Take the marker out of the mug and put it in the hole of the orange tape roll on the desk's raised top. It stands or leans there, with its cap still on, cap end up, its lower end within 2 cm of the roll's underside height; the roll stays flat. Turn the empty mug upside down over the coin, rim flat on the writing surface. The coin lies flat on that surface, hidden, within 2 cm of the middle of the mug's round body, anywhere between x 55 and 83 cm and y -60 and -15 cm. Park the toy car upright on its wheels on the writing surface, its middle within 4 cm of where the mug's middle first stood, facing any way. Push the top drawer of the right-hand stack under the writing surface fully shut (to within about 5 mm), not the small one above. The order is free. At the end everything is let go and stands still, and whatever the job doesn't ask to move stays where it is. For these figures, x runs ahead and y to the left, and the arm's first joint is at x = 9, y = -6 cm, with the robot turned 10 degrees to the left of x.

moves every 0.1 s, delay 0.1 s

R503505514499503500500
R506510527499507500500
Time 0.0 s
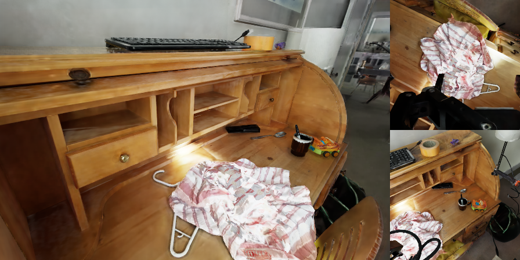C526 R581500301498595531461527412088e698451253

R508514536499509500500
R509517544499510501493
R509518546499510501493
R509519548500510501495
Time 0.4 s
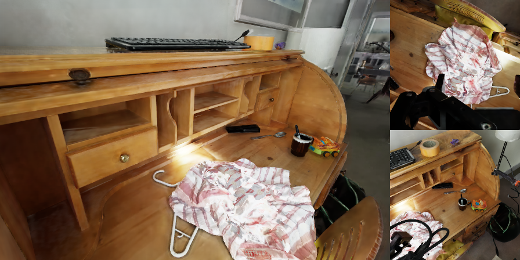C526 R584503310501596528454525415084e697450253

R507514538500507501500
R507514537500507501500
R508514539500507501500
R509516545500508501500
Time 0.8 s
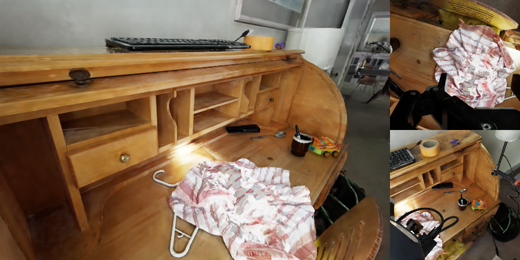C526 R586508321503596526447524419082e693448254

R508514537501507501500
R508515538500507501493
R508515540500507501493
R509516545500508501494
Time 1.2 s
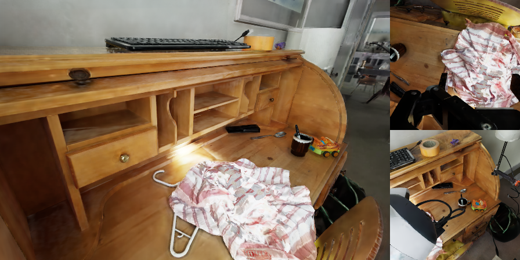C526 R589512332505597525440523423078e690447255

R507514538500507500500
R507515538500507500500
R507515540500507500500
R508515546500508501500
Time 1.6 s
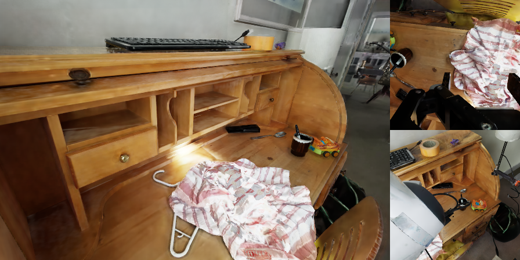C526 R591517343506597523434521428075e685445258

R507511538500507501500
R507511540500507500493
R506511542500508500493
R507512547500509500494
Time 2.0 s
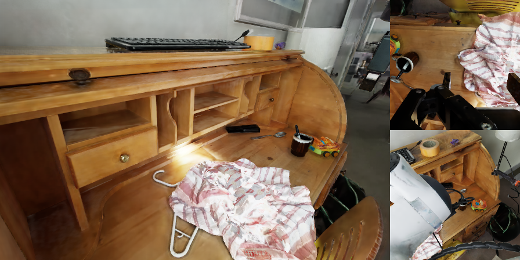C526 R594521353507597521429520433071e680442262

R505510540500507500500
R505511541500508500500
R505512543500508500500
R507513548501509500500
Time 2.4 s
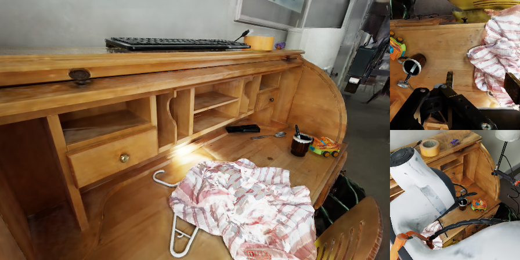C526 R597525364509598519424519438068e675441267

R506511540501508500500
R506512542500508500493
R506512543500509500493
R507513548500510500494
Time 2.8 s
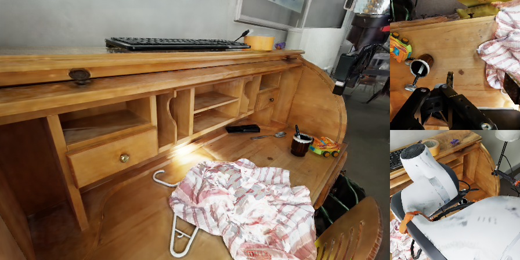C526 R599530375510598517419518444063e669439274

R506511541500508500500
R506512542500508500500
R506513544500509500500
R506514548500510500500
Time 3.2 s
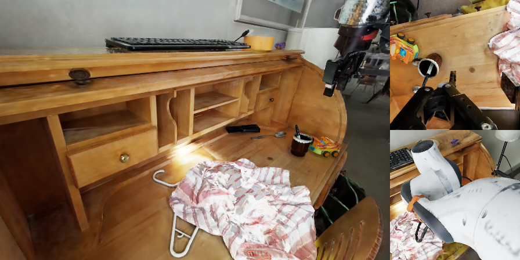C526 R602534386511598515415517450060e663439282

R505511540500508500500
R504513541499508500493
R504514542499509501493
R505515546499510502494
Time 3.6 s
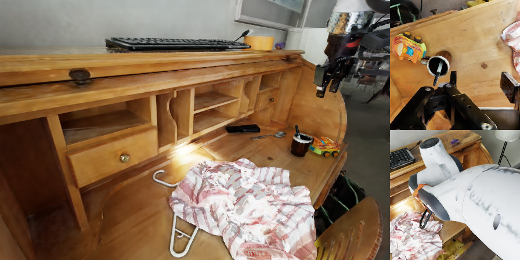C526 R605538397513598514412518456056e658440290

R503512539499509502500
R503515540499509502500
R503517541499509502500
R504519545499510502500
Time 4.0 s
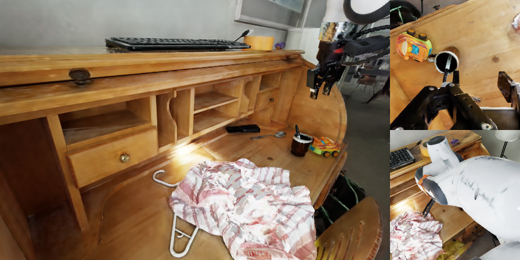C526 R608542408514598512409517463053e652443299

R503516538499509502500
R504519539499509501493
R504522539499509501493
R505525542499510502494
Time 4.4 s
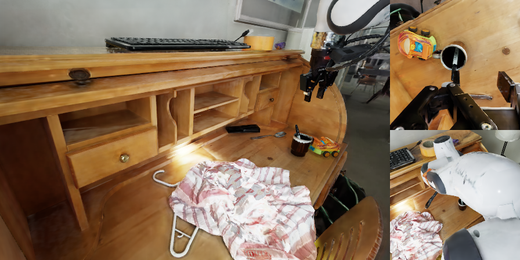C526 R610548418515599509406517470049e648447307

R503521535499509502500
R504524534500509502500
R504528534500510501500
R505530533500510502500
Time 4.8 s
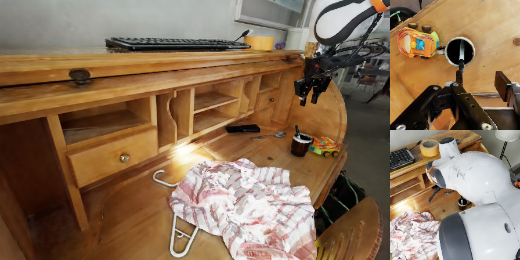C526 R612555427515599506404516477046e644452316

R504526529499509502500
R503524526500508502500
R502520522500507501500
R500517518500506501500
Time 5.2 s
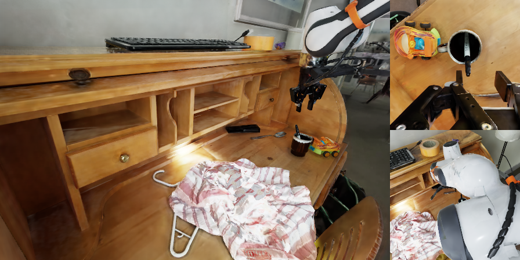C526 R615564434515599504402515484046e641458324

R500514515500506502500
R500512513500505502500
R501509511500505502500
R501508510501505501500
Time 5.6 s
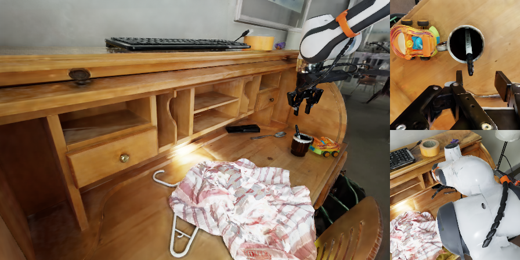C526 R615569437515599503402515488046e639461327

R500507510501504501500
R500508509501504502500
R500507509501504502500
R500505508501503502500
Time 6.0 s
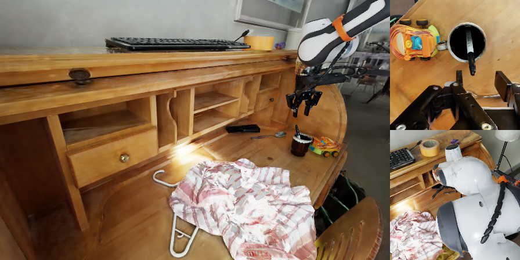C526 R616571438515599502402515490046e639463329

R499502507501503502500
R498500505
R498499505
R499499504
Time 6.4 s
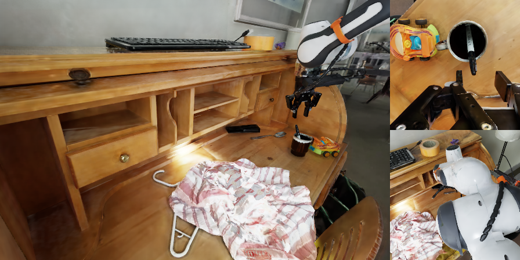C526 R616572439515599502402515491046e639464330

R499499504
R500500503
R500500502
hold
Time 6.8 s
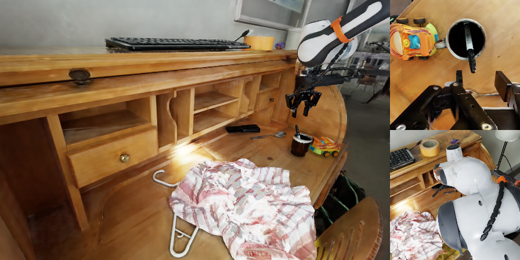C526 R616572440514599502401514493046e639464330

hold
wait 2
R502515500
R504530501
R506539501499501499500
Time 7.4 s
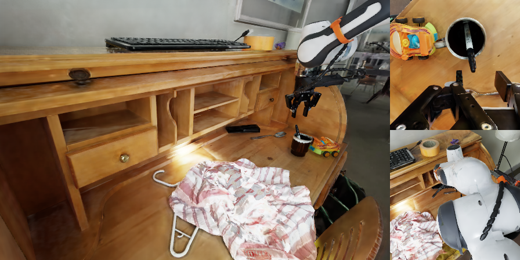C526 R616573440513599503401514494046e638465331

R507546499
R507546499
R505537499
R504528498
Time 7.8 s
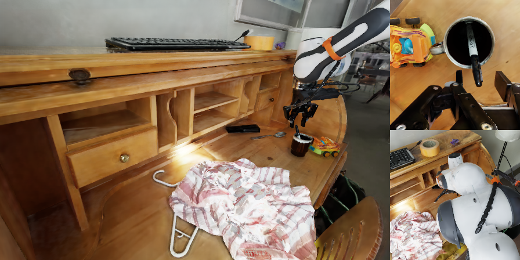C526 R618587441515599502401515494046e637470335

R502514498
R500505497
R499498497
R499495497
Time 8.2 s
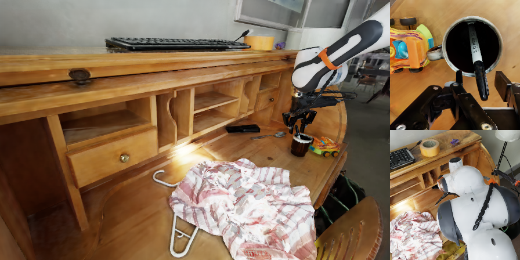C526 R619593441515599502401515495046e636473337

R499495497
R499495496
R499495496500500501460
R499495496500500501460
R499495496500500501460
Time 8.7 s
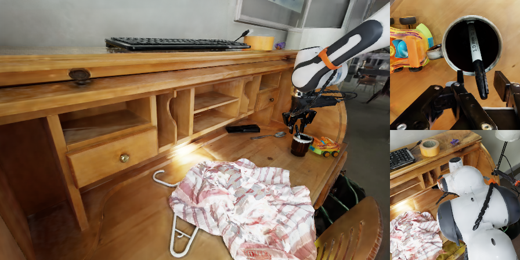C526 R618592441515599502401515495040e636473337

R500495495500500501464
R500496495499500501474
R500497494499500500483
R501499494499500500486
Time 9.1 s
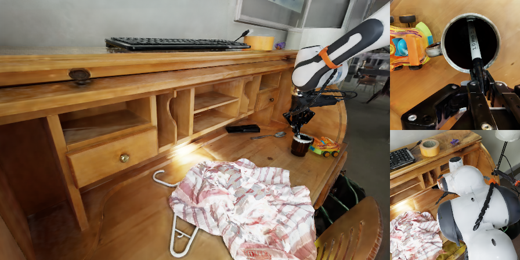C526 R618591442514599503401514495013e636472337

R500499494499500500486
R500499495499500500486
R501499496
R501500498
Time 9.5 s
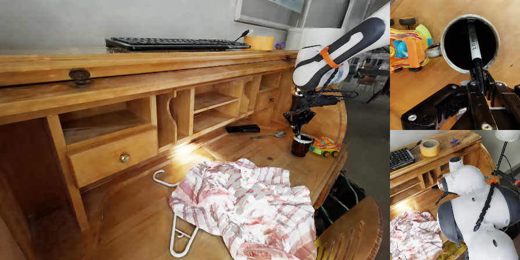C526 R618591441514599502401514495013e637472336

hold
hold
R500488502
R499476505
R498455509
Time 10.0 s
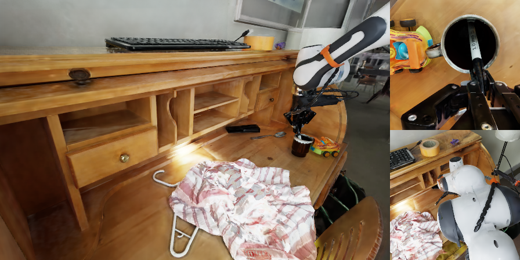C526 R618590440514599502401514495013e637471336

R497439514
R496428517501503501490
R496425518503507503490
R495426514504513506490
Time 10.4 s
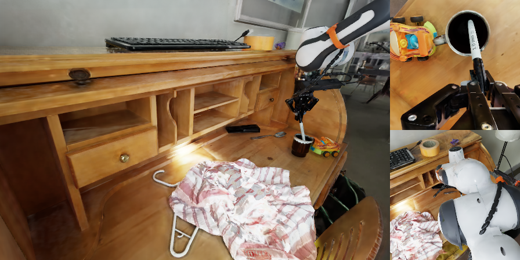C526 R617573443512599502401512497013e639466333

R494428509504518509490
R492429503505520511490
R491429500505521511490
R491428497505522512490
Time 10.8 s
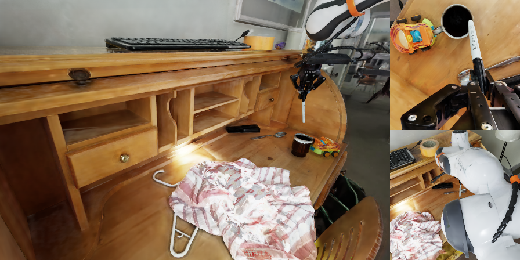C526 R615551445504600506401503514013e643460327

R490428496505522512490
R491428495505522512490
R491429495505522512490
R490430495505523512490
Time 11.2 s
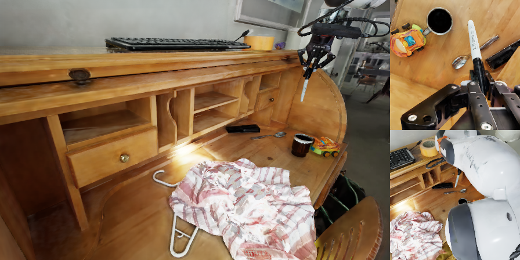C526 R613528444494599512407489536013e647453319

R489430495504523512490
R487430496504522512490
R486429497505522512490
R482429502505522512490
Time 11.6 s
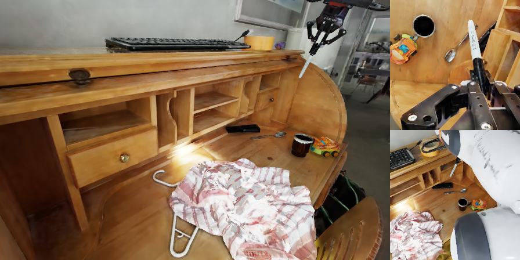C526 R611506441485597520420476555013e651448312

R479430505505522512490
R471434512504522512490
R464438518504522512490
R459453525504520511490
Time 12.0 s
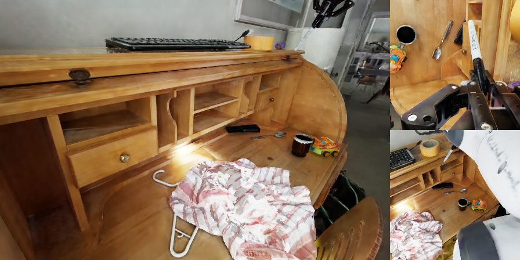C526 R605485441479593530438463569013e652446307

R457467531504518509490
R459481534503515507490
R466490532502511505490
R470495531502510504490
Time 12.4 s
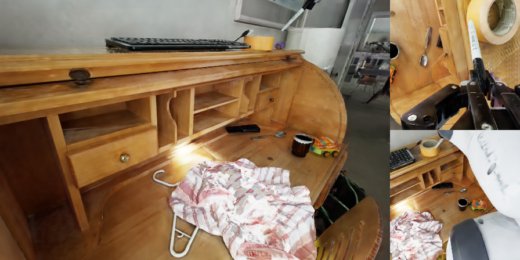C526 R595473445475589538455455577013e649448310

R473496529503509504490
R475496526503508504490
R476496523503507504490
R478496522503505503490
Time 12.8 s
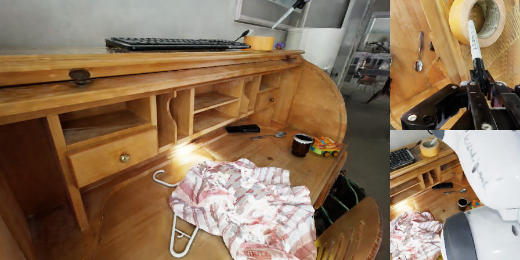C526 R590472450475588540463453580013e646451315

R480497521504505503490
R481498520504504502490
R481499519503504502490
R481498519503504502490
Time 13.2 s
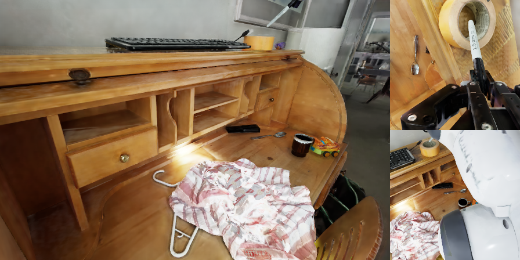C526 R587471452475587542468452582013e644452317

R483499518503503502490
R485499516503502501490
R487500514503501501490
R489500512
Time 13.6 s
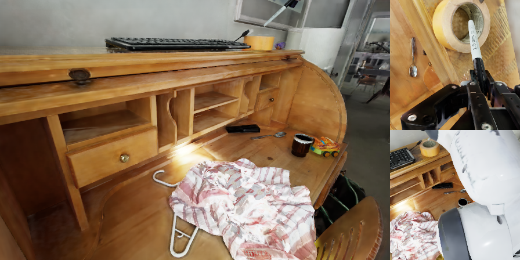C526 R585471454475587543471451582013e643454319

R489500511
R489500511
R490501510
R493501507
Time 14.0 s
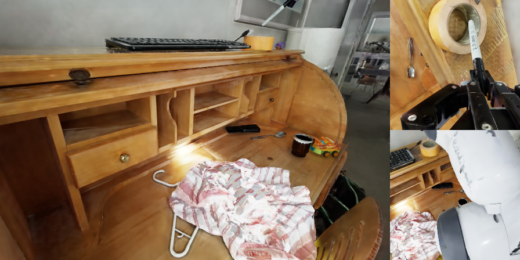C526 R584471455475586544471449581013e642455320

R497500505
R500499502
R502498500
R502499498
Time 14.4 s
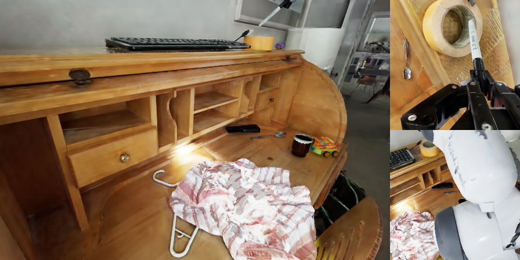C526 R582471457475585546472448581013e640456321

R501500498
R501501497
R501501497
R501501497
R501501497
R501501497
R501501497
R497515499500501499490
R494528500500502498490
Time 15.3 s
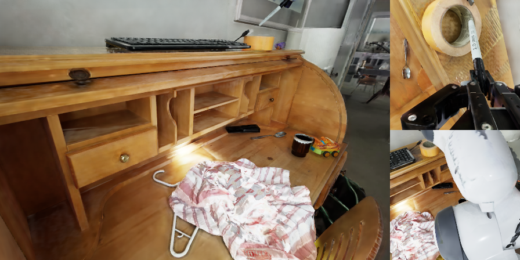C526 R582471457475585546472448581013e640456321

R492535501501503497490
R492535501502503496490
R495529500502503496490
R498522499502502497490
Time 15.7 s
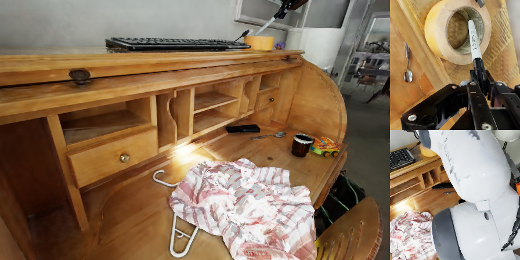C526 R579481458477586546473449582013e639456320

R501516499502502497490
R502511499503502497490
R502509498503502497490
R502508498502501497490
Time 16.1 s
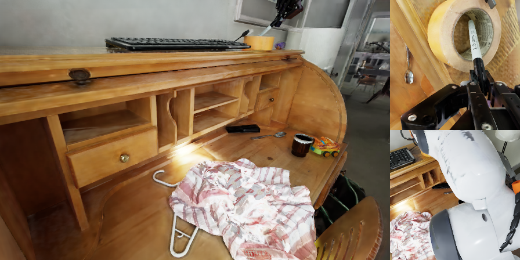C526 R577487459478586547473449582013e638456320

R502507498502501498490
R502507499502501498490
R502506500503501498490
R502503499502501497490
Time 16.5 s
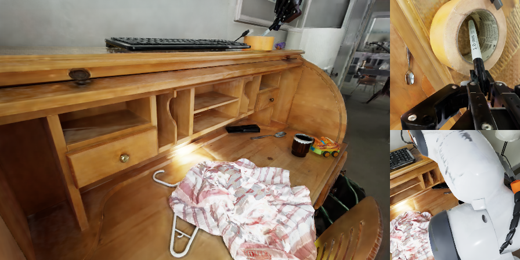C526 R577490458479586547474449582013e638456319

R503501499502501497490
R503498499502501498490
R504498499502501498490
R504498499502501498490
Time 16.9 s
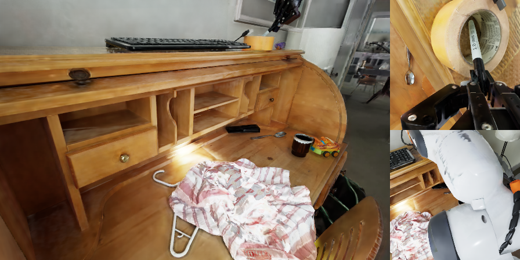C526 R577491458479586547474449582013e638455319

R504498499502501498490
R502498499
R501499499
hold
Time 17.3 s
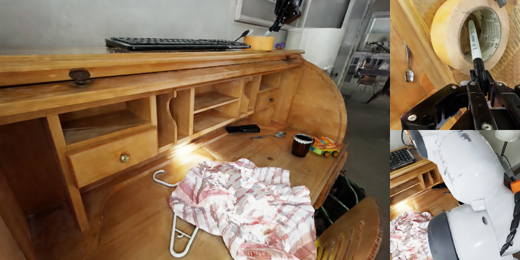C526 R577490458481585548474448581013e638455318

hold
hold
hold
hold
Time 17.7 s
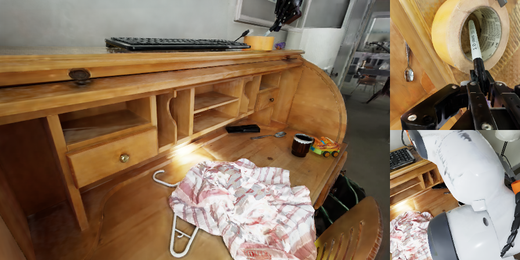C526 R578490458481585549473448581013e638455318

hold
R500499501500500500531
R500499501500500500531
R500499501500500500531
R500499501500500500523
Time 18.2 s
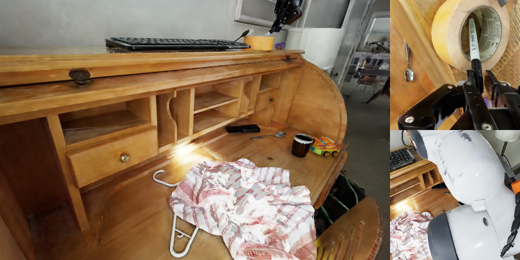C526 R578490458481585549473448581025e638455318

R500499501500500500515
R500499501500500500506
R499499501
R499500501
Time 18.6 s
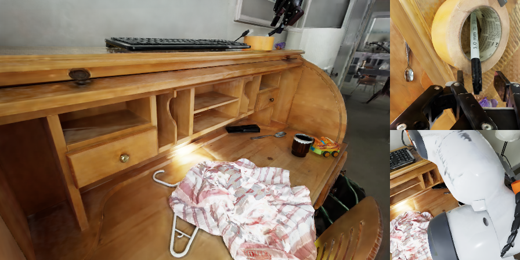C526 R578490458481585549474448581044e638454318

R499500501
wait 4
R503483492
R507465483
R516462472500498497500
R524466462500496494500
R530474457499495492500
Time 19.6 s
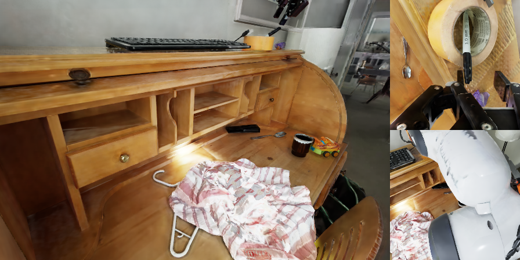C526 R579482456482584551473446580044e640453315

R535493454498494491508
R538508453498492490508
R540518453499491490507
R531519461499492492500
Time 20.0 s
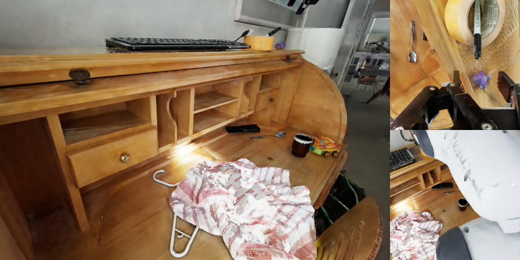C526 R588476447487585551466448578052e646447307

R527525463500492493500
R525530465500491492500
R526536465501490491500
R520529470501491493500
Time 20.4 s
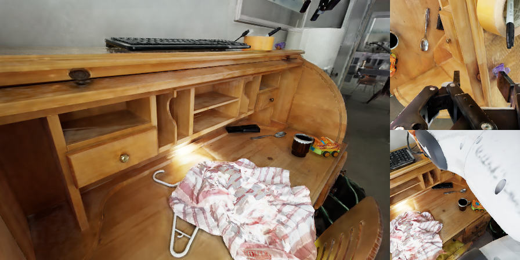C526 R597482439493586550458452577052e653443298

R517532472501491493509
R515536473502490493509
R515542474502490491507
R511534478501491493500
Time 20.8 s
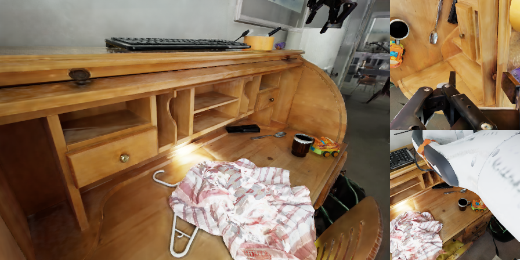C526 R602491433497586551450455574061e658441293

R508536479501491493505
R507537481502491493505
R508543481502490492505
R506535484502492493500
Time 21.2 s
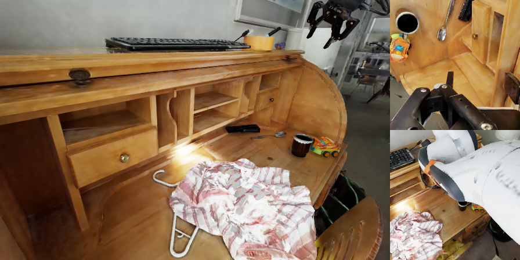C526 R605503429501586551442458570066e660440290

R507536485502492493504
R507536486502493493500
R508541485502493492500
R507533487502494494500
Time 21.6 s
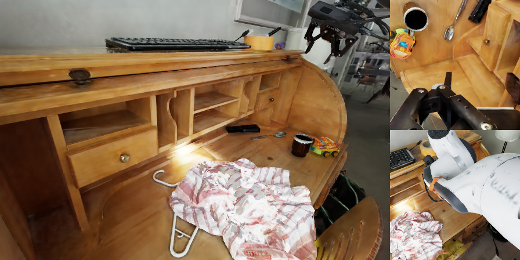C526 R607515426504585552434463566070e661440290

R507535488502494494505
R507537489502494494505
R508543489502494492500
R506536492501495494500
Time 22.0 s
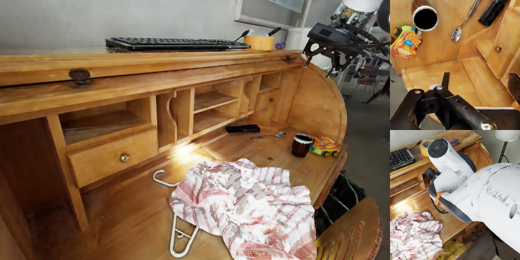C526 R609526423508584554428467561075e661440290

R505538492501495494505
R506539493502494493505
R507545493502493492500
R505537494501495494500
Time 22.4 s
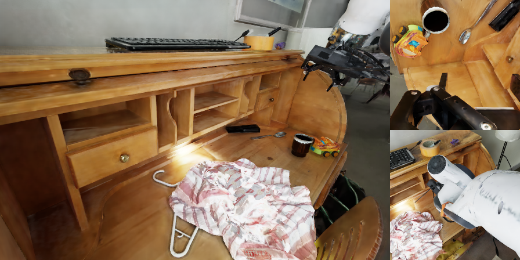C526 R610537421512582556423472557080e659441292

R505539494501495494500
R505539495501494493500
R506545494501493492500
R505537495501495494500
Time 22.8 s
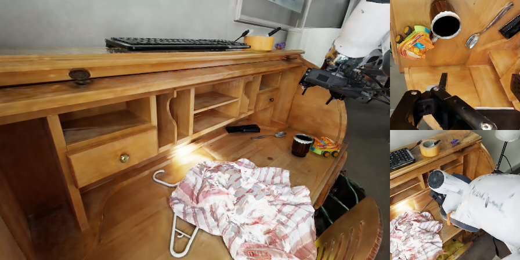C526 R612549419515580558418478552080e656442295

R505539496501495494508
R505541498501494494508
R506546498501493493506
R505538499500495495500
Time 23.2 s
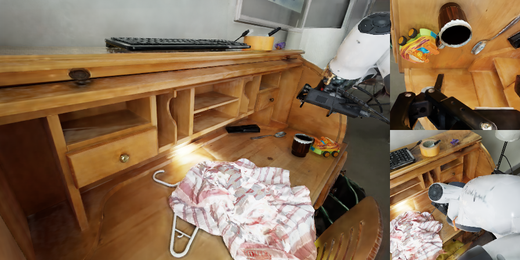C526 R614560417518578560413484547088e653443300

R505540502500495494500
R506541506500495493500
R506542509501494493500
R505537510501495494500
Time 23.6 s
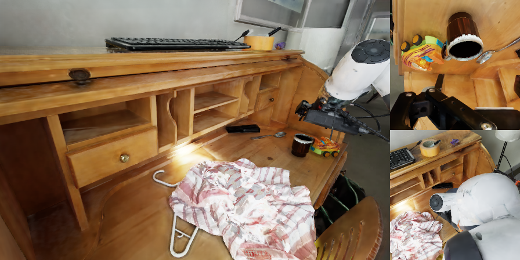C526 R616572416521576562410490543087e648446306

R504532513501495495500
R503527515500496495500
R502522515500496496500
R502519514500496496500
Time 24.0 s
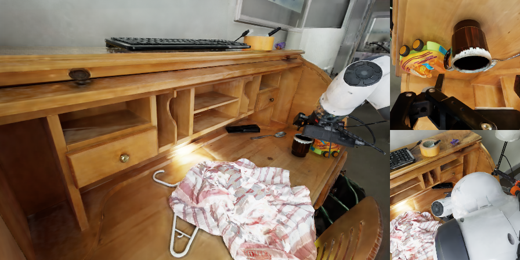C526 R617581418523574563408495539087e643450312

R501516512501497497500
R502514511500497497500
R502512510500498498500
R502511509500498498500
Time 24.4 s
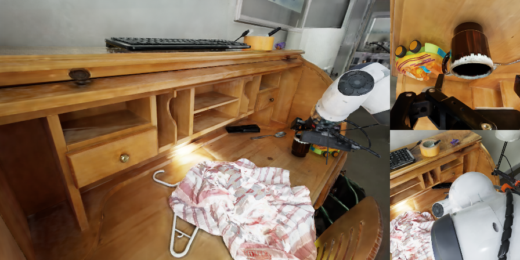C526 R618585420524573564407498537087e641453316

R502511509500498498500
R502511508500498498500
R502508506
R502506505
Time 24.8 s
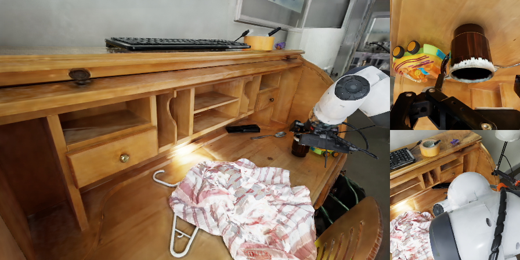C526 R618588422525572564407500536087e639454318

R502503505
R502502504
R502501504
R502502503
R502502503
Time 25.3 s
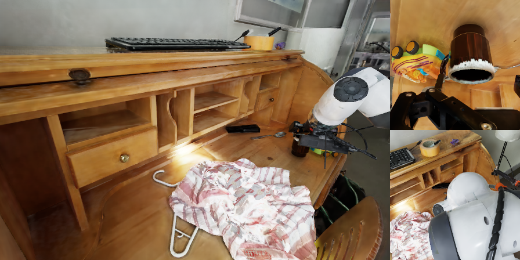C526 R618588422525572565406500535087e639455318

R501502502
hold
hold
hold
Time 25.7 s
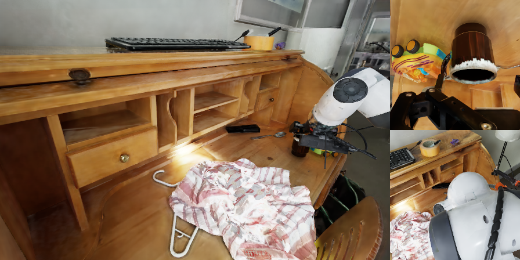C526 R619589423525572565406501535087e639455319

hold
hold
hold
hold
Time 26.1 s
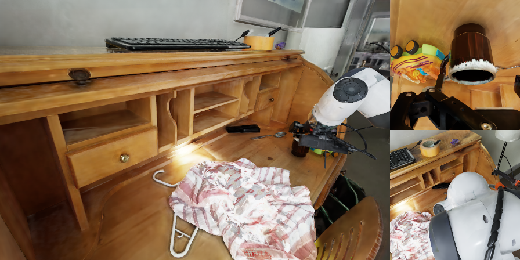C526 R618589423525572565406501535087e638456319

R504510509500502500500
R509521519500503500500
R510526523500504500500
R510531526500504500500
R508533527500505500500
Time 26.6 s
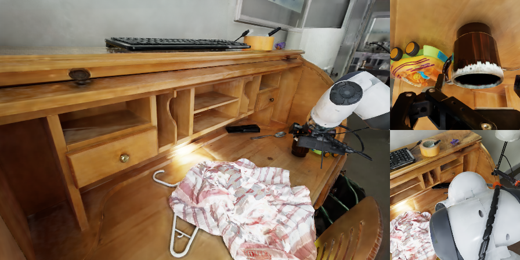C526 R621593427527572564407501538087e637459323

R505528524500504500500
R503522520500503500500
R500514513
R498507507
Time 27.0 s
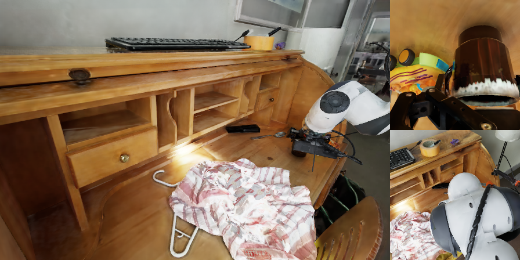C526 R624601433529572563409501540087e635465329

R497502503
R497500501
hold
hold
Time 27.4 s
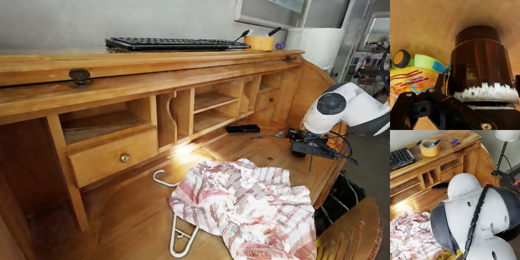C526 R623602435529572563409501541087e634467331

hold
hold
hold
hold
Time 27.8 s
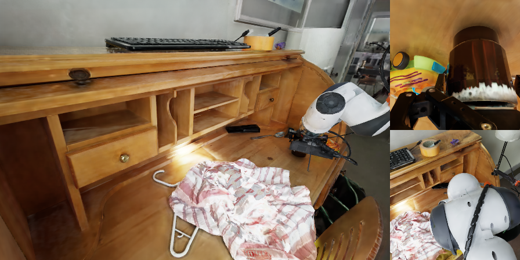C526 R623602434529572563409500542087e634467331

R501500499500500499460
R501500499500500499460
R501500500500500499460
R501499500500500499460
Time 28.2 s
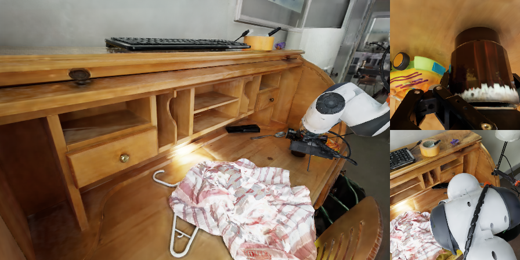C526 R623602434529572563409500542075e634467331

R501499500500500500460
R501499500500500500460
R501499500500500500460
hold
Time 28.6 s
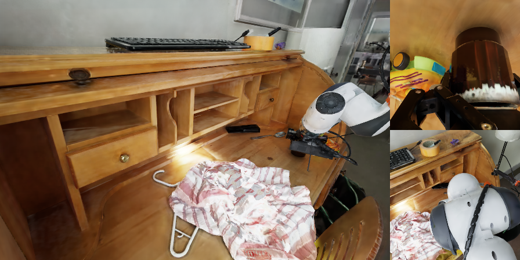C526 R623602434529572562409500542075e634467331

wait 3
R501492500
R501485500
R501476500497496497490
R500467499494492494490
R498465498491488491490
R497467495488485489490
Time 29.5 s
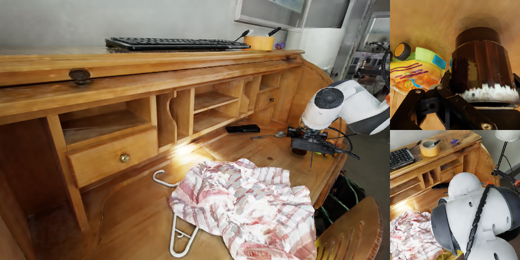C526 R623599435530574560408507538075e635465330

R496475492486483487490
R497482491485482486490
R497487490484482486490
R497490490484482485490
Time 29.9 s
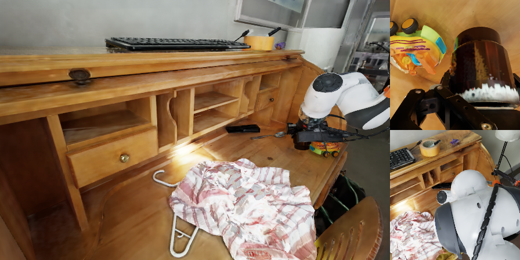C526 R622594435530578554405523519075e638462328

R497490491485482485490
R496490492485482485490
R495490493486482485490
R494490494486482484490
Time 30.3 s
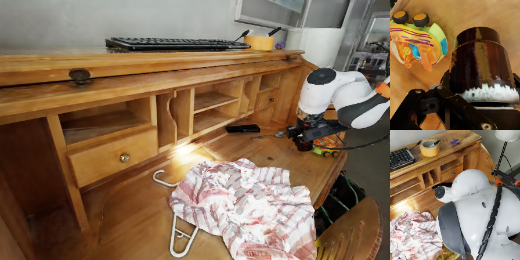C526 R621594432532583546408538496075e639462328

R494490495486482484490
R494491495486482484490
R493493496486482485490
R494495497486482485490
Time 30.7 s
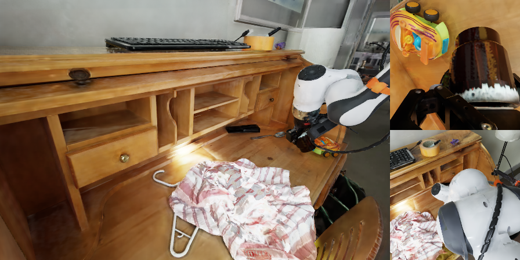C526 R619594429537584539418550471075e639462328

R494498498485483485490
R493500499485483484490
R492501499485483484490
R492502500486483485490
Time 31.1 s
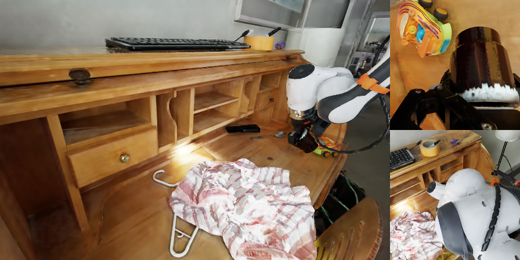C526 R617594426543584533434554448075e638463329

R492503500486483485490
R493502500486483485490
R493502501486483484490
R493502501486483484490
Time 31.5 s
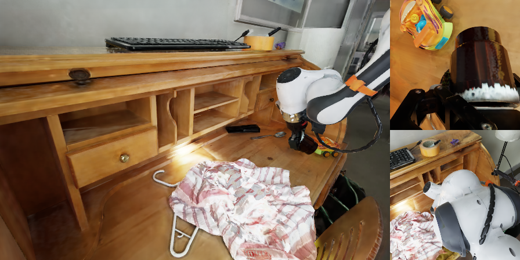C526 R616597424550582528454552428075e636466331

R493501501486483484490
R492500501486483484490
R493499502486483484490
R493498503487483484490
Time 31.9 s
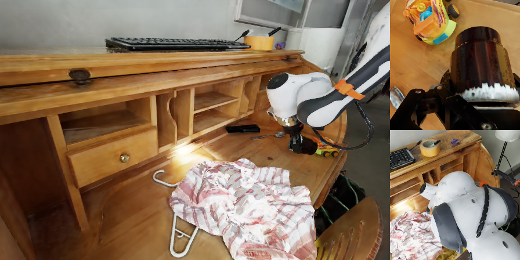C526 R615599422557579524476544413075e633470333

R494499504488484484490
R495499505489485485490
R496502506492487487490
R497504508494488488490
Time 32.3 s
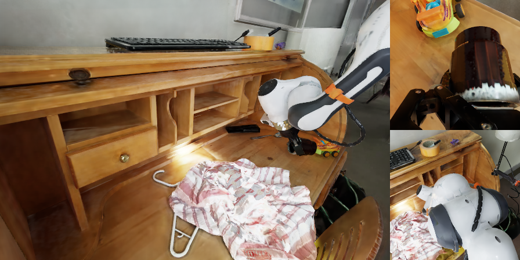C526 R614600420563575522497531405075e630474335

R498506509498492491490
R498506510501495494490
R498504511503497495490
R498501511504498496490
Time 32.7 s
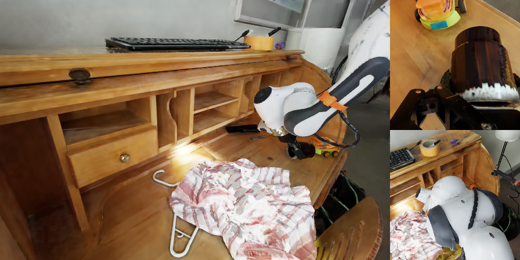C526 R614605419565573522505524403075e629477336

R497500512505499497490
R497499511505499497490
R497499511505499497490
R498500511505499497490
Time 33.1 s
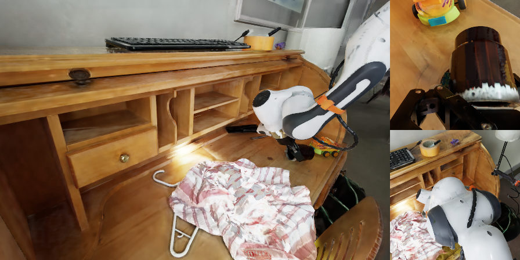C526 R614607419566572521506523403075e628479338

R498498511505499497490
R498498510505499497490
R498498510505499497490
R498498510505499497490
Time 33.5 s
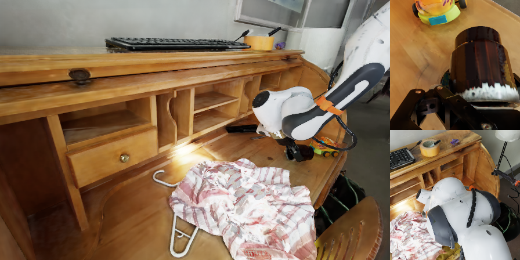C526 R614608420566572521506523403075e628480338

R498498509505499497490
R498498509505499497490
R498498508505500498490
R499497505504500499490
R500497503503501499490
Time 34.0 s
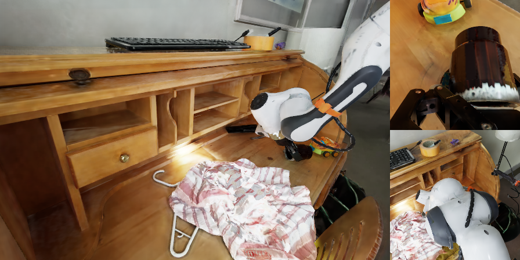C526 R613608421567570524508525404075e627481338

R501497502
R501497501
R501497500
R501497499
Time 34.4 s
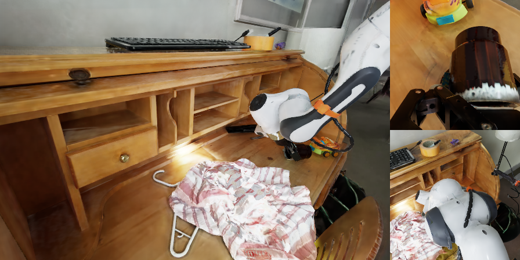C526 R613608422567569525507527404075e626481338

R501498499
R500498499
R500498499
R500498499
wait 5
R500499499500500500514
R500499499500500500514
R500500498500500500514
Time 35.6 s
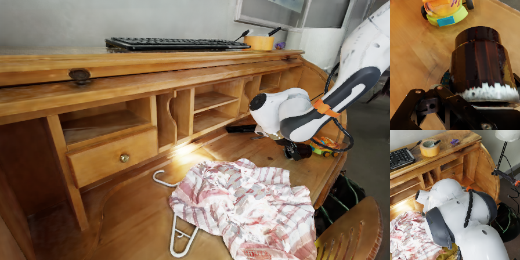C526 R613607422568569525507528404077e626481338

R500501498500500501509
R500503498
R501505497
R501505497
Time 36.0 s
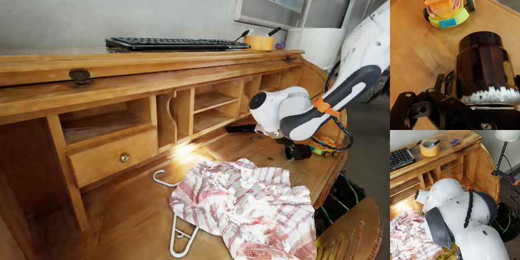C526 R613606423568569525507528404088e626481337

R501504498
R500503499
R499503500
R499502501
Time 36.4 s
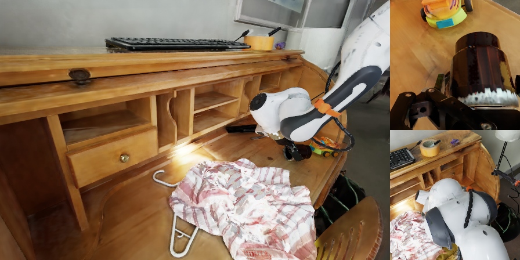C526 R614607422568569525507527404088e626481337

R500493499500499502500
R501484496499499503500
R503475494499498508500
R505470492498496512500
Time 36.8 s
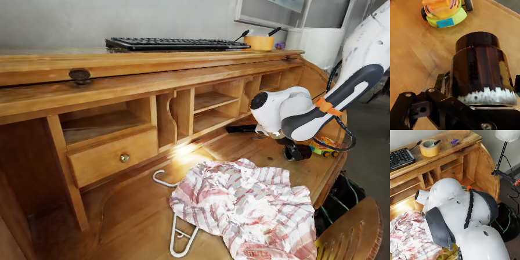C526 R613605422567570526507528404088e627478337

R508471490497495518500
R511474488496493522500
R512480488495492525500
R511486488495492526500
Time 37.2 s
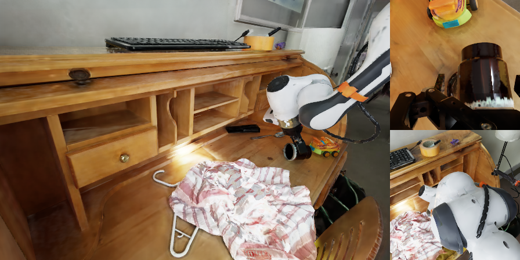C526 R614598422552580529507530405088e635468332

R510491489495492526500
R507494490495491525500
R506496492496491525500
R504496494496491525500
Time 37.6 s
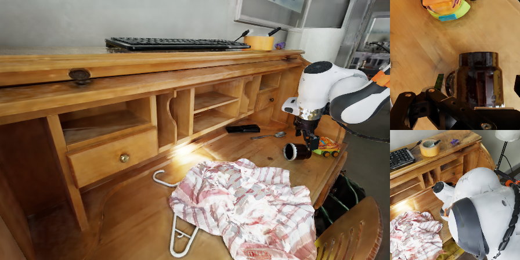C526 R617597420526592529506529404088e648460329

R504496496497491525500
R505496498498491525500
R505496500498490525500
R506496501498490525500
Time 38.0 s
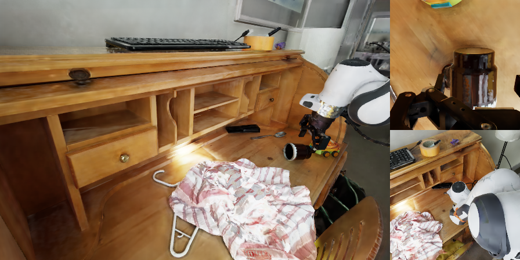C526 R618597419498596527505527404088e659458328

R505497503499490526500
R503499506499491527500
R500500509500491528500
R498500512500492530500
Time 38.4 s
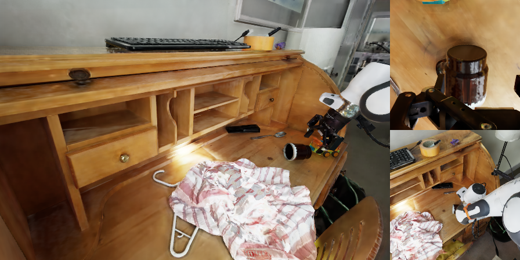C526 R621596416474594523507525404088e678460329

R496498514501493529500
R495497515501493528500
R494497515501495521500
R493495517501497514500
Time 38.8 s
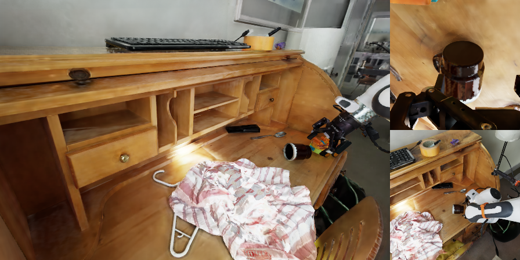C526 R623597415452585519508526404088e701471329

R493494517501498508500
R494494516501498504500
R497493515501498502500
R500495515
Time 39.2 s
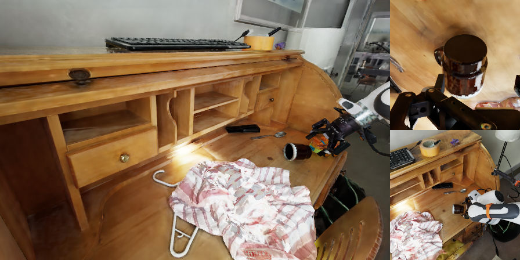C526 R621596416445581519506527404088e709477329

R502497513
R501499508
R500501504
hold
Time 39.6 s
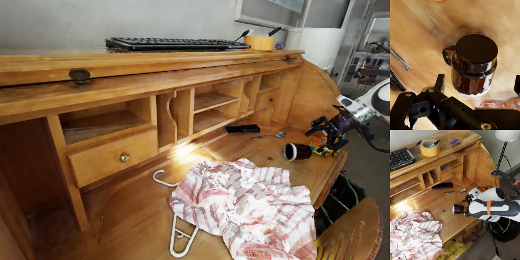C526 R621595419444581519507528404088e709478330

hold
hold
hold
hold
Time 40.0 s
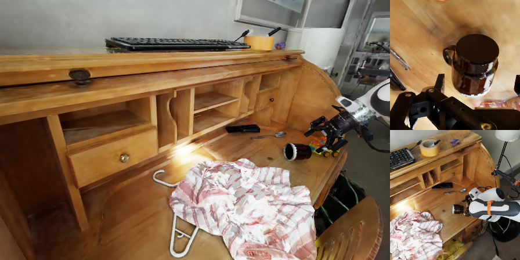C526 R621595419443580519507528404088e709479330

hold
R492512502
R484524504
R483526505
R480529508
R480529510
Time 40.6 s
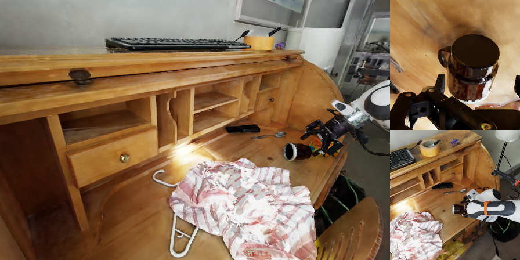C526 R617600419444581517510527404088e707481334

R485525511501503501500
R488521510501503501500
R494513508501503501500
R498508507501503501500
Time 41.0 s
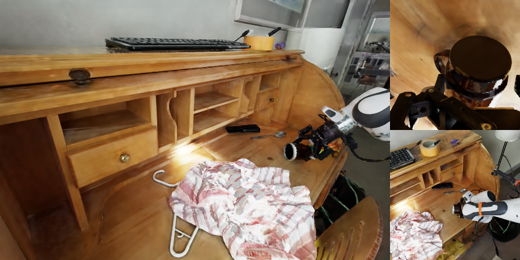C526 R612607420443581517510527404088e703486339

R501504505501503500500
R502503504501503500500
R502503503501503500500
R502503503501503500500
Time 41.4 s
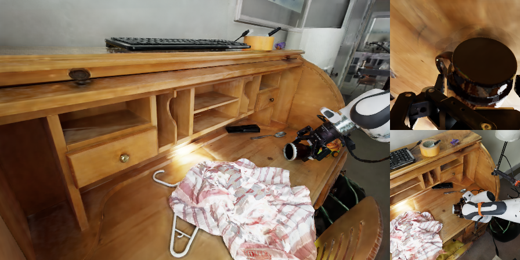C526 R612608421443580517509527404088e703487340

R501503502
hold
hold
hold
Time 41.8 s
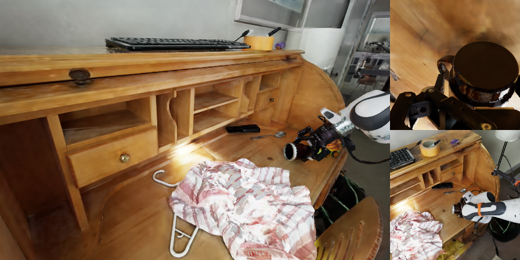C526 R612608422443580519507527404088e702487341

R500499499500500500460
R501499499500500500460
R501500499500500500460
R501500499500500500460
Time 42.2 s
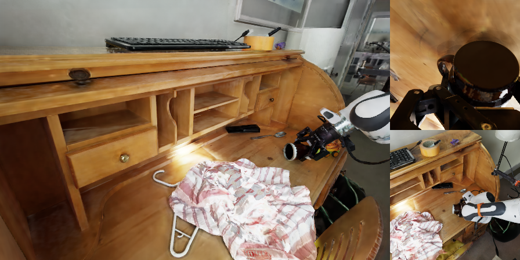C526 R612608422443580519507527404075e702487341

R501500499500500500460
R501500499500500500460
R501500499500500500460
hold
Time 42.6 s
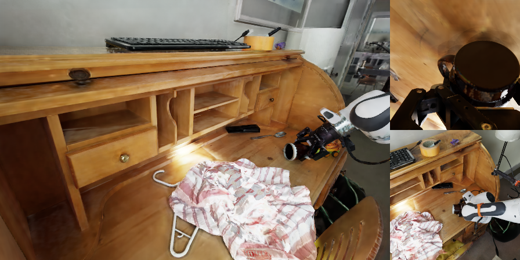C526 R612608422443580519507527404073e702487341

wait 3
R501492499
R501485499
R501475498496504499490
R501466498492508498490
R500463497486512496490
R500463494482515494490
R499468493480517493490
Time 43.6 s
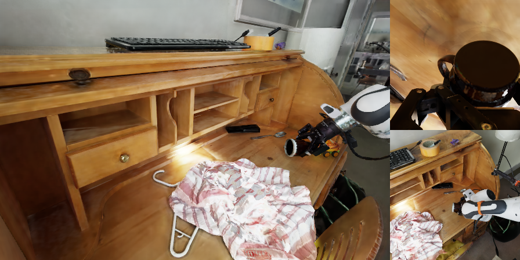C526 R612603422445581518498520402073e701483339

R497473493479518492490
R494478494478518492490
R493481497479519493490
R493482499479519493490
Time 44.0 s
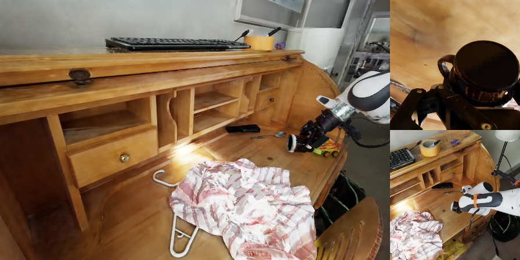C526 R611598420451587510480500402073e693474337

R492483500479519493490
R490483500479519493490
R488482500479519494490
R486482500479519494490
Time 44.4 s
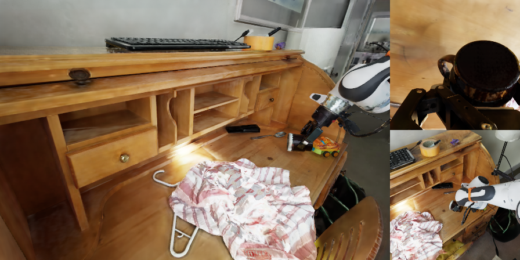C526 R609597419457590500460482410073e685470337

R484482500479519495490
R483482499479519495490
R482482499478519496490
R481483498478519496490
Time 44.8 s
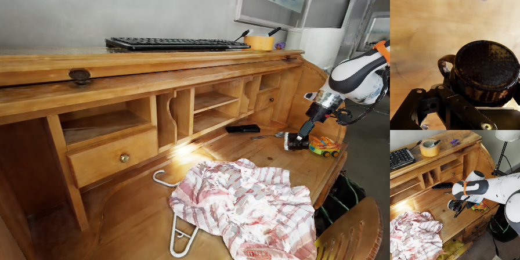C526 R606595418461592490442468425073e678469339

R479484498478519496490
R477485498478519497490
R475487498478519498490
R474489498478519498490
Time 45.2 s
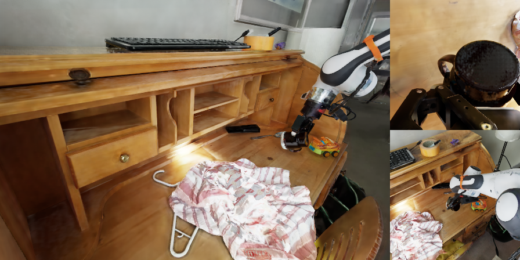C526 R603593417464591480426459447073e673471341

R473491499477519499490
R473493499477519499490
R472493499477519499490
R472494499477520500490
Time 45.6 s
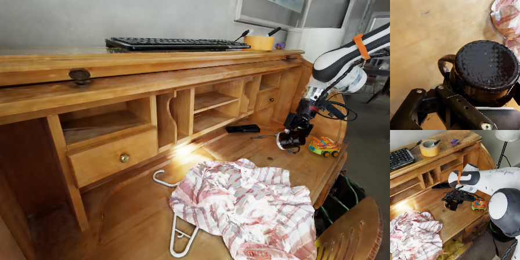C526 R599593417463588470415455472073e670474344

R472493499477520500490
R472493498477519500490
R472493498476519500490
R472494499476519500490
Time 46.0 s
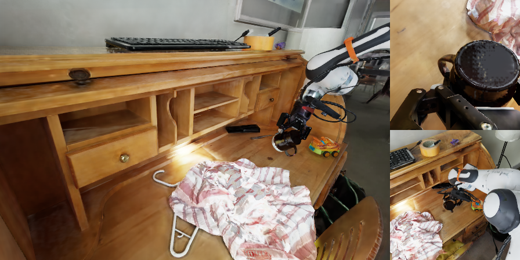C526 R595594416459582461410455500073e667480347

R472494499476519500490
R473494499477519500490
R474493499477519500490
R475491499477519500490
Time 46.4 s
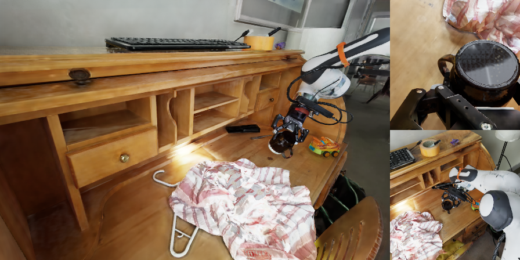C526 R591596416453576454412462528073e665486351

R476490499476519500490
R477489499476519501490
R478489499476519501490
R479489499477519501490
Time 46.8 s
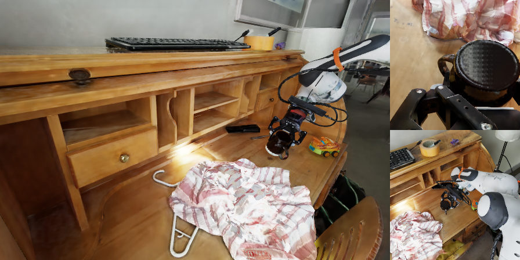C526 R587597416446568451419474553073e664491353

R480489499477518501490
R481490499478517501490
R483491499479516501490
R484495499482514502490
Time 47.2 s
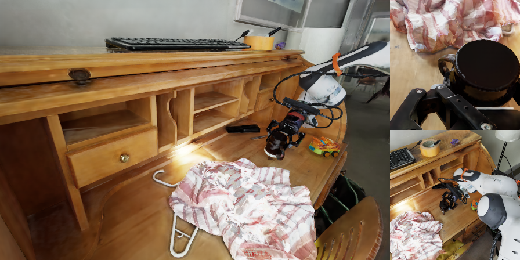C526 R585598416438561450431489572073e665495354

R485497499484511503490
R486499499488507504490
R486499500492504504490
R486497500495502505490
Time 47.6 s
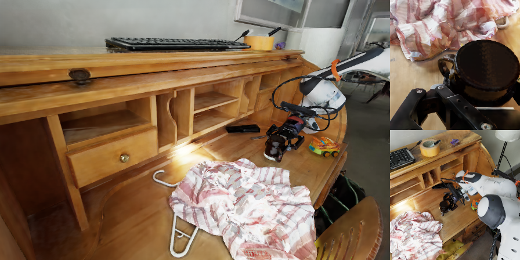C526 R585602416434556451440499580073e665498355

R486496500496501505490
R486495500497500505490
R486494501497500505490
R486495501497500505490
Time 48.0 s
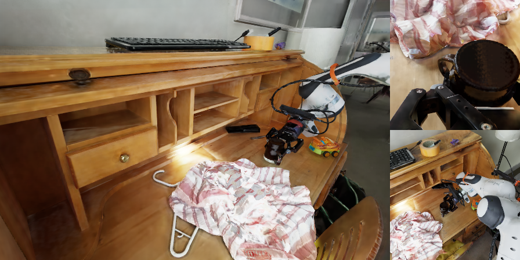C526 R585605416433555450441501581073e665500356

R487497500497500505490
R487496500497500505490
R488496499497500505490
R488496499498500504490
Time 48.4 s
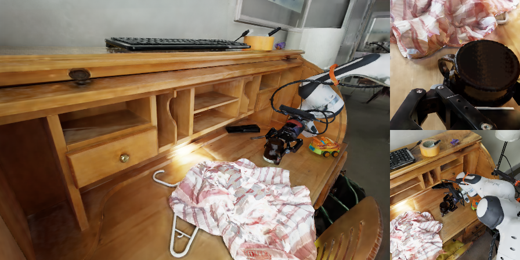C526 R584605417433555450441501581073e665501356

R488496499498500504490
R488496499498500504490
R488496499498500504490
R489496498498499504490
R493496498499499503490
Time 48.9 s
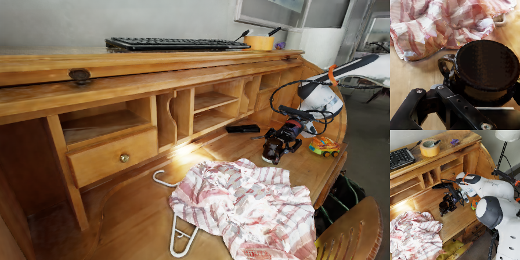C526 R582605417431553450442501581073e664502356

R497496499
R500496500
R502496500
R502496500
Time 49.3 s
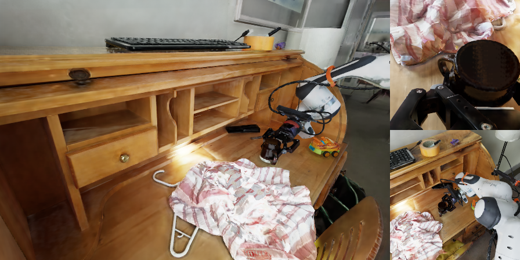C526 R581605416431552450441501581073e663503357

R501496500
R501497499
R501497499
R501498499
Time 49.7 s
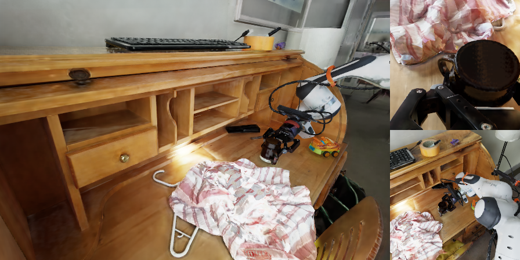C526 R581605417431552450441500581073e663503357

R501498499
R501498499
R501498499
R501498499
R501498499
R500498499
R500498499
R500498499
R500498499
R500499499
R500499498
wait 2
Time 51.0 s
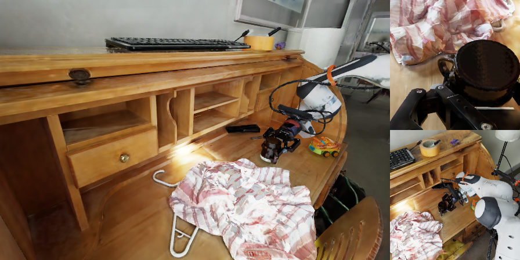C526 R581604417431551450441500581073e663503357

hold
hold
hold
hold
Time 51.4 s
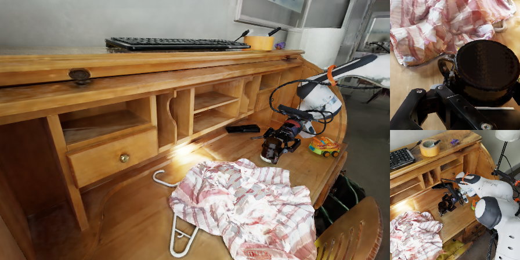C526 R581604416431551449441500581073e664502357

hold
R499501501500500500515
R499501501500500500515
R499501501500500500515
R500502501500500500511
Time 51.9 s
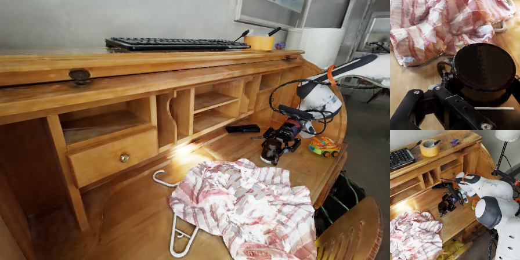C526 R581603416431551449441500581081e664502357

R501503501
R501504501
R501504500
R501504500
R501504500
R501504500
R501504500
R500503500
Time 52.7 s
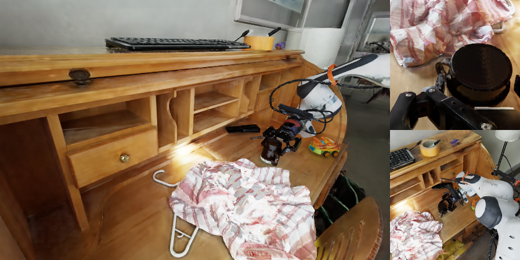C526 R581603416431551449441500581088e664502356

R502482502
R504461505
R515450512501501497500
R525445519502502494500
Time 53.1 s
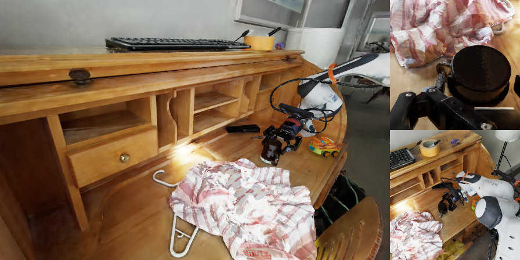C526 R582600417431551449441500581088e664500356

R531458520504504486500
R533473517505506480500
R533487511506506475500
R532496507508507472500
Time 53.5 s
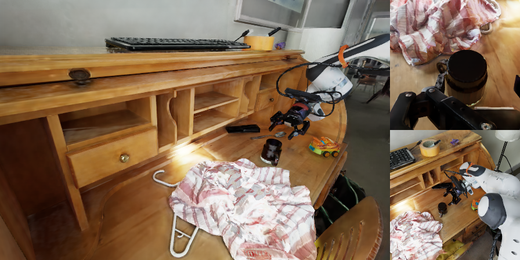C526 R590588424434559454445502583088e665491353

R531500506509508471500
R532500505510508471500
R534499504510508471500
R535498504510508471500
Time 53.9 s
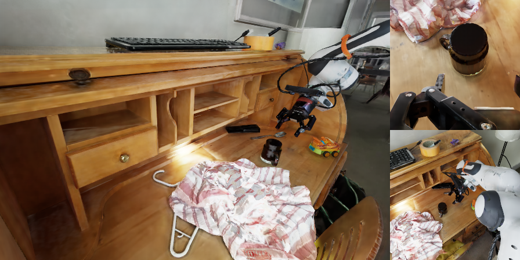C526 R599589428448577464452509587088e662482349

R535497504510509471500
R535497504510509472500
R534496504511508472500
R534496504511508472500
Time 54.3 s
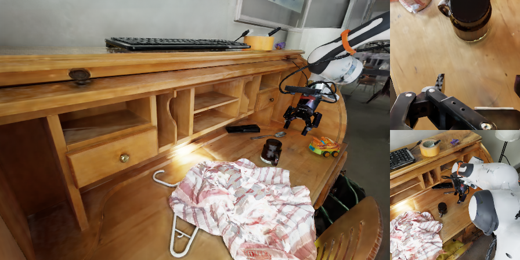C526 R610589431468591474462513592088e657474344

R533496504511508473500
R532496505511508473500
R531495505511508474500
R531495506511508474500
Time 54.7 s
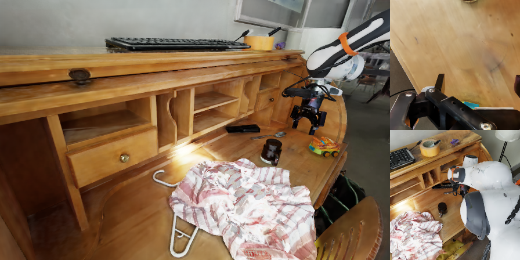C526 R621590433493598484473514595088e651470340

R530495506512508475500
R529495507512507475500
R518495505509505482500
R515495505509504484500
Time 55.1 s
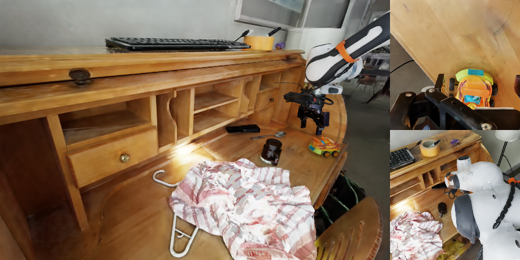C526 R631590435517598492485511598088e646469337

R514495506508504485500
R515496506508503485500
R509497504506502489500
R506498504506501490500
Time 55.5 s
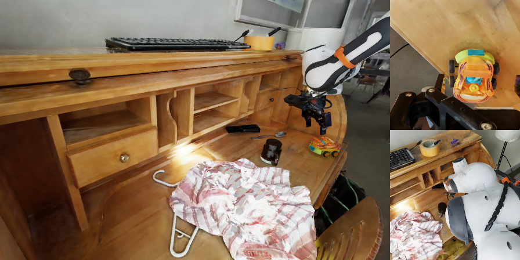C526 R637589436531595496491507599088e642468336

R505499504505501491500
R505500505505501491500
R504500505505501491500
R504500505504501490500
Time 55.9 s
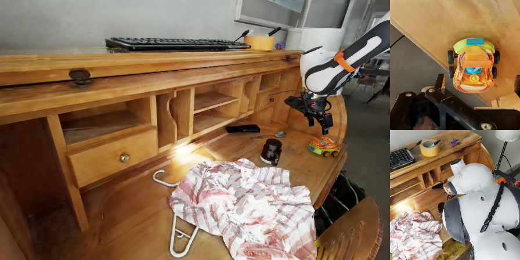C526 R641588437538592499494504600088e641469336

R504500504504501490500
R502499504503501492500
R499499504503500494500
R496498504502499496500
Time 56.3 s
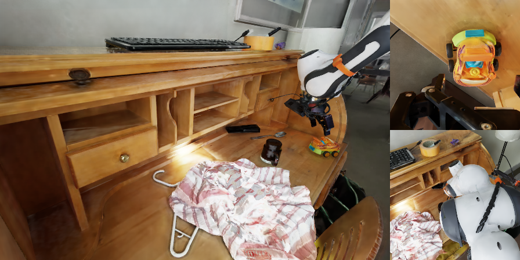C526 R643589437544590500496502600088e639470336

R495498504502499497500
R494498504502499497500
R494498504501499497500
R494498504
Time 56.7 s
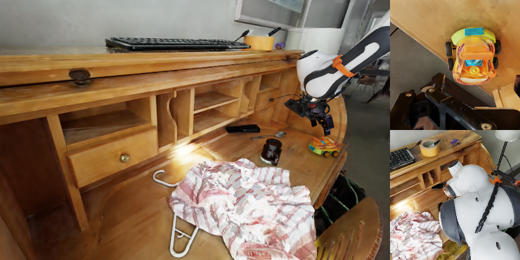C526 R643589437546589501496501600088e638470336

R496499503
R499500503
R501500502
hold
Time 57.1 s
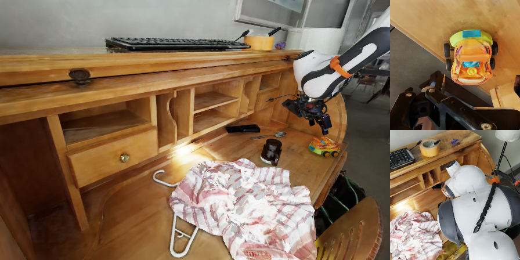C526 R642588438547588501496501600088e637470336

hold
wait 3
R507514499500499501500
R514527500500498501500
R520538500500497501500
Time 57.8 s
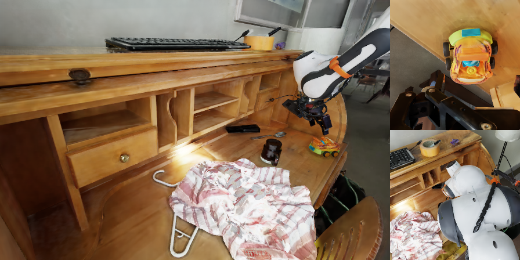C526 R643589438548588501496501600088e637471336

R523545501501496502500
R524547502501496502500
R519538502501496503500
R514529502501497503500
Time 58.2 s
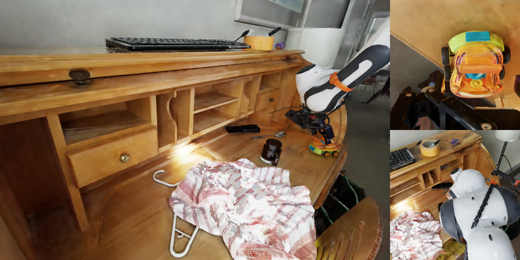C526 R650601438549587501495502600088e637476340

R507516502501497503500
R503507501501497503500
R499501501501497502500
R498498501501497502500
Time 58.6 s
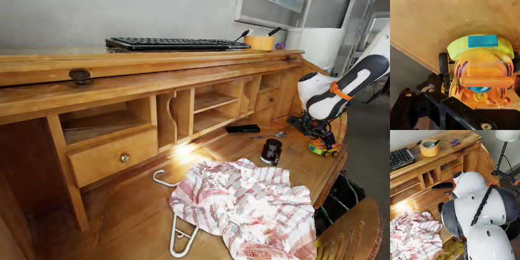C526 R653607438549587502494501600088e638479342

R498498501501497503500
R497498500501497503500
R498499500501498503500
R498499500501498503500
R498499500501498503460
R498499500501498503460
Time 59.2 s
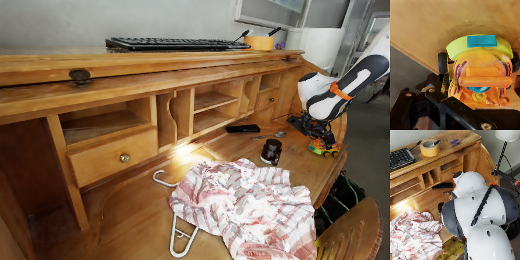C526 R652607438548587502494501600087e638479342

R499499498500498502460
R500498497500498502460
R501498497500499501460
R501499497500499501460
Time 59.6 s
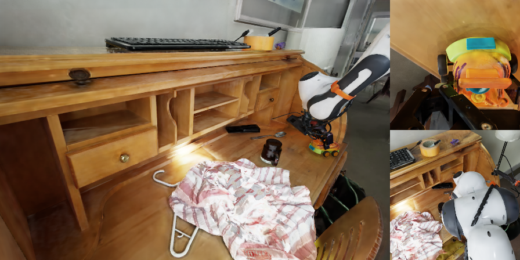C526 R652607439547588504492500600065e638478342

R500499497499500500460
R500500498499500500460
hold
hold
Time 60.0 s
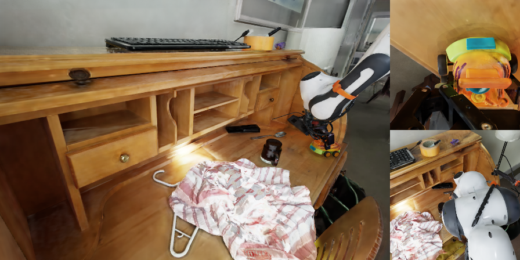C526 R652606438547588504491500600065e638477341

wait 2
R497487499
R495475499
R484470496500498500490
R473470492500495500490
R464479488499494499490
R461488485499493498490
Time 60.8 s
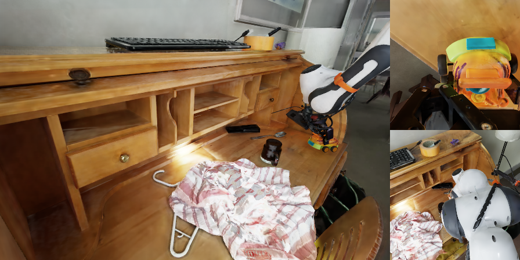C526 R647600439545589506488499599065e638474339

R463494486499493497490
R467497488500493497490
R472497490500493497490
R475496492500494498490
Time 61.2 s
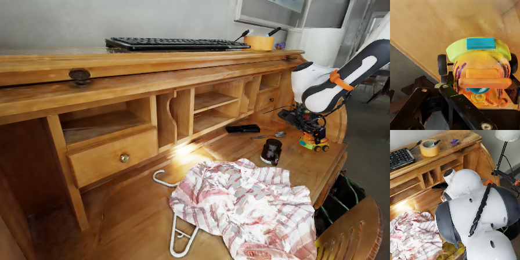C526 R635599435544589509480500598065e635472336

R476496494501494498490
R477496495501493498490
R479498495501493498490
R480501496501492498490
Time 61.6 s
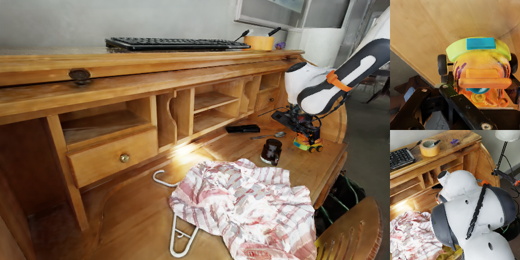C526 R627599433544589511473501596065e633471334

R484506497501494499490
R488509499502495499490
R493508501502497499490
R496509503
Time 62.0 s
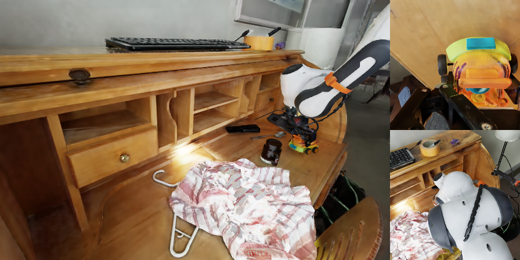C526 R622600431543589514467502595065e631471333

R497510504
R497512505
R497511506
R497512506
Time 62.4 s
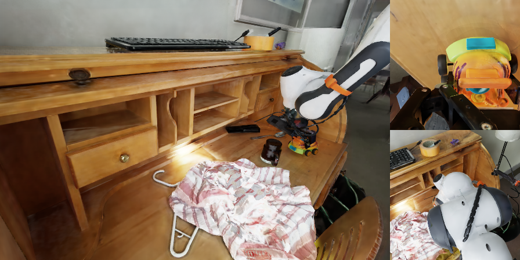C526 R622601430543589514466502594065e631471333

R497513507
R497513507
R497511508
R497508508
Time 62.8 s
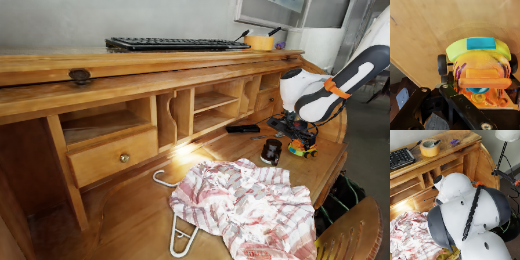C526 R621604429543589513466502594065e630472334

R497505509503500499490
R497504509503501499490
R498504509503501499490
R498504509503501499490
R498504508503501499490
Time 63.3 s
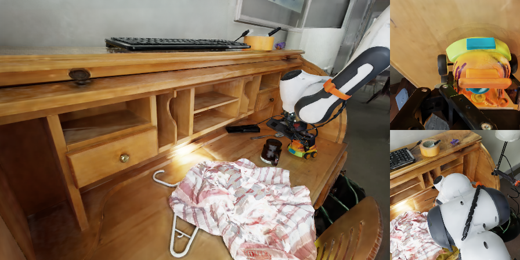C526 R621605430543589514466502594065e630473334

R499503507
R499502505
R500500503
hold
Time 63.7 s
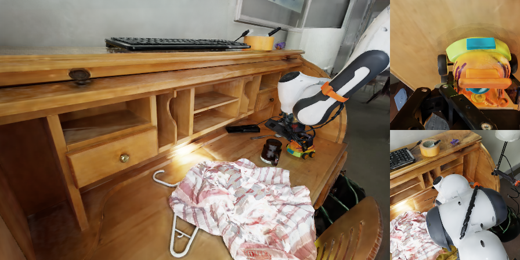C526 R621606431544589515466500594065e629474335

hold
hold
hold
hold
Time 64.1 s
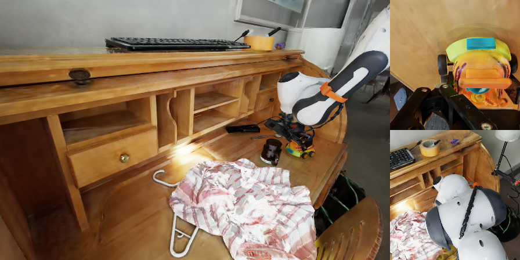C526 R621606432544588516466500594065e628475335

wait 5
R500500498499500500523
R500500498499500500523
R500500498499500500523
R500500498499500500518
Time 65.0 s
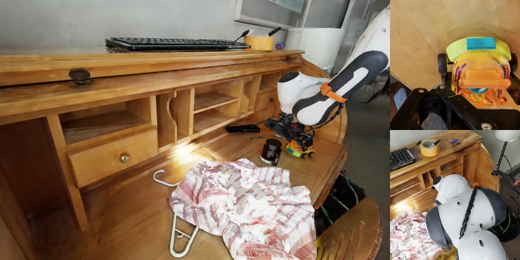C526 R621606432544588516466500594074e628475335

R500500498499500500509
R500500498
R500500498
R500500498
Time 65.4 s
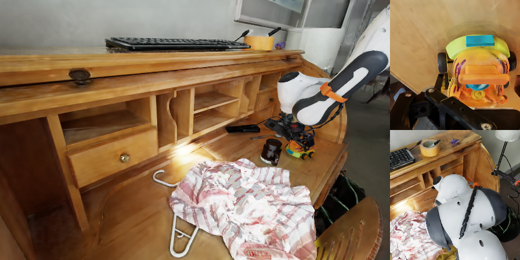C526 R621606432544588516466500594088e629475335

R500500498
R500499498
R501499499
hold
R493482497
R485464495
R487454490500492502500
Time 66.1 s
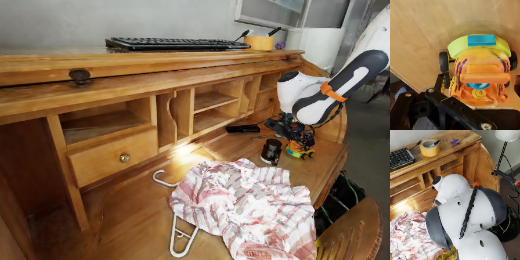C526 R620604431544588515467501594088e629473334

R492450486501485504500
R512465479501479505490
R529481474501476506490
R542495471501474506485
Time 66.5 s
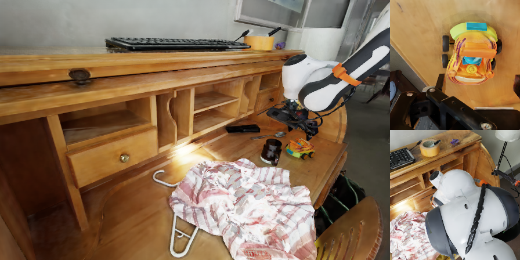C526 R618591430540589521454499589082e633465328

R548501470501474507493
R547502470501473508486
R544500470501473508492
R542499471501473508486
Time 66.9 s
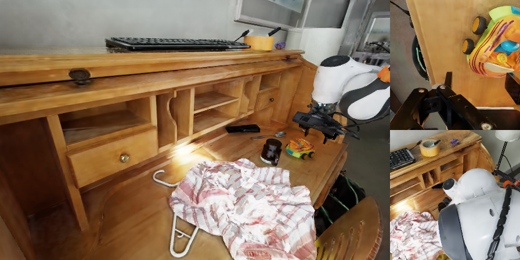C526 R632591423529591531432497574066e643456322

R540498472501474508493
R540497473502474508487
R540497474502474508493
R540500476502474508486
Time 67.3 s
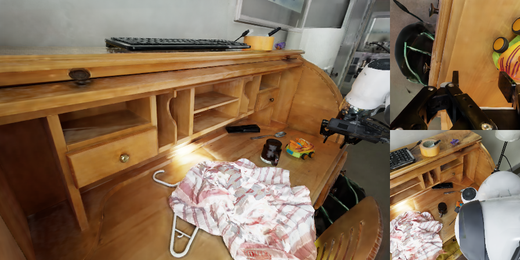C526 R645592416514592536416492553051e653452319

R538503478502475507493
R526502485502481506494
R524508487503481506493
R522512490503480506492
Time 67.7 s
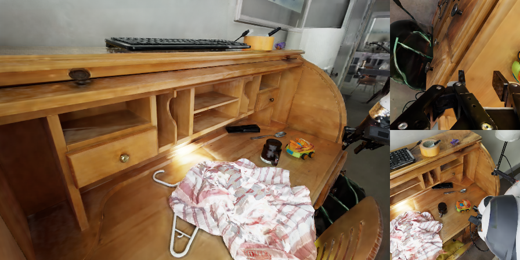C526 R657594409500593538406487532040e665451319

R517512493503484505494
R517523496502482507493
R515533499502480508493e571534521
R511542504502476509485
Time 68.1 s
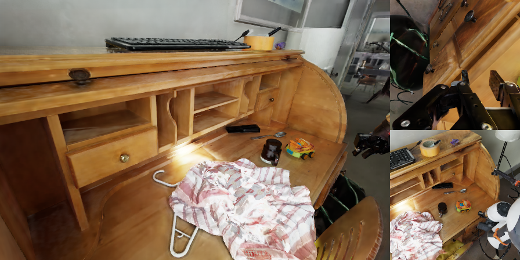C526 R664598404492593537402485515031e679454320

R511549510503475511490
R507554516503476512485
R502554521504476513492
R497553524504476514485
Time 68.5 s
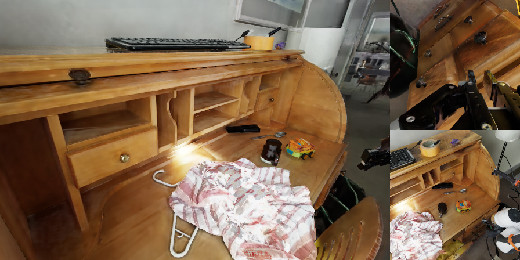C526 R669611401479593531402482489015e704467321

R495553525504476514493
R494553525504477514489e569609481
R493553524504478514500
R492552522504479513500
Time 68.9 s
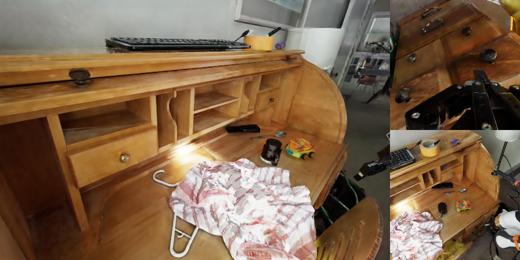C526 R671625403465591522411475462002e729491315

R492548521503481512500
R493540519503486510500
R493534518502492508500
R493529516502497506500
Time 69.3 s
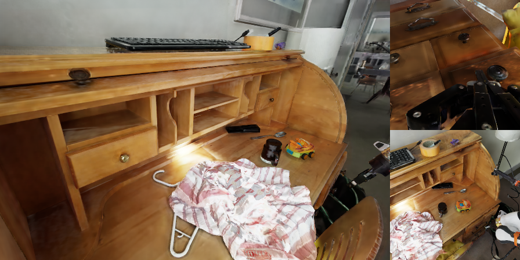C526 R669638406454588515423469443000e736512313

R494525513501499505500
R495523511500500504500
R496521510500501503500e494517512
R496519510e493513514
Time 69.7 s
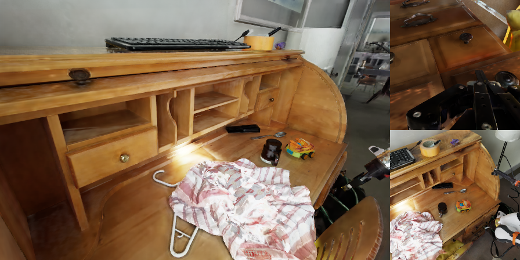C526 R668643408450586514427468440000e737520313

R497519508
R498520508500501501500
R498521507
R499519506
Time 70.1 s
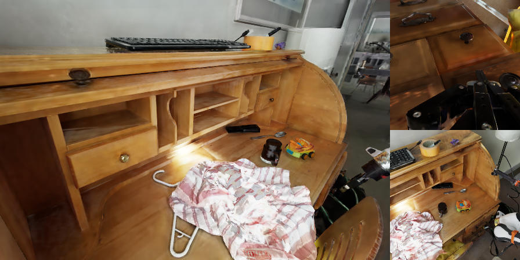C526 R667645409449585513428467439000e736522315

R499516505
R499514505e494505510
R499512504e494503510
R499510505
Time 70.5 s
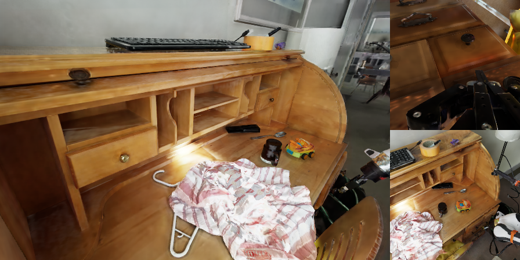C526 R667648409449585513428466439000e735523316

R499506504
R500503503
hold
hold
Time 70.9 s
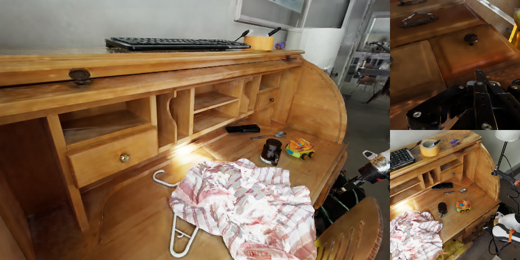C526 R667650411449585514427466440000e734524318

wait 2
R499499499
R499499499
R499499499
R499499499
R499499499
R499499499
R494499504
R488500510
R483500515
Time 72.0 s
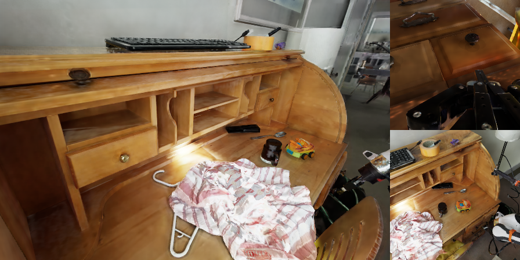C526 R667650411449585514427466440000e733524319

R482501519
R487501518e487500520
R490501517e487499519
R492501516
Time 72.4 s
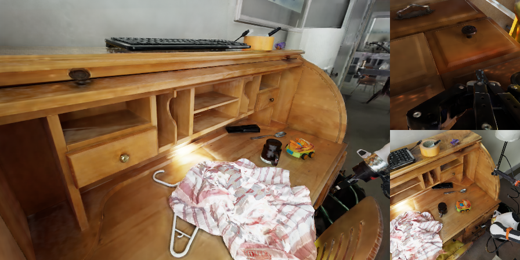C526 R662650414448584514428465440000e731525322

R492501515
R494501514
R494501514
R493501514
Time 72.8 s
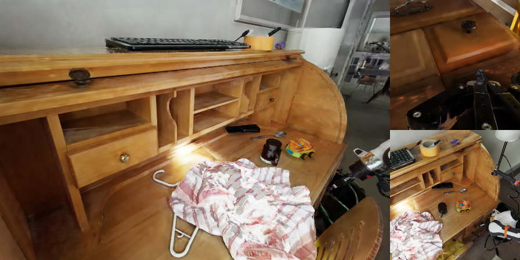C526 R660650416448584513428465440000e730525325

R492501515
R492501514e488497516
R494501513e489497514
R496501511
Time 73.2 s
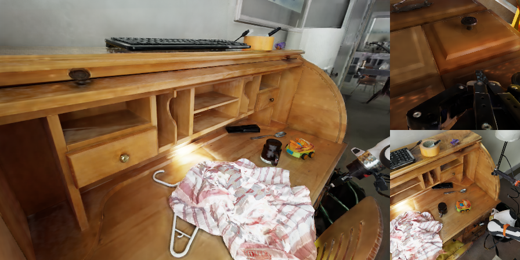C526 R659650417448584514428465440000e728525326

R498500509
R497499508
R497499508
R497498508
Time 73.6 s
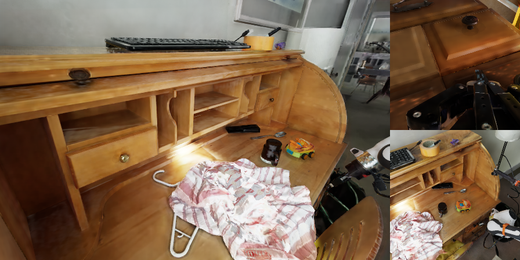C526 R659651418448584514428465440000e728525327

R497498508
R497497508
R497497508
R497497508
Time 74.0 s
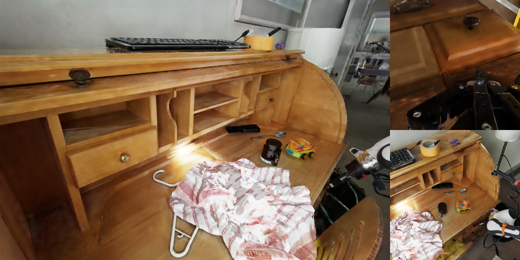C526 R659651418449585513428466440000e727524328

R497497508
R497497508
R497497508
R507493497
R517489487
R517489486
R524478475499500500540
R529469465499500500540
R531457461498499500540
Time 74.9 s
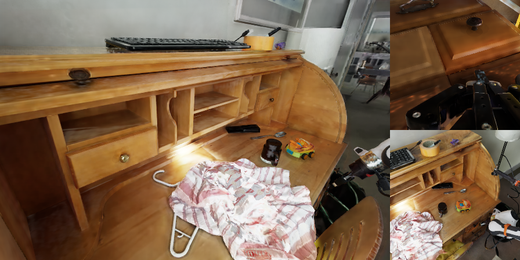C526 R663649417449585516427467441006e729522325

R530450460498499500540
R521460465498498500540
R512474471497497499540e508468479
R504487476496497499540e503478489
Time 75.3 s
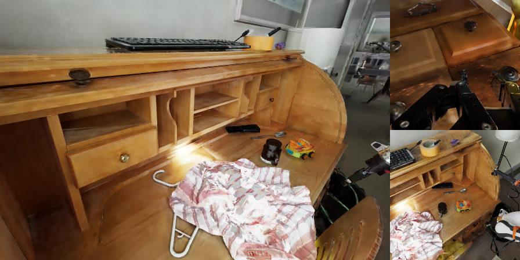C526 R670638412449584518426467441040e735513316

R500493482496497499540
R501496485497497499535
R503497487497498499526
R504497489497498499518
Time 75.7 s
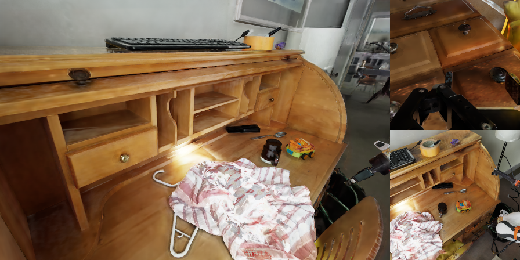C526 R670636409448584516427467441074e735510315

R505497492498499499510
R504497495
R502498498
hold
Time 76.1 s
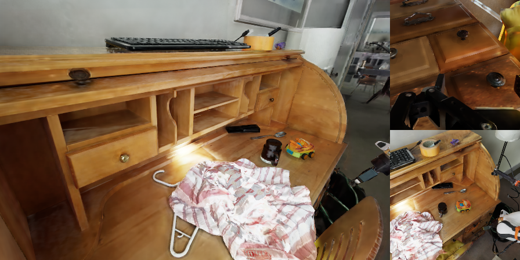C526 R671636407450585514427466440088e735508314

R498499501
R498500502
R498500502
R499500502
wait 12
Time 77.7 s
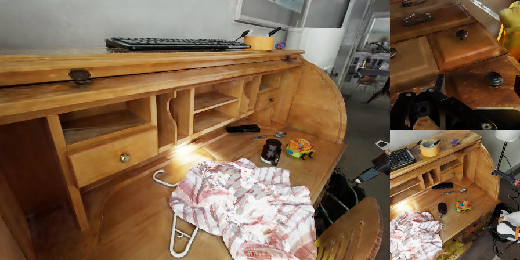C526 R671635406449585514427466440088e735508314

hold
hold
hold
hold
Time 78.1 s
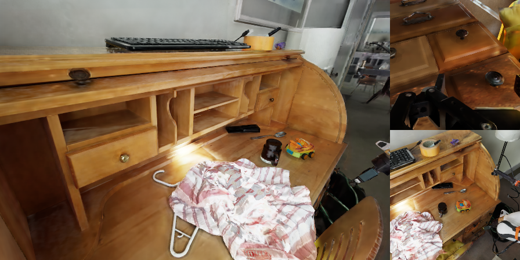C526 R671635407449585514427466441088e735508314

done
